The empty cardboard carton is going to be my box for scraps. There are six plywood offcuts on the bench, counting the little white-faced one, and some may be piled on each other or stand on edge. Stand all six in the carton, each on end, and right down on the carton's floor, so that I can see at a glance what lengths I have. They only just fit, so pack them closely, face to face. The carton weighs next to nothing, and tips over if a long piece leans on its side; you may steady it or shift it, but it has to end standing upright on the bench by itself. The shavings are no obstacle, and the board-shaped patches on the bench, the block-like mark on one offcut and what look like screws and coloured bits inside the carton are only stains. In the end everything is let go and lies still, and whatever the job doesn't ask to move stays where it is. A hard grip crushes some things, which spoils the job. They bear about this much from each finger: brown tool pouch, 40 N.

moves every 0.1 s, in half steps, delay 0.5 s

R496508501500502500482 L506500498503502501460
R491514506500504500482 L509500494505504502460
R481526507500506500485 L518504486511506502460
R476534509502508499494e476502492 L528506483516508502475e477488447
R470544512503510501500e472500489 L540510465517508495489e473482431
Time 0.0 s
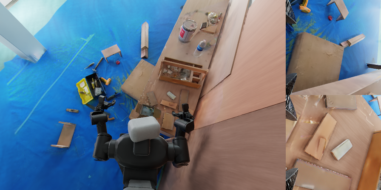C569 R589827337487582555598501521093e571785231 L424830370526561575595498469093e432786242

R472550506502510499500 L548512451519512493495
R470552505503510501500 L569508434515512473500
R472554505501512502500 L582502423510512455500e507480435
R482550503498514501500 L570496427497506449500e493478445
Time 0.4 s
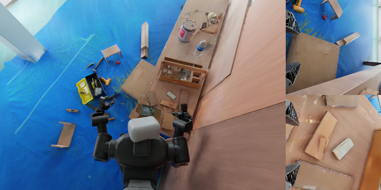C569 R587831339491582557599500517075e567785230 L428828370528554579594502466049e433785236

R480546504498514501500 L563500430487506451500
R485538500493520503500 L567486441480502454500
R486530497486526503500 L564488445472498455500e501484465
R490512506488524503500 L567478450466496464500e488482468
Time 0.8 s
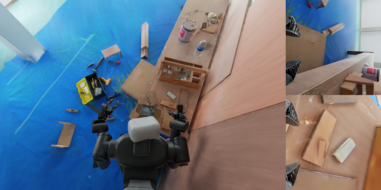C569 R583842340496581559600499508075e562785229 L443827359544535583590489457045e433782224

R488502509488520503500 L570486449461498472500
R496500506490516502500 L574478454464502484500
R499496509494512500500 L567478457463504493500e497502503
R501498504494508500500 L561476463468508502500e485506517
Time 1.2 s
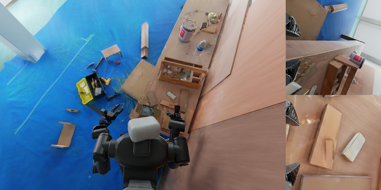C569 R580850340505584554600500492075e561786230 L457825346556529578578452461045e434779216

R500498504496506501500 L555482466476512509500
R501498504 L546482474482512509500
L539482478488512507500e497514531
L523486489494508507500e478506521
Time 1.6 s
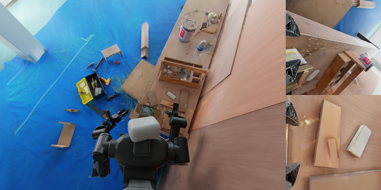C569 R578851340510588546598499481075e562787237 L472823335561543567570432480045e435778214

Re523498498 L517496489497508508500
Re523498498 L509498494497504503500
R510500498 L504496500
Le489498500
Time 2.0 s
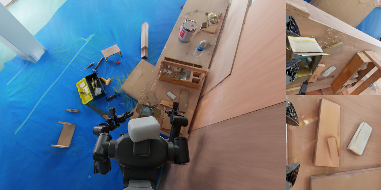C569 R578851341510589545598500478075e563787239 L482820328563556554572433484045e435780218

Le489498498
L497504499
R504500500 L499504498
hold
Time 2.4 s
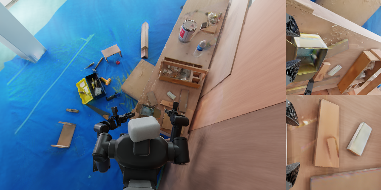C569 R579851341510589545598499478075e564787239 L484819327563558551574435483045e433781221

hold
hold
hold
hold
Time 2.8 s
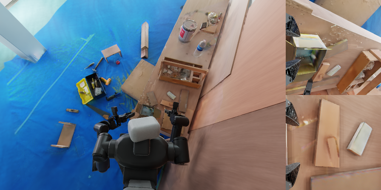C569 R578851341510589545598500478075e564787239 L484819327563559551574435483045e432781221

hold
R500508500 L506502510501502502500
R501518497 L514506520
R498530494 L528512534e481508533
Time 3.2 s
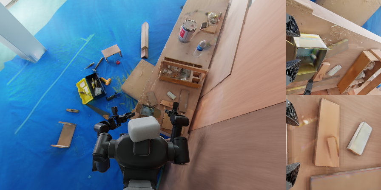C569 R578851341510589545598500478075e565787238 L484819327563559551574435483045e432781222

R495538493e531496486 L538522541e475508540
R495536493e536496488 L540530536
R501532491 L540532532
R494520496 L533524524e485504527
R495514498 L529518519e475500523
R497508499e530494495 L517516511
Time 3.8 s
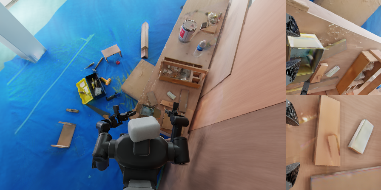C569 R578855342510588546597500477075e567786238 L488822333563559551574435483045e430783226

R495504498e535494495 L511508506
R500504494 L504502505
R494504496 L501498504e485498506
R495502498 L501496504e485498506
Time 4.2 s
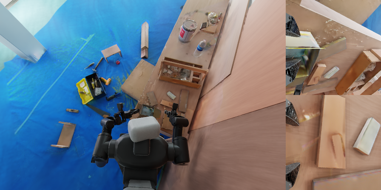C569 R579860341511589545597500477075e571786236 L494828338563559551574435483045e428784231

R496502500
hold
hold
hold
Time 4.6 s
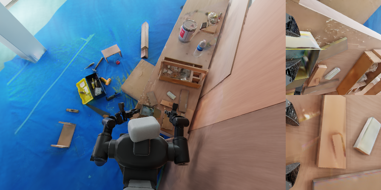C569 R579860341511589545597500478075e575785236 L496829339563559550574435483045e427784233

hold
R498500490486498503500 L498500501501500502460
R495502481472498506500 L498500501501500502460
R496496484479504506500 L502500499500500500465
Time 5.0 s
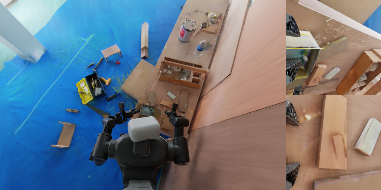C569 R578860341510589545598500478075e574785238 L496829339563559550574435482045e425783233

R495496483486506503500e494502528 L501500502502500499484e476494505
R489498468491506504500e496500495 Le471492507
R488502453493506503500 L497508497
R484504444494508502500 L499506496
R478504438494508502500 L499506496
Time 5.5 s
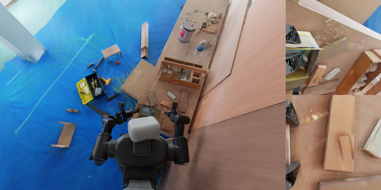C569 R577861337508594532598500479075e573786242 L496829339563559550574435482003e425783234

R480504437494508502500 L499504496
R479504440494508502500e489496455 L499504496e479494506
R484504448494506502500e505494457 L499504496e475492508
R492504458496504500500 L499504496
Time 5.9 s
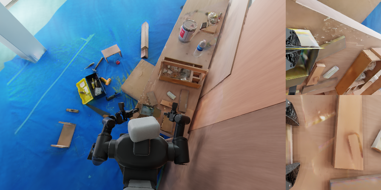C569 R575860330507596527597500474075e569786241 L496828340563558551574435482002e422783234

R496502478 L499504498
R496502491e505498490 L499504498
Re509498494
R501502497
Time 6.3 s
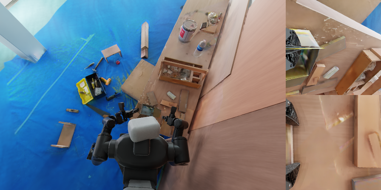C569 R570860319507597524595501469075e565786233 L496828339563558551574435482002e421782234

hold
hold
hold
hold
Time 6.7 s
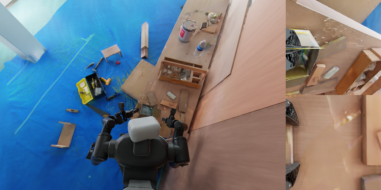C569 R570860316508597523595500468075e565786230 L496828339563558551574436482002e420782235

R502498510503504503475 L501492497
R502492523508508505475 L501482497496500501498
R507482545516516509480 L503464503500508496498
R508474559521520511492e524496495 L505452513506516489498
R509468572527526515500e526496490 L505454528512524487498
R511468573527528515500 L504466537516528485498
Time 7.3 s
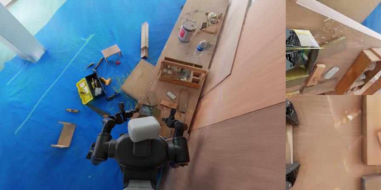C569 R570860317508597524595501468071e566785230 L496828339563559551574436482002e420782235

R505464573533530519500 L499476541516534485498
R506460577538532520500e492494473 L499482541516538485498
R506462560537530518500e494490464 L491486542516538485498
R497466548537526518500 L487492537516538485498
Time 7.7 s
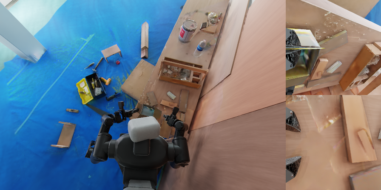C569 R571855329504593538588514455050e567785228 L497822339571555544568432472002e416781241

R495470532535526518500 L482504531517536493498
R492470524537526518500e481486456 L483510524517534500498
R494474511534524517500e496482452 L487510516516530502498
R487482499532518515500 L488508513513526501498
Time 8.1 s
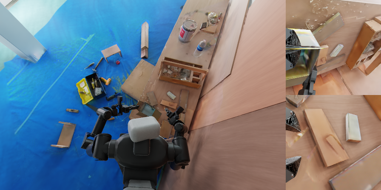C569 R573847345503580560573539444050e565784224 L497820345587542527550430449002e408776257

R487480490534518515500 L493508509509518501498
R486480480536520514500e495480459 L495510508506508500498
R482482464536518516500e499478460 L500506504506504498498
R475488454536514514500 L501506504
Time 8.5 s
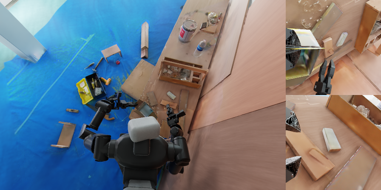C569 R574839352508561579555563445050e561782216 L493823349591539509534435432002e404771271

R479490440536514514500 L503506503
R478492431534512515500e495482472 L503504501
R478498421531510514500e502482471
R477498419530506510500
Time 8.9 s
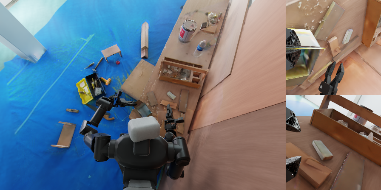C569 R572832348517535592539584462050e559777207 L491826350592540502529438427002e405770276

R477502414525504509500 L499504498
R483504412523506510500e499486481 L499504498
R483506406523504510500e504488483
R480508405523502508500
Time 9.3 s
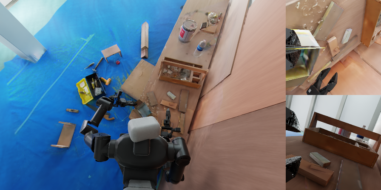C569 R570829336522513597529594480050e557774202 L491827351592539503528439426003e405770276

R483514397521502509500
R483518391519500510500
R485524384514498509500
R483530380513498510500
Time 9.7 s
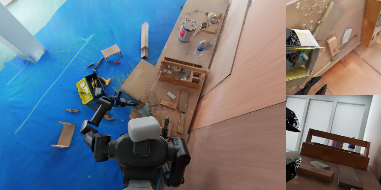C569 R566828318525496597522598499050e556771197 L491827351592539503528439426003e405770276

R487540378509498512500e513506506
R488548380505498513500e513514516
R491564405496496512500
R497578426488498513500
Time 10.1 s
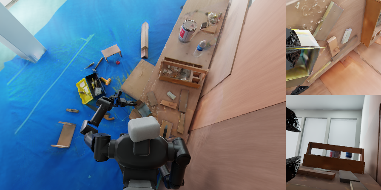C569 R562830295526482595515598514050e556769195 L491827351592539503528439426003e405770276

R509576473480504510500
R513574512475508508500
R514548529483508505500e509514518
R513530527490506502500e517510515
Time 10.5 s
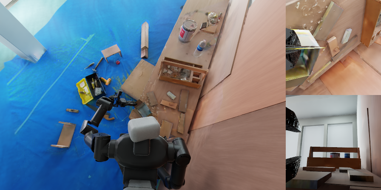C569 R560840270526482595506598517050e557770196 L491827351592539503528439426002e405770276

R501510519
R498500511
R501500504
hold
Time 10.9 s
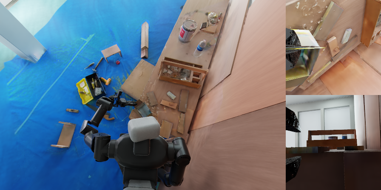C569 R563855268532499595500600501050e556773200 L491827351592539503528439426002e405770276

hold
R501498504
R501498504
hold
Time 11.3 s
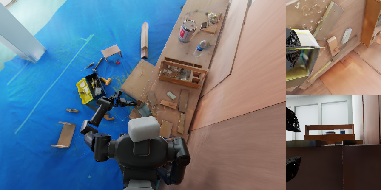C569 R563856270531500595500600500050e558774201 L491827351592539503528439426002e405770276

hold
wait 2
R503498507
R504498516
R508498525 L499502498
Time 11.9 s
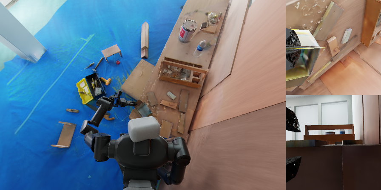C569 R563856270531500595500600500050e558774201 L491827351592539503528439426002e405770276

R511498532499500498500
R512498536e530506510 L499502498
R514498535e534508515 L499502498
R502496532 L499502498
R501498523 L499502498
R503500514 L499502498
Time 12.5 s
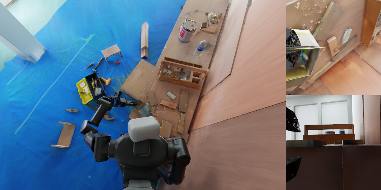C569 R565856275532500595500600500050e560774202 L491827351592539503528439426002e405770276

R504500509 L499502498
Re516504507 L499502498
Re516502507 L499502498
R494498502 L499504498
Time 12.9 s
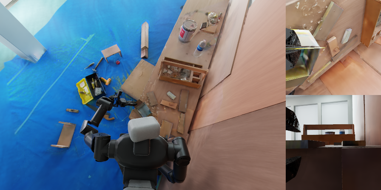C569 R567856281532500595500600500050e564775204 L491827351592539503528439426002e405770276

R496500500 L499502498
L499502498
L499502498
L499502498
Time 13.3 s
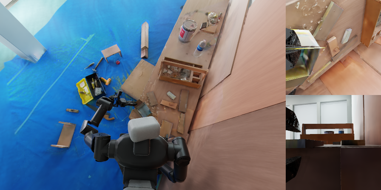C569 R568856282532500595501600500050e565776204 L491827351592539503528439426002e406770276

L499502496
L499502496
hold
R498500501498500501460
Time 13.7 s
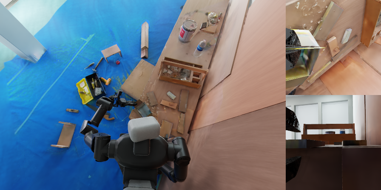C569 R567856282532500595501600500050e566776205 L491827351592539503528439426002e406770276

R498500501498500501460
R499500498500500500460
R503502497499500498477
R502500499500500500485
R500500500500500500485
R500500500500500500485
R500494500
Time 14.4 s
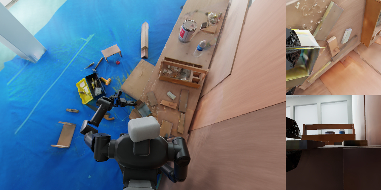C569 R567856282532500595500600500016e566776205 L491827351592539503528439426002e406770276

R498488501498500501490
R485464506506500493490 L499502498
R470444512514500486490 L499502498
R466424522524496480490 L499504498
R470410529532490472490e501510514 L499504496
R468398538536488466490e509512522 L499502496
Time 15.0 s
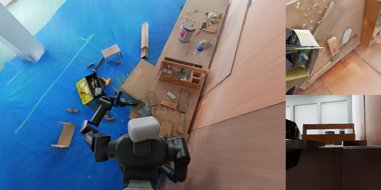C569 R567855282532501595500600499016e565776204 L491827351592539503528439426002e406770276

R457390549539484463490 L499502498
R441388551539480463490 L499502498
R436392551537480462490 L499504496
R426396546537480464490 L499504496
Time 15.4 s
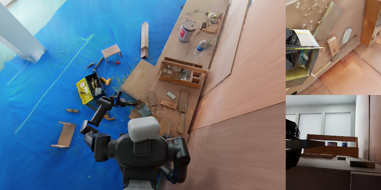C569 R562841285528482594515598514016e564776204 L491827351592539503528439426002e406770276

R420398542538478466490 L499502498
R417402535540478465490 L499502498
R421408529541478467490e509516539 L499504496
R426418525541476469490 L499504496
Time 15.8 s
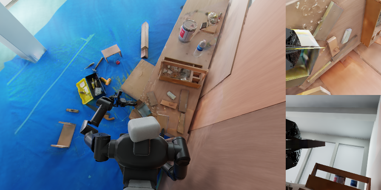C569 R550819294507453588538583541016e566778209 L491827351592539503528439426002e406770276

R433426522541476469490 L499502498
R440436517541476469490 L499502498
R445444513541476469490 L499504496
R451456513541474469490 L499504496
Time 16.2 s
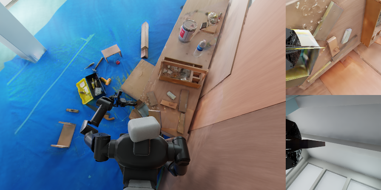C569 R533800301479433571547557568016e568781217 L491827351592539503528439426002e406770276

R456462513540472469490 L499502498
R458468512540472469490 L499502498
R461474511540472469490 L499504496
R463480510540472469490 L499504496
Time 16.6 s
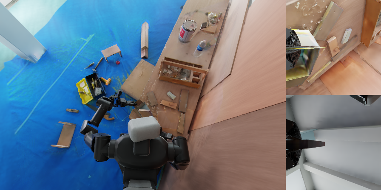C569 R520787304452424544543523587016e573784228 L491827351592539503528439426002e406770276

R465484509540472469490 L499502498
R467488509540472469490 L499502498
R471490509539472468490e527476590 L499504496
R474494510539472468490e527470592 L499504496
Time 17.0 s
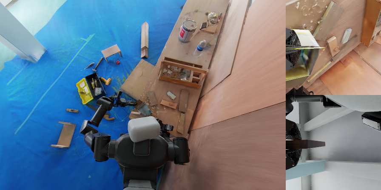C569 R511781305430429511526489596016e579784242 L491827351592539503528439426002e406770276

R476498509539472468490 L499502498
R477500507538472466490 L499502498
R480502510538472466490 L499504496
R483502511539472468490 L499504496
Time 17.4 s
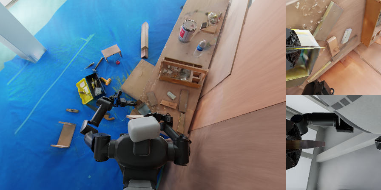C569 R504779306417448478500460592016e583781258 L491827351592539503528439426002e406770276

R482502509539474468490 L499502498
R482502509539474468490e510442580 L499502498
R487504510538474466490e508434581 L499504496
R491512510539474463490 L499504496
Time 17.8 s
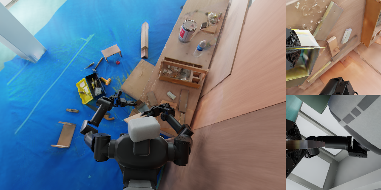C569 R500781307416479451470441575016e587775275 L491827351592539503528439426002e406770276

R491510510541476467490 L499502498
R490510508541476467490 L499502498
R490508508539476468490e489432560 L499504496
R493510509540476469490e487426559 L499504496
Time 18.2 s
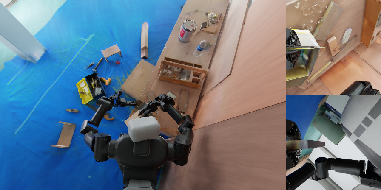C569 R496783309426515435443435550016e587765289 L491827351592539503528439426002e406770276

R498516511543474466490 L499502498
R497514510541474469490 L499502498
R497512508542476471490 L499504496
R500516511542476471490e476432537 L499504496
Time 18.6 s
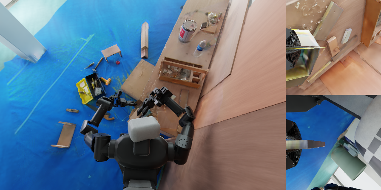C569 R495787311445550433422442521016e585754300 L491827351592539503528439426002e406770276

R502516510542474471490e472424539 L499502498
R508518514544474470490 L499502498
R506518510544472474490 L499504496
R506520510544472474490 L499504496
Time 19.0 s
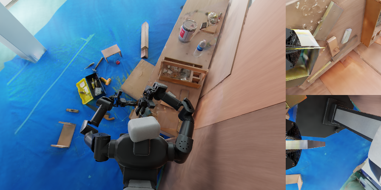C569 R495791314471579445409460491016e581742309 L491827351592539503528439426002e406770276

R507520512544472474490e463438521 L499502498
R509518512541472478490e462432519 L499502498
R515516516539472478490 L499504496
R511514511532476483490 L499504496
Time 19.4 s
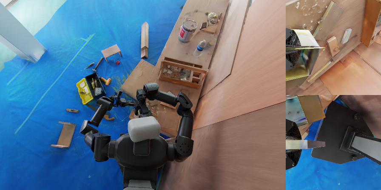C569 R496795317497595470407486466016e575731315 L491827351592539503528439426002e406770276

R507512508526478485490e466456507 L499502498
R507508508520486490490e472448506 L499502498
R509502512516490492490 L499504496
R505500507509494494490 L499504496
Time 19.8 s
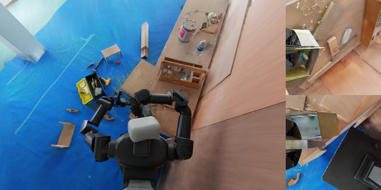C569 R498799320517599503417516447016e567721318 L491827351592539503528439426002e406770276

L499502498
R501498504 L499502498
R501498504 L499504496
R501498504 L499504496
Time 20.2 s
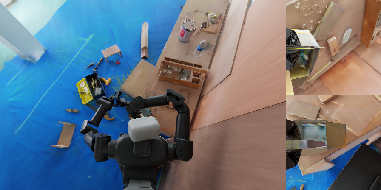C569 R499801321521596516423527442016e563716319 L491827351592539503528439426002e406770276

L499502498
L499502498
L499504496
L499504496
Re500500500 L499502498
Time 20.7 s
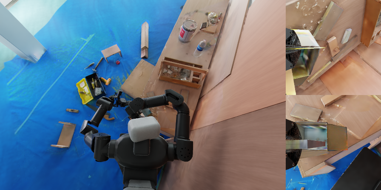C569 R499801321522596517424528441016e562715319 L491827351592539503528439426002e406770276

Re500500500 L499502498
Re500500500 L499504496
Re500500500 L499504496
L499502498
L499502498
L499504496
L499504496
L499502498
L499502498
L499504496
L499504496
R498508501 L499502498
R494514500501500502490 L499502498
R498526501 L499504496
R503536501e496498500 L499504496
R507548502e494504500 L499502498
R509552507 L499502498
R510560505 L499504496
R509566501 L499504496
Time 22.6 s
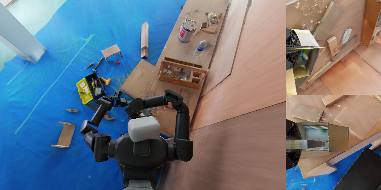C569 R498803322521596519424529442016e561716319 L491827351592539503528439426002e406770276

R509560501 L499502498
R509552501 L499502498
R506542500e507546491 L499504496
R504534499e509546490 L499504496
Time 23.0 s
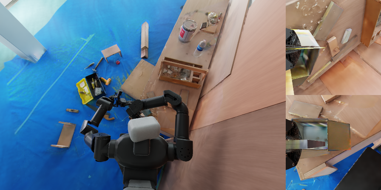C569 R499813323521596519424529442016e561719319 L491827351592539503528439426002e406770276

R500524496 L499502498
R502516499 L499502498
R500510500 L499504496
R501508497 L499504496
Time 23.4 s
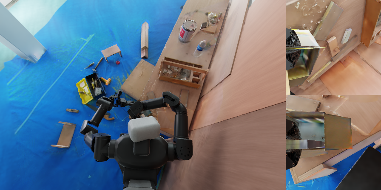C569 R501823325522596520425529441016e560725318 L491827351592539503528439426002e406770276

R501506497e507518495 L499502498
R501504497e507516495 L499502498
L499504496
L499504496
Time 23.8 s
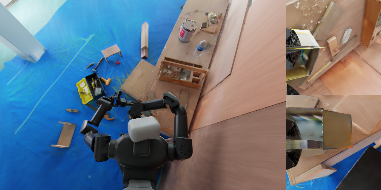C569 R501827325522596519424529442016e561730317 L491827351592539503528439426002e406770276

L499502498
L499502498
L499504496
L499504496
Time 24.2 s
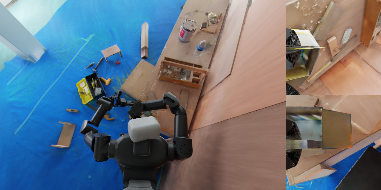C569 R501827324522596519424529441016e561731317 L491827351592539503528439426002e406770276

R500500500500500500540 L499502498
R500500500500500500540 L499502498
R500500500500500500540 L499504496
R502500499500500500540 L499504496
R502500499500500500540 L499502498
R500500500500500500530 L499502498
R500500500500500500516 L499502496
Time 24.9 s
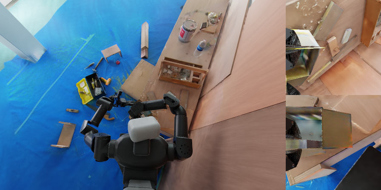C569 R501827324522596519424528442039e561732317 L491827351592539503528439426002e406770276

R500500500500500500505 L499502496
L499502498
L499502498
L499502496
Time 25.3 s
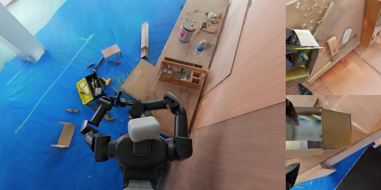C569 R502827324522596518424528442087e561732317 L491827351592539503528439426002e406770276

R497488497 L499504496
R496476495 L499502498
R491452493
R487434494 L499504496
R502430523503506507500 L499504496
R524432551501512514500 L499502498
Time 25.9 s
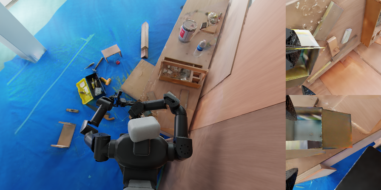C569 R501827324522596518424528441093e561731317 L491827351592539503528439426003e406770276

R553460580503518518500 L499502498
R565488595503518518500 L499504496
R576514595502518516500e577488483 L499504496
R576524597504518516500 L499502496
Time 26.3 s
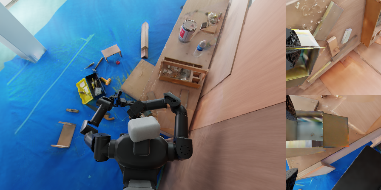C569 R500816323520596517423527442093e565727317 L491827351592539503528439426002e406770276

R580538589503518512500 L499502498
R580546585503518512500 L499502498
R576560573501516513500 L499504496
R574570570501516513500 L499504496
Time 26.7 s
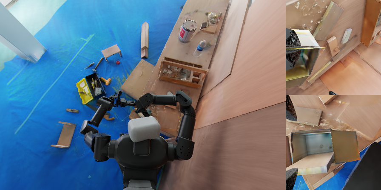C569 R512813340509598516414515452093e580723316 L491827351592539503528439426002e406770276

R557582553500514511500 L499502498
R545590538501512508500 L499502498
R526588518500506506500 L499504496
R513580506 L499504496
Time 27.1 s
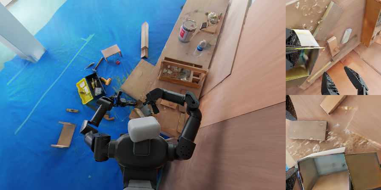C569 R527822357500598518408507462093e589725312 L491827351592539503528439426002e406770276

R504558500 L499502496
R502540499500498500500 L499502498
R500520500 L499502498
R502508499 L499504496
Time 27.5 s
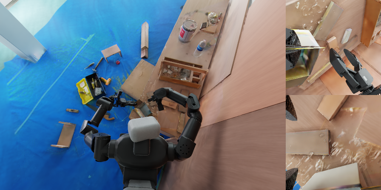C569 R536839367494598519405500469093e591731310 L491827351592539503528439426002e406770276

L499504496
L499502498
L499502496
L499504496
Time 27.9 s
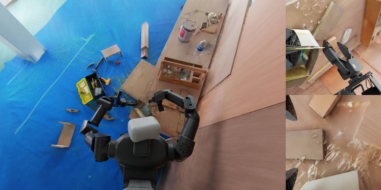C569 R536847367493598519405500468093e588735310 L491827351592539503528439426002e406770276

L499502498
hold
L499504496
R498508501 L499504496
R497518499 L499502496
R497532499 L499502498
R497542499 L499502498
R498542501 L499504496
R499540503 L499504496
R500532504 L499502498
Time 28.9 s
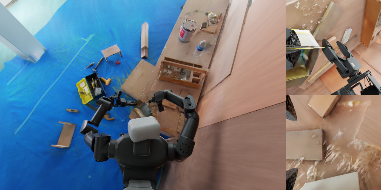C569 R536849367493598519405500468093e587736310 L491827351592539503528439426002e406770276

R499526503 L499502498
R500518500 L499504496
R499512498 L499504496
R502506499 L499502496
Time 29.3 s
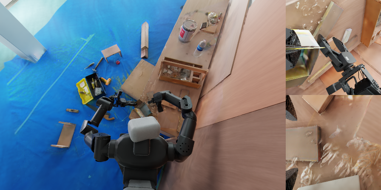C569 R535856368493598519405500468093e583739310 L491827351592539503528439426002e406770276

L499502496
L499502498
L499502498
L499502496
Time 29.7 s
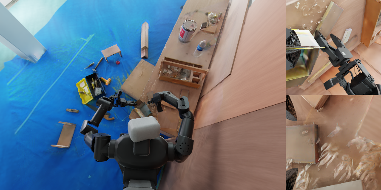C569 R535860369493598519405500468093e580741310 L491827351592539503528439426003e406770276

L499504496
L499502498
hold
R499500498501500502460 L499504496
R499500498501500502460 L499504496
R502500499500500500460 L499502496
R501498502500500500460 L499502496
R498498501500500500460 L499502498
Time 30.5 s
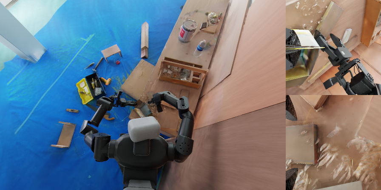C569 R535860369493598519405500468093e580742310 L491827351592539503528439426003e406770276

R498500501500500500460 L499502498
R497488499 L499502496
R496476500501500502490 L499504496
R497450499498506505490 L499502498
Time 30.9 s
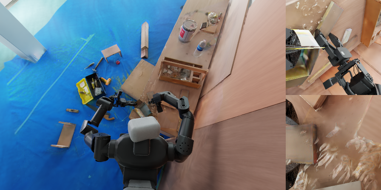C569 R535861368493598519405500468074e580742310 L491827351592539503528439426003e406770276

R503432501496510506490 L499502498
R499420498489520511490 L499504496
R496418491481528516490 L499504496
R493412483478530520490 L499502496
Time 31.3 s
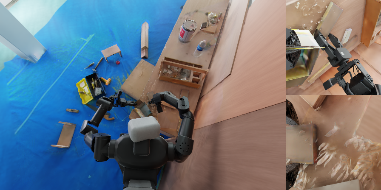C569 R535859367493598519405499468074e582740310 L491827351592539503528439426003e406770276

R493406481477530518490 L499502496
R480410471474528517490 L499502498
R470414467474526517490 L499502498
R463420461472524517490 L499504496
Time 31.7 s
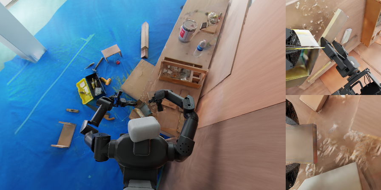C569 R534845363487599509402489482074e588735310 L491827351592539503528439426003e406770276

R461420460471524518490 L499504496
R455420457468522517490 L499502496
R455422455465522516490 L499502496
R449426453463524515490 L499502498
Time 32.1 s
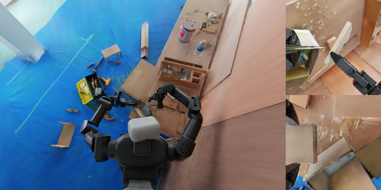C569 R530828356476597494403476506074e595731308 L491827351592539503528439426003e406770276

R449428451460524513490 L499502498
R446436450458522512490 L499504496
R448444454458520512490 L499504496
R448464456455522511490 L499502496
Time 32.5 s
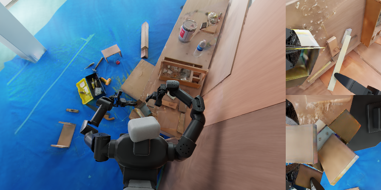C569 R520812345461589476410469529074e598729307 L491827351592539503528439426003e406770276

R449482458454522509490 L499502496
R458506465457522506490 L499502498
R465522471461522505490 L499502498
R472530479468520502490 L499504496
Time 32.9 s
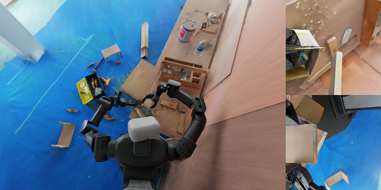C569 R509798335448574458420474554074e599729306 L491827351592539503528439426003e406770276

R476530482472516500490 L499504496
R482520488479512502490 L499502496
R488516492486510501490 L499502496
R495508498493506498490 L499502498
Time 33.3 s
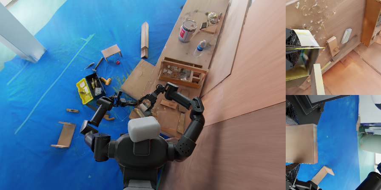C569 R500797328436556447431489572074e597734306 L491827351592539503528439426003e406770276

R497504499 L499502498
L499504496
L499504496
L499502496
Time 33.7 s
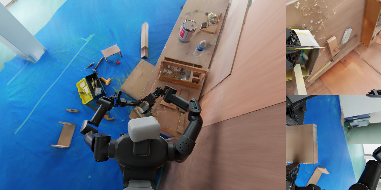C569 R496802325430547446439500579074e596739305 L491827351592539503528439426003e406770276

L499502496
L499502498
L499502498
R498506501501500502490 L499504496
R496514501 L499504496
R501528502 L499502496
R503536503 L499502496
R508548503 L499502498
R510556503 L499502498
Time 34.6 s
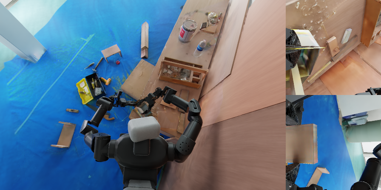C569 R496802325430547446439501579074e595740304 L491827351592539503528439426003e406770276

R510562503 L499504496
R510564505 L499504496
R508558503 L499502496
R508552503 L499502496
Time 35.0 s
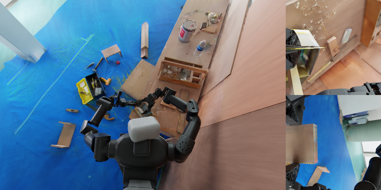C569 R496809326430547446439500580074e592743304 L491827351592539503528439426003e406770276

R506540504 L499502498
R505534502 L499502498
R503522503 L499504496
R503516501 L499504496
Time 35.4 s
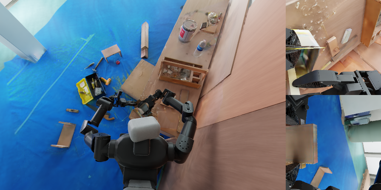C569 R498821327430547446439501579074e585750304 L491827351592539503528439426003e406770276

R503510501 L499502496
R502506499 L499502496
L499502498
L499502498
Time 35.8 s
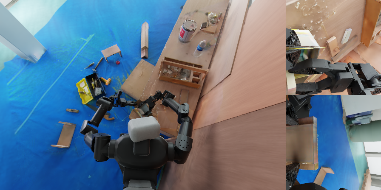C569 R499828328430547446439501580074e580754303 L491827351592539503528439426003e406770276

L499504496
L499504496
L499502496
L499502496
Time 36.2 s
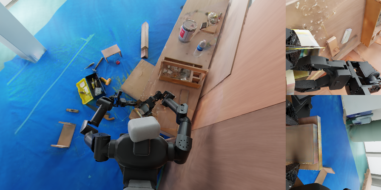C569 R499829328430547446440501580074e578756303 L491827351592539503528439426003e406770276

L499502498
L499502498
R500500500498500501519 L499504496
R500500500498500501519 L499504496
R498500501501500502517 L499502496
R500500500500500500509 L499502496
L499502498
L499502498
L499504496
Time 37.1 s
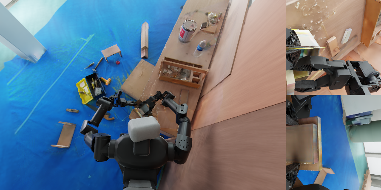C569 R499829328430546446439501579083e577756302 L491827351592539503528439426003e406770276

L499504496
R508498505 L499502496
R515494511 L499502496
R529474525502496499500 L499502498
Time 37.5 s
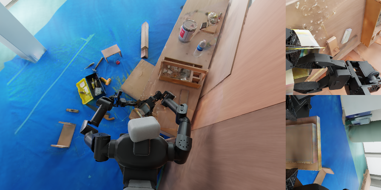C569 R499829328430546446439501579093e577756302 L491827351592539503528439426003e406770276

R541456533505494496500 L499502498
R556460551514490482500 L499504496
R576474556519484467500 L499504496
R585494563524484458500 L499502496
R592510565529486454500 L499502496
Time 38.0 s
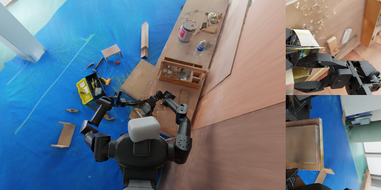C569 R502828329431547444438502578093e578754304 L491827351592539503528439426003e406770276

R599528562531490453500 L499502498
R601540561532490455500 L499502498
R607550555533488459500 L499504496
R608552552535486463500 L499504496
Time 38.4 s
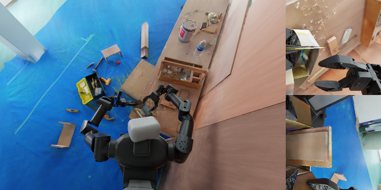C569 R516823340448566446432506573093e581745308 L491827351592539503528439426003e406770276

R614552545534484467500 L499502496
R617550540531480471500 L499502496
R621546534529478476500 L499502498
R620542533529476480500 L499502498
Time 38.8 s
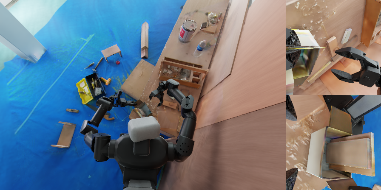C569 R537831353477590462429512569093e584736311 L491827351592539503528439426003e406770276

R626536526526474485500 L499504496
R626532520523472489500 L499504496
R632524515520472492500 L499502496
R632516508517472495500 L499502496
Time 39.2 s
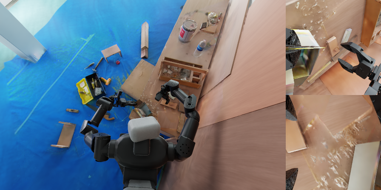C569 R561842363501599484422511562093e590733310 L491827351592539503528439426003e406770276

R630504503514474499500 L499502498
R621498498513476499500 L499502498
R603492494511484502500 L499504496
R586490490508488503500 L499504496
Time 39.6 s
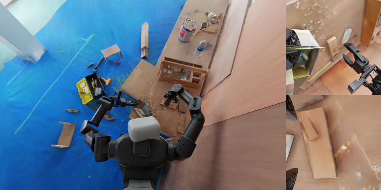C569 R587849368510599504411507545093e599731305 L491827351592539503528439426003e406770276

R559492492505490502500 L499502496
R539492495505494502500 L499502496
R518496497 L499502498
R510498498 L499502498
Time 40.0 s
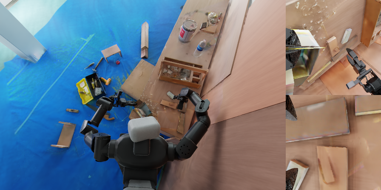C569 R610849369508598516405503530093e607728300 L491827351592539503528439426003e406770276

L499504496
L499504496
L499502496
L499502496
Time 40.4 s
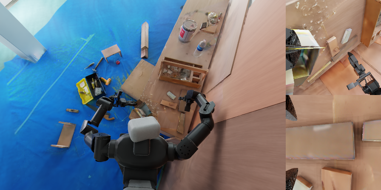C569 R619848368505598520403500525093e612726297 L491827351592539503528439426003e406770276

L499502498
L499502498
R498508501 L499504496
R497516499 L499504496
R497532497 L499502496
R497542497 L499502496
R499544498 L499502498
R503542501 L499502498
R503534501 L499504496
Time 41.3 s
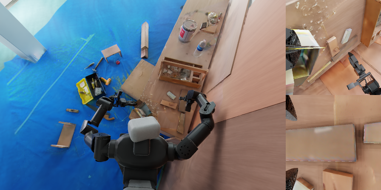C569 R619849368505598521403499525093e611727297 L491827351592539503528439426003e406770276

R502528499 L499504496
R501520497 L499502496
R500514496 L499502496
R500508494 L499502498
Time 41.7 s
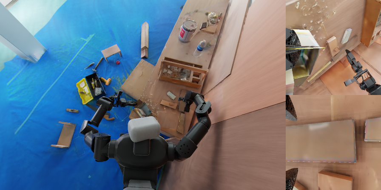C569 R619856369504598521403499525093e607732299 L491827351592539503528439426003e406770276

R500506494 L499502498
R499504496 L499504496
R499504496 L499504496
R499504496 L499502496
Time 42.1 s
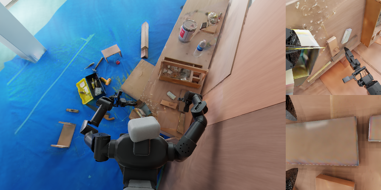C569 R619860370505598521403499525093e603736301 L491827351592539503528439426003e406770276

R498504494 L499502496
R499502496 L499502498
L499502498
L499504496
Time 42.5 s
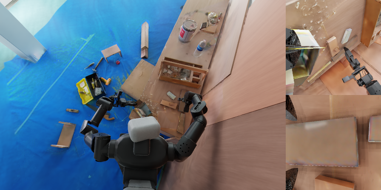C569 R619860370505598521403500525093e602736301 L491827351592539503528439426003e406770276

L499504496
R502500499500498500460 L499502496
R500500500500498500460 L499502496
R500500500500500500460 L499502498
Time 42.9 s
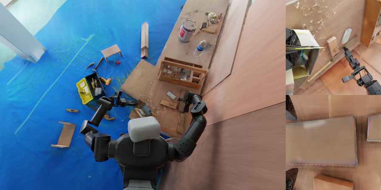C569 R619861370505598520403499525093e602737301 L491827351592539503528439426003e406770276

R500500500500500500460 L499502498
R498500501500500500460 L499504496
R498500501500500500460 L499504496
R500490500 L499502496
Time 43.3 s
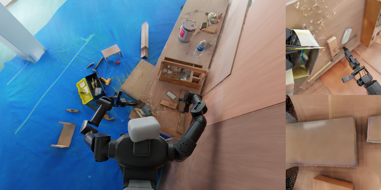C569 R619861369505598520403500524082e602737301 L491827351592539503528439426003e406770276

R500482500501498497490 L499502496
R494458500498500501490 L499502498
R484436504497502503490 L499502498
R449428501490506508490 L499504496
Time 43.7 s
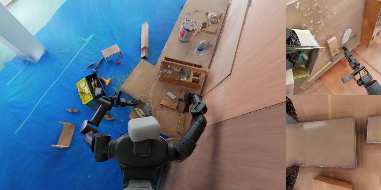C569 R619861369505598520403500525082e603736301 L491827351592539503528439426003e406770276

R418430489483510511490 L499504496
R394430486481510516490 L499502496
R386430484481508518490 L499502496
R385432481482508520490 L499502496
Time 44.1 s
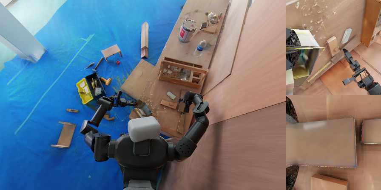C569 R618855367505598517403501524082e606732300 L491827351592539503528439426003e406770276

R386432478483508522490 L499502496
R389432475483508522490 L499502498
R390434472480508521490 L499502498
R390434470480508521490 L499504496
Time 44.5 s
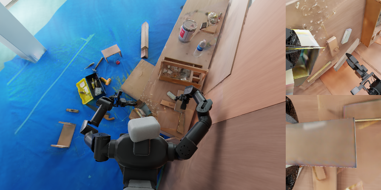C569 R599842361496600502406496532082e607725301 L491827351592539503528439426003e406770276

R389432468480508521490 L499504496
R389432468478508521490 L499502496
R391432468478510521490 L499502496
R390432466476512520490 L499502498
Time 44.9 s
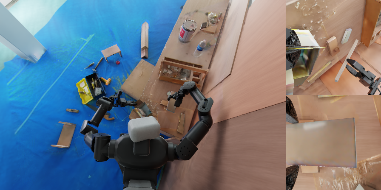C569 R576829355481597487409487540082e607721302 L492827351592539503528439426003e406770276

R389430464474510521490 L499502498
R389432464471510520490 L499504496
R389432462471512518490 L499504496
R388436460468512517490 L499502496
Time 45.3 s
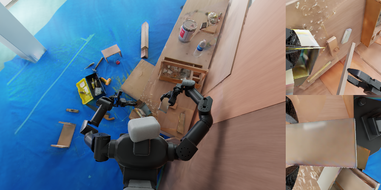C569 R551814346463589472416481551082e606719303 L492827351592539503528439426003e406770276

R387438458464512518490 L499502496
R389454458463514516490 L499502496
R395470457463514515490 L499502498
R412494466466516511490 L499502498
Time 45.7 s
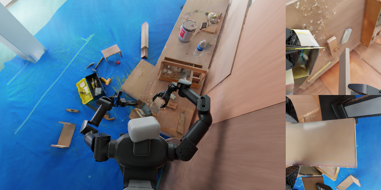C569 R531802339450577460424483562082e604718305 L492827351592539503528439426003e406770276

R426512475471516507490 L499504496
R450522483479512502490 L499504496
R467520492487508501490 L499502496
R483510500494504500490 L499502496
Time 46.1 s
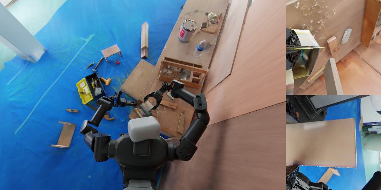C569 R509792330437558448432493573082e599720308 L492827351592539503528439426003e406770276

R494502500 L499502496
R496498501 L499504496
R496496501 L499504498
R496496501 L499502498
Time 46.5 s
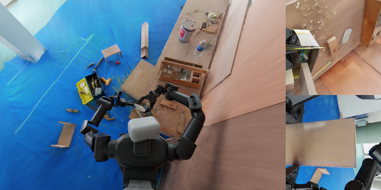C569 R498796327431548445439503579082e595725309 L492827351592539503528439426003e406770276

R498496501 L499502496
L499504496
L499502496
L499502496
R500508500 L499502496
R500514500 L499502496
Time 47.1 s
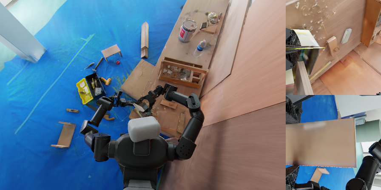C569 R497796327431547445440504580082e594726310 L492827351592539503528439426003e406770276

R503528501 L499502496
R503536503 L499502496
R505548502 L499502496
R508554503 L499502496
R508562505 L499502496
R507564506 L499502496
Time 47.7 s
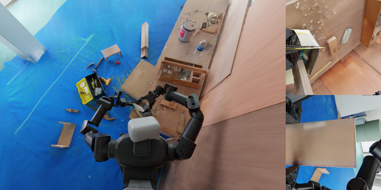C569 R497799327431547445440504580082e593729310 L492827351592539503528439426003e406770276

R506560504 L499502496
R506554504 L499502496
R506542504 L499502496
R505534502 L499502496
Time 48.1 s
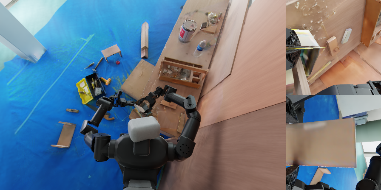C569 R498810328431547445440504580082e588736309 L492827351592539503528439426003e406770276

R503522501 L499504496
R500516500 L499504496
R500510500 L499502496
R500508500 L499502496
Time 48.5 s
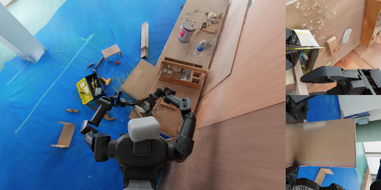C569 R500819329431547445440504580082e583743308 L492827351592539503528439426003e406770276

L499502496
L499502496
L499504496
L499504496
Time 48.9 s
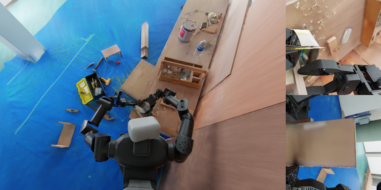C569 R500823330431547445440504580082e581746308 L492827351592539503528439426003e406770276

L499502496
L499502496
L499502496
L499504496
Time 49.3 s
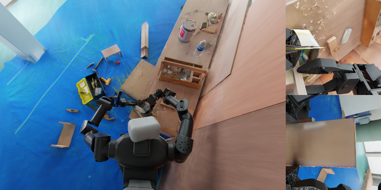C569 R500823330431547445440504580082e580747307 L492827351592539503528439426003e406770276

R500500500499500503514 L499504496
R500500500499500503511 L499502496
R500500500500502500509 L499502496
R503500501500500500505 L499504496
R505502502 L499502496
L499502496
R499500496 L499502496
L499502496
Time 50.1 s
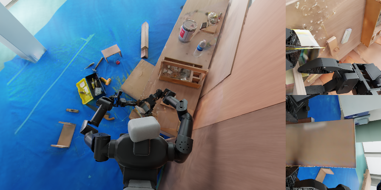C569 R499823329430546445440503580091e579748307 L492827351592539503528439426003e406770276

R508494505 L499504496
R516490513 L499504496
R532476526504500499500 L499502496
R540462536507498497500 L499502496
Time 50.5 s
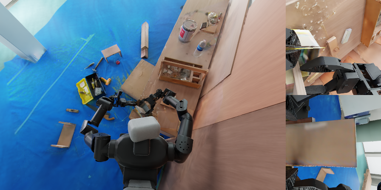C569 R500823329430546445440504580092e579748307 L492827351592539503528439426003e406770276

R546474542522490489500 L499502496
R544496541533484481500 L499502496
R548508541541482478500 L499502496
R556514545543482477500 L499504496
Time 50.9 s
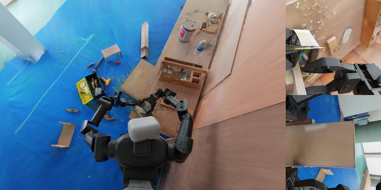C569 R503821331431546445439504579092e581746308 L492827351592539503528439426003e406770276

R561524545544480476500 L499504496
R562528544545478478500 L499502496
R564532542544478481500 L499502496
R566536543542478481500 L499502496
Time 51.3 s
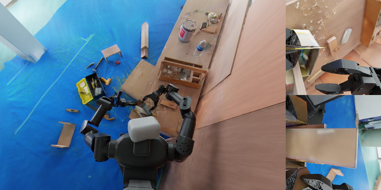C569 R512820339442565450432495573092e584738310 L492827351592539503528439426003e406770276

R567538540541476484500 L499502496
R567538540539474485500 L499504496
R570536537536472488500 L499502496
R568534536535472491500 L499502496
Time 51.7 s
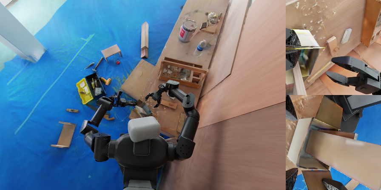C569 R524826349460586468420484558092e588729312 L492827351592539503528439426003e406770276

R571534533532472489500 L499502496
R568532531531470490500 L499502496
R568528531529470493500 L499502496
R573526532528470494500 L499504496
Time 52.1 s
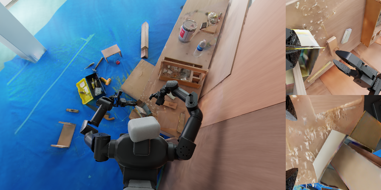C569 R538835358474596489409479535092e592724311 L492827351592539503528439426003e406770276

R576524528524466495500 L499504496
R577520528524466495500 L499502496
R584518527523466493500 L499502496
R582516524521464494500 L499502496
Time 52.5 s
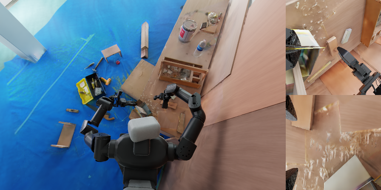C569 R551841365480598507403479509092e597723309 L492827351592539503528439426003e406770276

R584510523519460495500 L499502496
R590506523519458495500 L499502496
R592502520519460495500 L499504496
R589500513517462493500 L499504496
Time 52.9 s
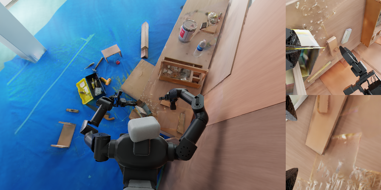C569 R566846372479596520404483479092e601722306 L492827351592539503528439426003e406770276

R576498507512466493500 L499502496
R566496504510470494500 L499502496
R547494505507480495500 L499504496
R537498501505488496500 L499502496
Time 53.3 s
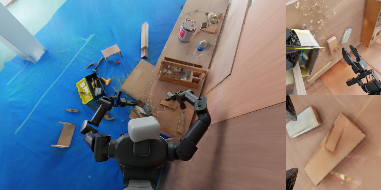C569 R582847377474593527415491448092e606722303 L492827351592539503528439426003e406770276

R518498502504494499500 L499502496
R512502497 L499504496
R505502496 L499502496
R504502499 L499502496
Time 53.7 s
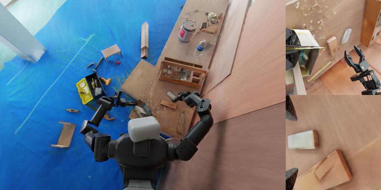C569 R594846379472592528428499431092e609722300 L492827351592539503528439426003e406770276

R504502499 L499502496
L499502496
L499502496
L499502496
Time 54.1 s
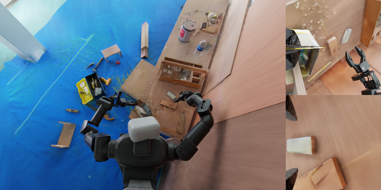C569 R596845379471591528430500429092e610723300 L492827351592539503528439426003e406770276

R498508501500500500479 L499502496
R496516500500498500479 L499502496
R488528503498498501482 L499502496
R483536507498498501492 L499502496
R483538511 L499502496
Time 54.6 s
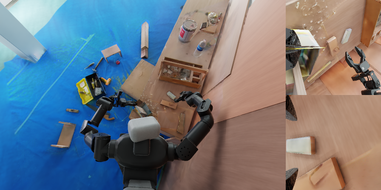C569 R596845379471591528430500429092e609723300 L492827351592539503528439426003e406770276

R485536510 L499504496
R487528510 L499502496
R488522507 L499502496
R491514506 L499502496
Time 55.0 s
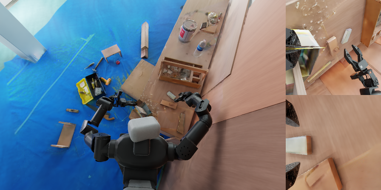C569 R595851379471592528430500428071e607727301 L492827351592539503528439426003e406770276

R491508506 L499502496
R493502505 L499502496
R493500505 L499502496
R495498504 L499502496
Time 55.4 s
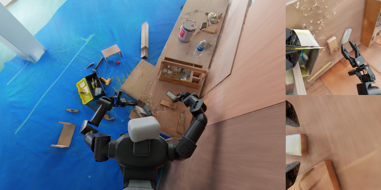C569 R593857381471592527431500428071e602733303 L492827351592539503528439426003e406770276

R493498505 L499504496
R493498503 L499502496
R493498503 L499502496
R496498501 L499502496
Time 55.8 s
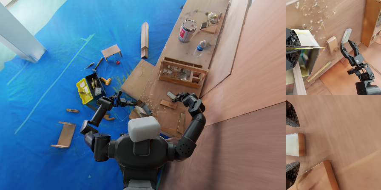C569 R593858381472592527431500428071e601735303 L492827351592539503528439426003e406770276

L499502496
L499502496
L499502496
L499502496
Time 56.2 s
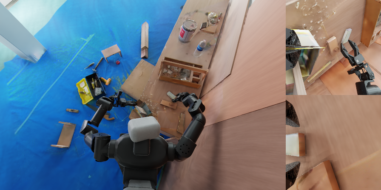C569 R593858381471592527431500428071e601735303 L492827351592539503528439426003e406770276

R501500502500500500460 L499502496
R501500502500500500460 L499502496
R500500500500500500460 L499502496
R499500498500500500460 L499502496
R500500500500500500460 L499504496
R502502499500500500460 L499502496
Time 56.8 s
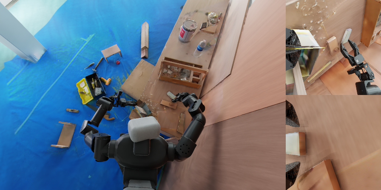C569 R593858381471592527431499428064e601735303 L492827351592539503528439426003e406770276

R503490501 L499502496
R500478500 L499504496
R499458503500508500490 L499502496
R498446501499516503490 L499502496
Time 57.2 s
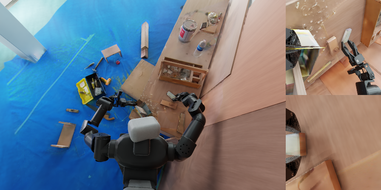C569 R592858381471592527431500428047e601734303 L492827351592539503528439426003e406770276

R477454496492528507490 L499502496
R465468492489540511490 L499502496
R443466486485544510490 L499502496
R438460479482548509490 L499502496
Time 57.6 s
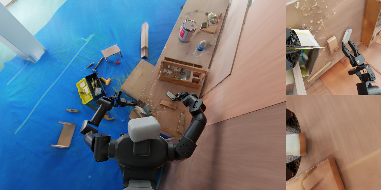C569 R592854381471592527429499430047e603731303 L492827351592539503528439426003e406770276

R428452481482546509490 L499504496
R430454474480544508490 L499502496
R433456472479540506490 L499502496
R436456473479538506490 L499502496
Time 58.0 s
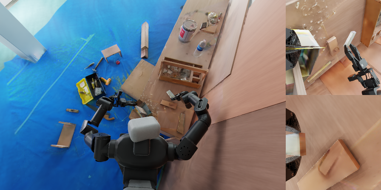C569 R586848377474593526413489452047e607723302 L492827351592539503528439426003e406770276

R438456473477536507490 L499502496
R440456472478534509490 L499502496
R442456471477534507490 L499502496
R441456469473534508490 L499502496
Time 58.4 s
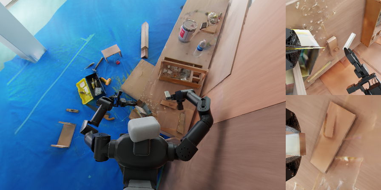C569 R572840371477595520403480486047e607719302 L492827351592539503528439426003e406770276

R441454469471534507490 L499502496
R439454470470534505490 L499502496
R430452465467532509490 L499502496
R431450460464532508490 L499502496
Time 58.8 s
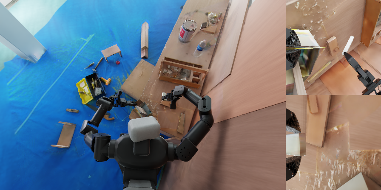C569 R560831363477597509405476517047e607717303 L492827351592539503528439426003e406770276

R428452457461532509490 L499502496
R422452453459530510490 L499502496
R420458450456528509490 L499502496
R415462443452526510490 L499502496
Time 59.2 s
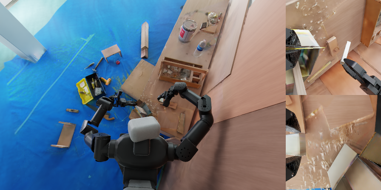C569 R547822355471595492414478547047e606716304 L492827351592539503528439426003e406770276

R417472440455522511490 L499502496
R421478441458518512490 L499502496
R431486445464514512490 L499502496
R438492451469512510490 L499502496
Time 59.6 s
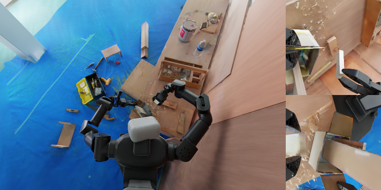C569 R531812346461588472430492571047e603717306 L492827351592539503528439426003e406770276

R456496464477508507490 L499502496
R468498474485504506490 L499502496
R487500488493502503490 L499502496
R496500495 L499502496
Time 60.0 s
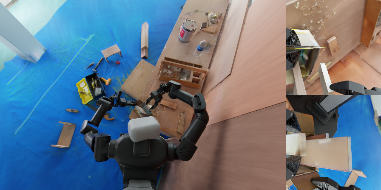C569 R515806334448572454441510580047e599720308 L492827351592539503528439426003e406770276

L499502496
L499502496
L499502496
L499502496
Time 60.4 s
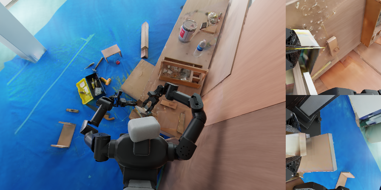C569 R508806328444564448444517581047e597723309 L492827351592539503528439426003e406770276

L499504496
L499502496
R500508500 L499502496
R500516500 L499502496
R501528502 L499502496
R503536503 L499502496
R508548503 L499502496
R508554503 L499502496
R510562503 L499502496
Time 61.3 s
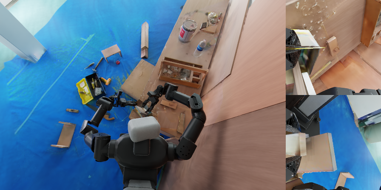C569 R508807328444564448444517581047e596725309 L492827351592539503528439426003e406770276

R510564505 L499502496
R510560505 L499502496
R508554503 L499502496
R506542504 L499502496
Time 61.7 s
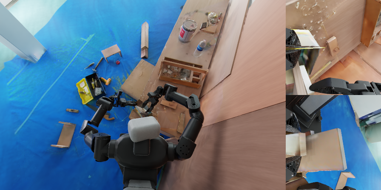C569 R509815330443564448444517581047e593730309 L492827351592539503528439426003e406770276

R505534502 L499502496
R503522503 L499502496
R503516501 L499502496
R501510502 L499502496
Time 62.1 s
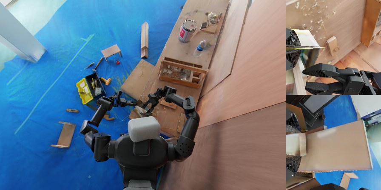C569 R511827331444564448444517581047e588738309 L492827351592539503528439426003e406770276

R502506499 L499502496
L499502496
L499502496
L499502496
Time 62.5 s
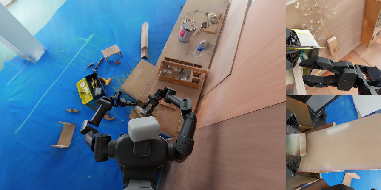C569 R511832331444564448444517581047e585742308 L492827351592539503528439426003e406770276

L499502496
L499502496
L499502496
L499502496
L499502496
R500500500500500500514 L499502496
R500500500500500500509 L499502496
R500500500500500500507 L499502496
L499502496
L499502496
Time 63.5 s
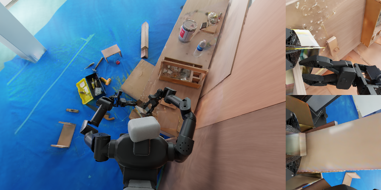C569 R511833331444564448444517581047e584743308 L492827351592539503528439426003e406770276

L499502496
L499502496
R507492508 L499502496
R514484514 L499502496
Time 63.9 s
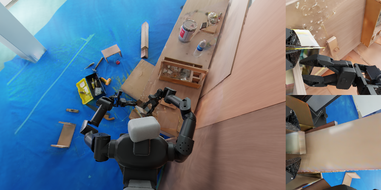C569 R511833331444564448444517581055e584743308 L492827351592539503528439426003e406770276

R529468530 L499502496
R540456542 L499502496
R568466547514492497500 L499502496
R588482543525482492500 L499502496
R607512531532478489500 L499502496
R617536519536476488500 L499502496
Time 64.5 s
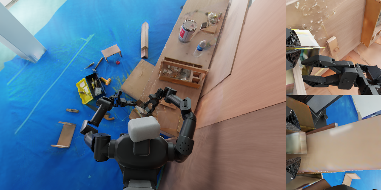C569 R514830333444563446443518580055e586741308 L492827351592539503528439426003e406770276

R622550504534476487500 L499502496
R618550501530476488500 L499502496
R616550494526476490500 L499502496
R616552489524478491500 L499502496
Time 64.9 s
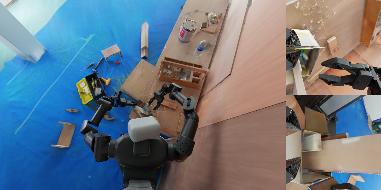C569 R530827341453573451435508575055e590738308 L492827351592539503528439426003e406770276

R619546481520476492500 L499502496
R621540479519476493500 L499502496
R616530478515478494500 L499502496
R610522474509480494500 L499502496
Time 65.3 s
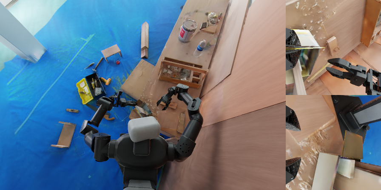C569 R555837341467587463422497562055e597736305 L492827351592539503528439426003e406770276

R603514477507482495500 L499502496
R599508474504482494500 L499502496
R592498473500484494500 L499502496
R583492476498488494500 L499502496
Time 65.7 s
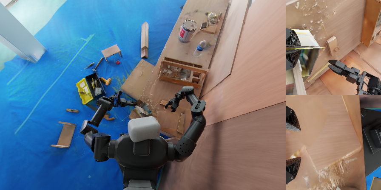C569 R579846337478593470411493545055e601736302 L492827351592539503528439426003e406770276

R569492484498490494500 L499502496
R558492484498492494500 L499502496
R541492488499494496500 L499502496
R531492490499496496500 L499502496
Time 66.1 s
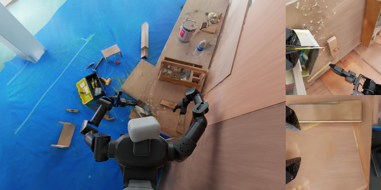C569 R600848330486594469405496532055e603736301 L492827351592539503528439426003e406770276

R516496496 L499502496
R504498500e494494507 L499502496
L499502496
R505498502 L499502496
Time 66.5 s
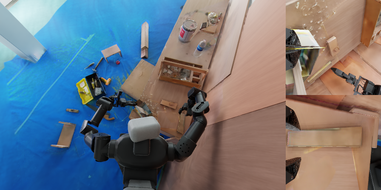C569 R612847327491594467403499526055e602735302 L492827351592539503528439426003e406770276

R501500502 L499502496
R499500503 L499502496
R499500503 L499502496
L499502496
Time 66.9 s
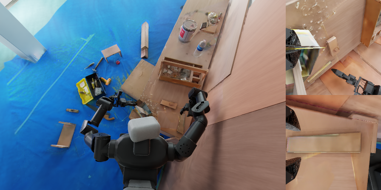C569 R614846326492594466403501526055e603734302 L492827351592539503528439426003e406770276

L499502496
L499502496
L499502496
L499502496
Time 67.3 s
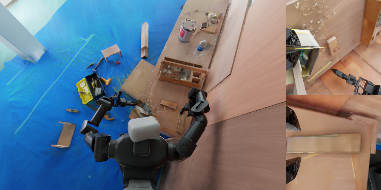C569 R613846326492594466403500525055e603733302 L492827351592539503528439426003e406770276

L499502496
R497506497499500503513 L499502496
R494512491499500503513 L499502496
R495526481497498499510 L499502496
R495536476 L499502496
R493538477 L499502496
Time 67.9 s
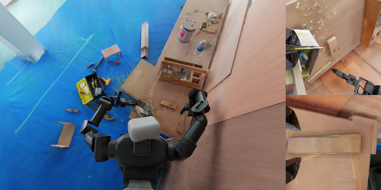C569 R614846326492594467403501525055e602734302 L492827351592539503528439426003e406770276

R496536480 L499502496
R496528484 L499502496
R496524489 L499502496
R499516492 L499502496
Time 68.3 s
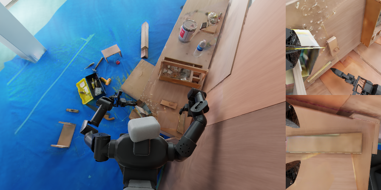C569 R613850325492594467403500525067e602735302 L492827351592539503528439426003e406770276

R499512492 L499502496
R502506495 L499502496
R500502496 L499502496
R500502496 L499502496
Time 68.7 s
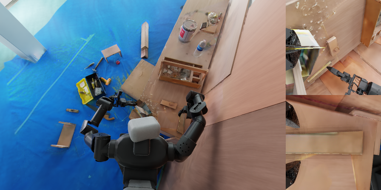C569 R612856322491594466403500525067e601738301 L492827351592539503528439426003e406770276

R500502496 L499502496
L499502496
L499502496
L499502496
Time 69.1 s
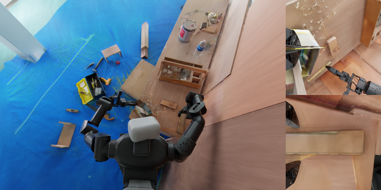C569 R612857322491594466403500525067e600740301 L492827351592539503528439426003e406770276

L499502496
R502500499500500500460 L499502496
R500500500501500502460 L499502496
R500500500501502502460 L499502496
R500500500500502500460 L499502496
R500500500500500500460 L499502496
R500500500500500500460 L499502496
R500490500 L499502496
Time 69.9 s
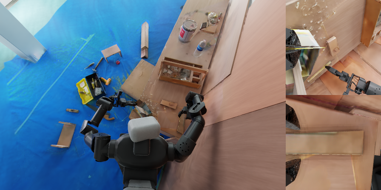C569 R612857321491594466403500525044e600740301 L492827351592539503528439426003e406770276

R500482500 L499502496
R496464506501498504490 L499502496
R491452510501496504490 L499502496
R464448523504480511490 L499502496
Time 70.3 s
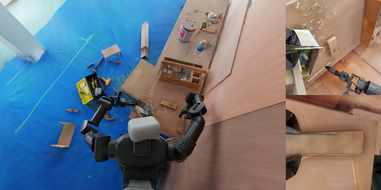C569 R612857321491594466403500525044e601739301 L492827351592539503528439426003e406770276

R438450535509464518490 L499502496
R410448546512458525490 L499502496
R406444550514458529490 L499502496
R405444548515456528490 L499502496
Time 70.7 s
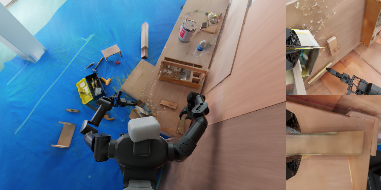C569 R612852321491593466403500524044e605735300 L492827351592539503528439426003e406770276

R406444545517456528490e498446511 L499502496
R405446543518456529490e497448510 L499502496
R413446536517454526490 L499502496
R410446533517456526490 L499502496
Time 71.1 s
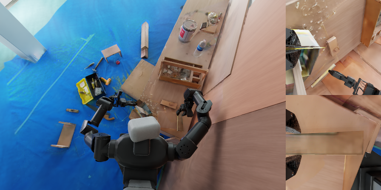C569 R597842328485594469402483495044e608726301 L492827351592539503528439426003e406770276

R408444534517456528490 L499502496
R412442532517456528490 L499502496
R412442528517456528490 L499502496
R417442524519456527490 L499502496
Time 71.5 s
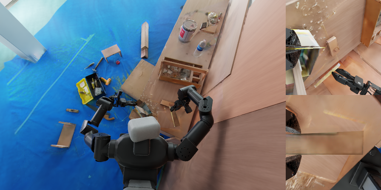C569 R578832337475593474414466462044e607717302 L492827351592539503528439426003e406770276

R420440521519456527490 L499502496
R425440516519458527490 L499502496
R427440516519458527490 L499502496
R431442510518458525490 L499502496
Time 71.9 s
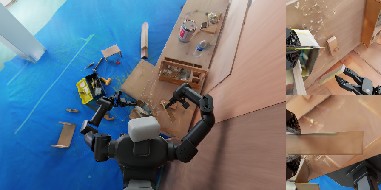C569 R559821344464590475439457433044e607711303 L492827351592539503528439426003e406770276

R432444507518458525490 L499502496
R432446501519458527490 L499502496
R433448498521456526490 L499502496
R434452491520456524490 L499502496
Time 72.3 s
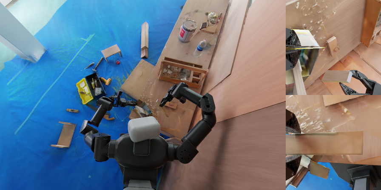C569 R543810347455585475472459413044e607708303 L492827351592539503528439426003e406770276

R435456487520458524490 L499502496
R432466479518458525490 L499502496
R432472475517458526490 L499502496
R432482469513462527490 L499502496
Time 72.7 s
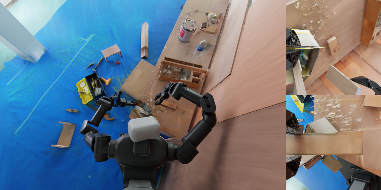C569 R529798348447580471508471405044e606707303 L492827351592539503528439426003e406770276

R432490464511466528490 L499502496
R438500462506472528490 L499502496
R443504464502478527490 L499502496
R459508473497488520490e480526510 L499502496
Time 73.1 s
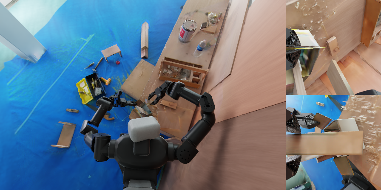C569 R515790344443574465542489410044e604709305 L492827351592539503528439426003e406770276

R470506479497494514490e486516508 L499502496
R488506492 L499502496
R497504497 L499502496
L499502496
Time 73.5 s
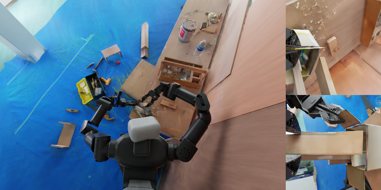C569 R502789336437564456561505421044e601715307 L492827351592539503528439426003e406770276

L499502496
L499502496
L499502496
L499502496
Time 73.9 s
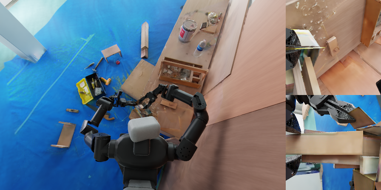C569 R498790333435560453563508422044e599718308 L492827351592539503528439426003e406770276

L499502496
R499506503 L499502496
R500514504498502501490 L499502496
R502528506 L499502496
R504536505 L499502496
R506548504 L499502496
R508554505 L499502496
R509562507 L499502496
R509564507 L499502496
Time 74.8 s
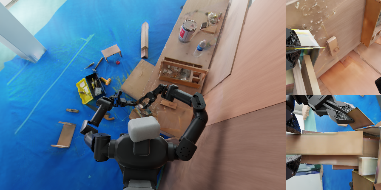C569 R498792334434559454562508422045e597721309 L492827351592539503528439426003e406770276

R508560505 L499502496
R510554503 L499502496
R507542502 L499502496
R505534502 L499502496
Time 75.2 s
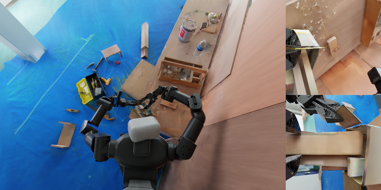C569 R499803336434559454562508422045e594727309 L492827351592539503528439426003e406770276

R503522503 L499502496
R503516501 L499502496
R503508501 L499502496
R500504500 L499502496
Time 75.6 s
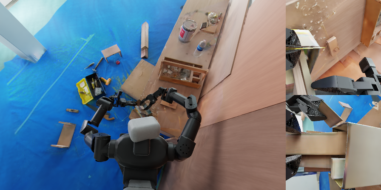C569 R501813337434559454562508422045e591733309 L492827351592539503528439426003e406770276

L499502496
L499502496
hold
hold
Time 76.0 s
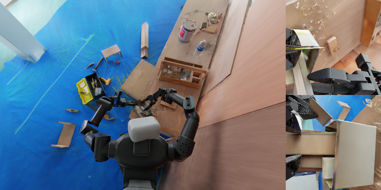C569 R502817337434559454562507422045e589736309 L492827351592539503528439426003e405770276

hold
hold
hold
hold
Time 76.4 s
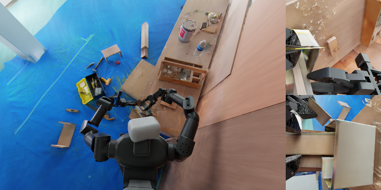C569 R502817337434559454562507422045e588737309 L492827351592539503528439426003e405770276

R500500500500500500537
R500500500500500500537
R500500500500500500534
R501500502500500500517
R501500502500500500505
R502500499
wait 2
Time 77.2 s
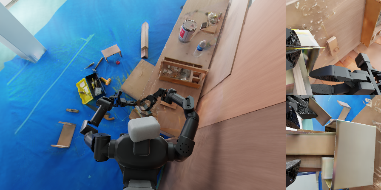C569 R501817337434559454562507422076e588737309 L492827351592539503528439426003e405770276

R508492505
R517484511498500501500
R534470527498504494500
R546460540500506489500
R556480549499512475500
R561508551495520461500
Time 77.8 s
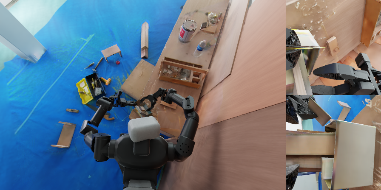C569 R502817337434559453562507422081e589736309 L492827351592539503528439426003e405770276

R565530550497524454500
R566540549501524452500
R567548545503524452500
R564550542504526451500
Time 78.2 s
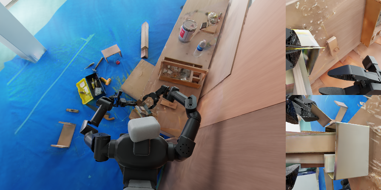C569 R510813344438564455558500419081e591731310 L492827351592539503528439426003e405770276

R568552536504526451500
R568550531504524451500
R569550529508526450500e452482519
R568546527511526451500e447490519
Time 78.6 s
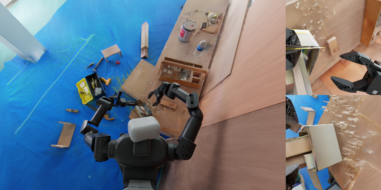C569 R524821354455582464539481410081e590723312 L492827351592539503528439426003e405770276

R574542520512524453500
R574542518512526453500
R570538509513524456500
R563536503514522458500
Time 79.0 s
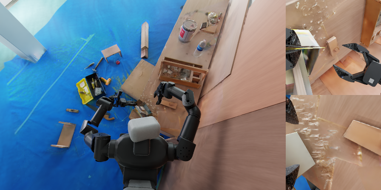C569 R539833361481595474511476404081e583720315 L492827351592539503528439426003e405770276

R558528499512518465500
R545522500512514470500
R536514499508510477500
R523510498506506487500e492528495
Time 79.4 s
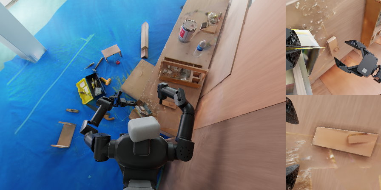C569 R554841365511598484485485402081e573721318 L492827351592539503528439426003e405770276

R515506500503504492500e505518496
R503504497
hold
hold
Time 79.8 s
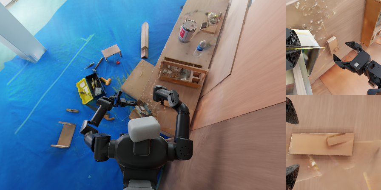C569 R564845365530595489473498404081e566727318 L492827351592539503528439426003e405770276

hold
hold
hold
hold
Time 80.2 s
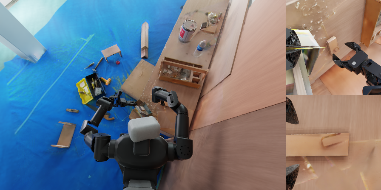C569 R566846365533594490471500404081e565730317 L492827351592539503528439426003e405770276

R504508499
R506516498
R510530494
R514538492499500503500
R513540490
R519538493
R515530494
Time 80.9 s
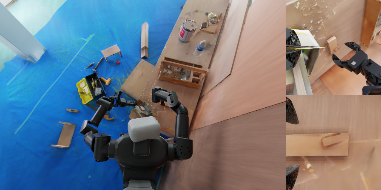C569 R567848365533594490471500404081e565731317 L492827351592539503528439426003e405770276

R509524496
R504516499e501526491
R503512497e505522492
R499510492
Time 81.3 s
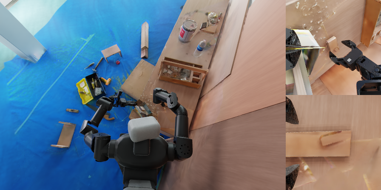C569 R569854364532594490471500404081e565735315 L492827351592539503528439426003e405770276

R500504496
hold
hold
hold
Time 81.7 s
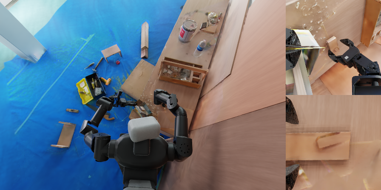C569 R570857364533594490471500404081e565739314 L492827351592539503528439426003e405770276

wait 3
R500500500500500500460
R500500500500500500460
R500500500500500500460
R500500500500500500460
R500500500500500500460
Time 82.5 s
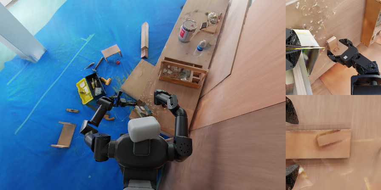C569 R570858364532594490471500404081e565740314 L492827351592539503528439426003e405770276

R500500500500500500460
R500488500
R498476501
R491456506499498503490
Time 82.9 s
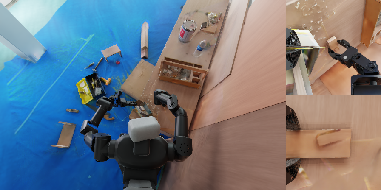C569 R570858364532594490471500404057e566740314 L492827351592539503528439426003e405770276

R485442506497494510490
R467440504492486524490
R452444504489480537490
R442438499489476543490
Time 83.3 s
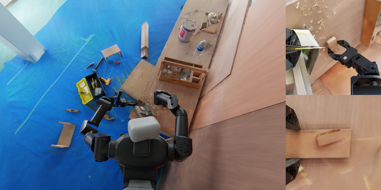C569 R570856362532594489471499404057e568737314 L492827351592539503528439426003e405770276

R436432495490472545490
R432428490492472546490
R430426486494472545490
R433424481497470546490
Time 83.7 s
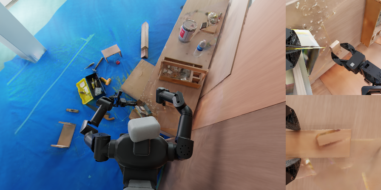C569 R563846362517597485481488403057e577728315 L492827351592539503528439426003e405770276

R431422478497470546490
R433422470499470546490
R429422467501470547490
R428424459501470547490
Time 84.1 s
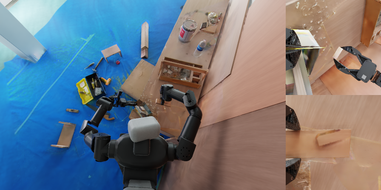C569 R548833359488597478507479402057e591719312 L492827351592539503528439426003e405770276

R426428454501470547490
R426440447500472543490
R427448445499474541490e499516498
R433464444497478536490e493518503
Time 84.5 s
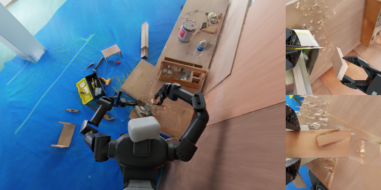C569 R533817353461588471536486408057e600717308 L491827351592539503528439426003e405770276

R442478450496484529490
R454490460495490521490
R466492473496494517490
R480494488499498509490
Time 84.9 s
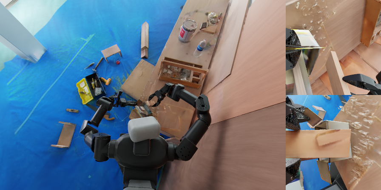C569 R517802342442572461557502418057e603720305 L491827351592539503528439426003e405770276

R492498497
R496498500
hold
hold
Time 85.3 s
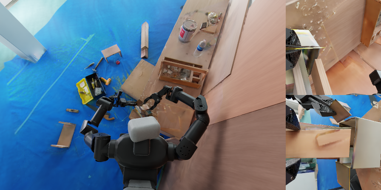C569 R508799333434560454563510423057e602724305 L491827351592539503528439426003e405770276

hold
hold
hold
R498506501
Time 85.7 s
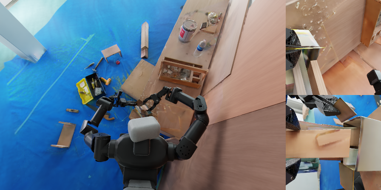C569 R507799333434560454563510423057e602725305 L491827351592539503528439426003e405770276

R499514503499498503490
R501526504
R505536502
R510546503
R510554505
R513562506
R514564508
R513558506
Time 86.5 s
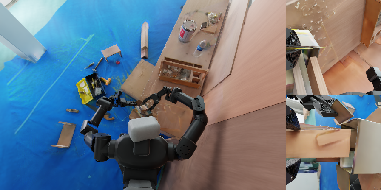C569 R508803335433559454563511423057e599728306 L491827351592539503528439426003e405770276

R510552505
R508540503
R505534502
R503522501
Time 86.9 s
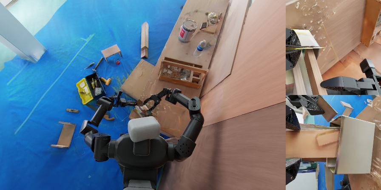C569 R510814337433559454563511423057e595735306 L491827351592539503528439426003e405770276

R502516499
R499510498
R499508498
R499504496
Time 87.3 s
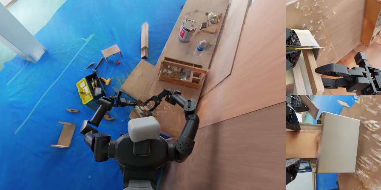C569 R512823338434559454563511423057e590742306 L491827351592539503528439426003e405770276

hold
hold
hold
hold
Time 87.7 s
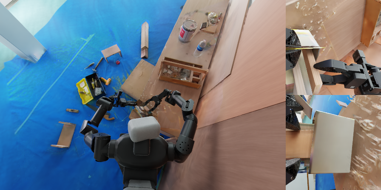C569 R513825338434559454563511423057e587744306 L491827351592539503528439426003e405770276

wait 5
R500500500500500500517
R500500500500500500517
R500500500500500500515
R502500499500500500507
hold
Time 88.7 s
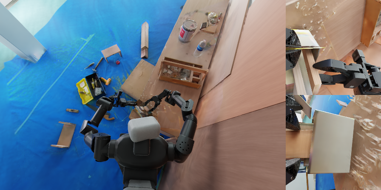C569 R512825338434559454563511423057e587745306 L491827351592539503528439426003e405770276

hold
hold
hold
R508494505
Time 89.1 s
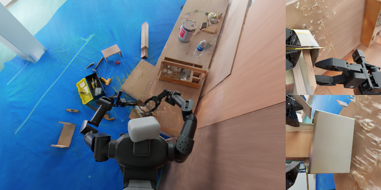C569 R512825338434559454563511423073e587745306 L491827351592539503528439426003e405770276

R514490509
R524476518
R530464527
R534448532
R533436530
R532428528 L502504499498500501498
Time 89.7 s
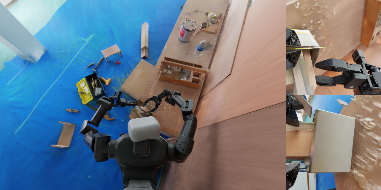C569 R514825338434558453564510424073e588744306 L491827351592539503528439426003e405770276

R530426527 L503504501497500503498
R524434523e520450507 L506504504494500507498
R519444521e514454508 L509506507493500509498
R518464512 L512506508492502512498
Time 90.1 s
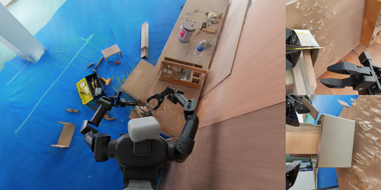C569 R521814343434558453563510423073e592739307 L492827351592539503528439426003e406770277

R514474508 L513508510490502513498
R508488503 L513508510490500513498
R505496502 L513510510490500513498
L512510508492500512498
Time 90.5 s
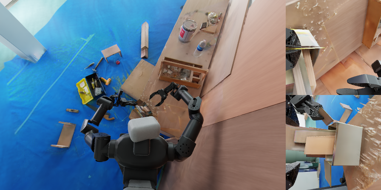C569 R525802347433558453563511423073e596732307 L493827352590543501531437428002e407769279

L510510509494500511498
L507508506495500508498
Re496486506 L506508504495500508498
Re494486507 L503508503496500506498
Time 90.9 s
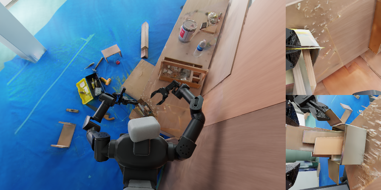C569 R526799347433558453563511423073e597729307 L496828354586550498536435433002e411768285

L503508501
L501508502499502503498
L501508502
L500508500
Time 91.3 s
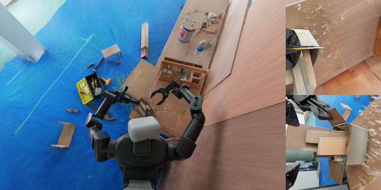C569 R527799348433558454563511423073e597729308 L498829356583555495540434436002e414767290

L499508498
L499508498
L499508498
L499508498
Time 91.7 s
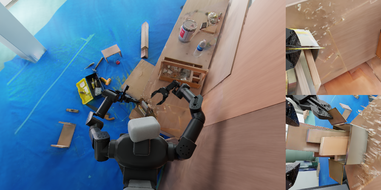C569 R527799348434559454563511423073e596728308 L498829356582556494541434437002e415766292

L499508498
L499508498
L499508498
L499508498499500503534
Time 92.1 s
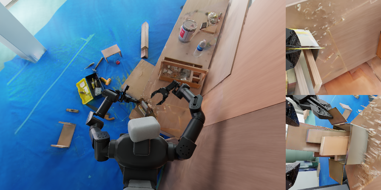C569 R527799348434558453563511423073e596728308 L498829356582556494541434437002e415766292

L499508498499500503534
L501500502500500500527
L502490506503500497510
L502492506
L501496502
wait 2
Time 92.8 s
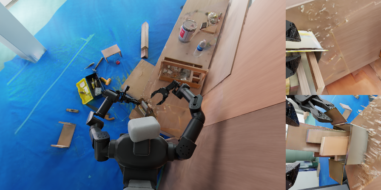C569 R527799348434558453563511423073e596727308 L498831355581558493542434438032e416766292

L492492501
L484486502
L467478504
L457470504
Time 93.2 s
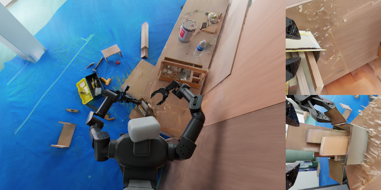C569 R527799348434558454563511423073e596727308 L498830356582557494541434437034e415766292

L447456508
L445446507
L455444507
L465446505
L480458504
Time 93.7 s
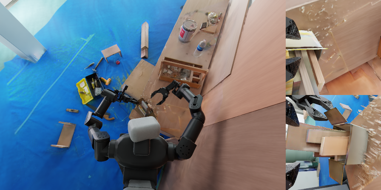C569 R527799348434558454563511423073e596727308 L492826356582557493541434437034e411764291

L486470503
L494486500
L496494501
hold
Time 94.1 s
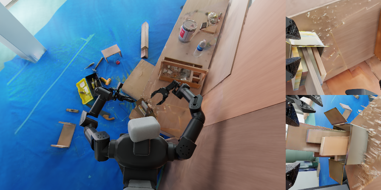C569 R527799348434558454563511423073e596727308 L484816356582557493541434437034e405760291

hold
hold
hold
hold
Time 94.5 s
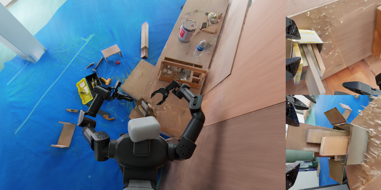C569 R527799348434558454563511423073e596727308 L482812357582557494541434437034e403758291

hold
hold
hold
hold
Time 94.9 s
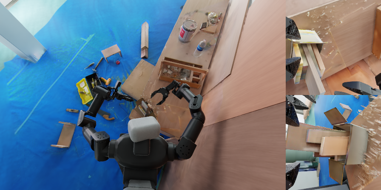C569 R527799348434558454563511423073e596727308 L482812357582557494541434437034e403758291

hold
hold
hold
hold
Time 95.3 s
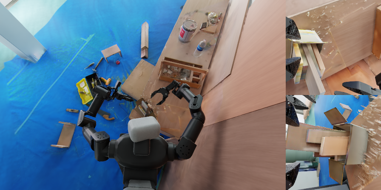C569 R527799348434558454563511423073e596727308 L482812357582557494541434437034e403758291

done
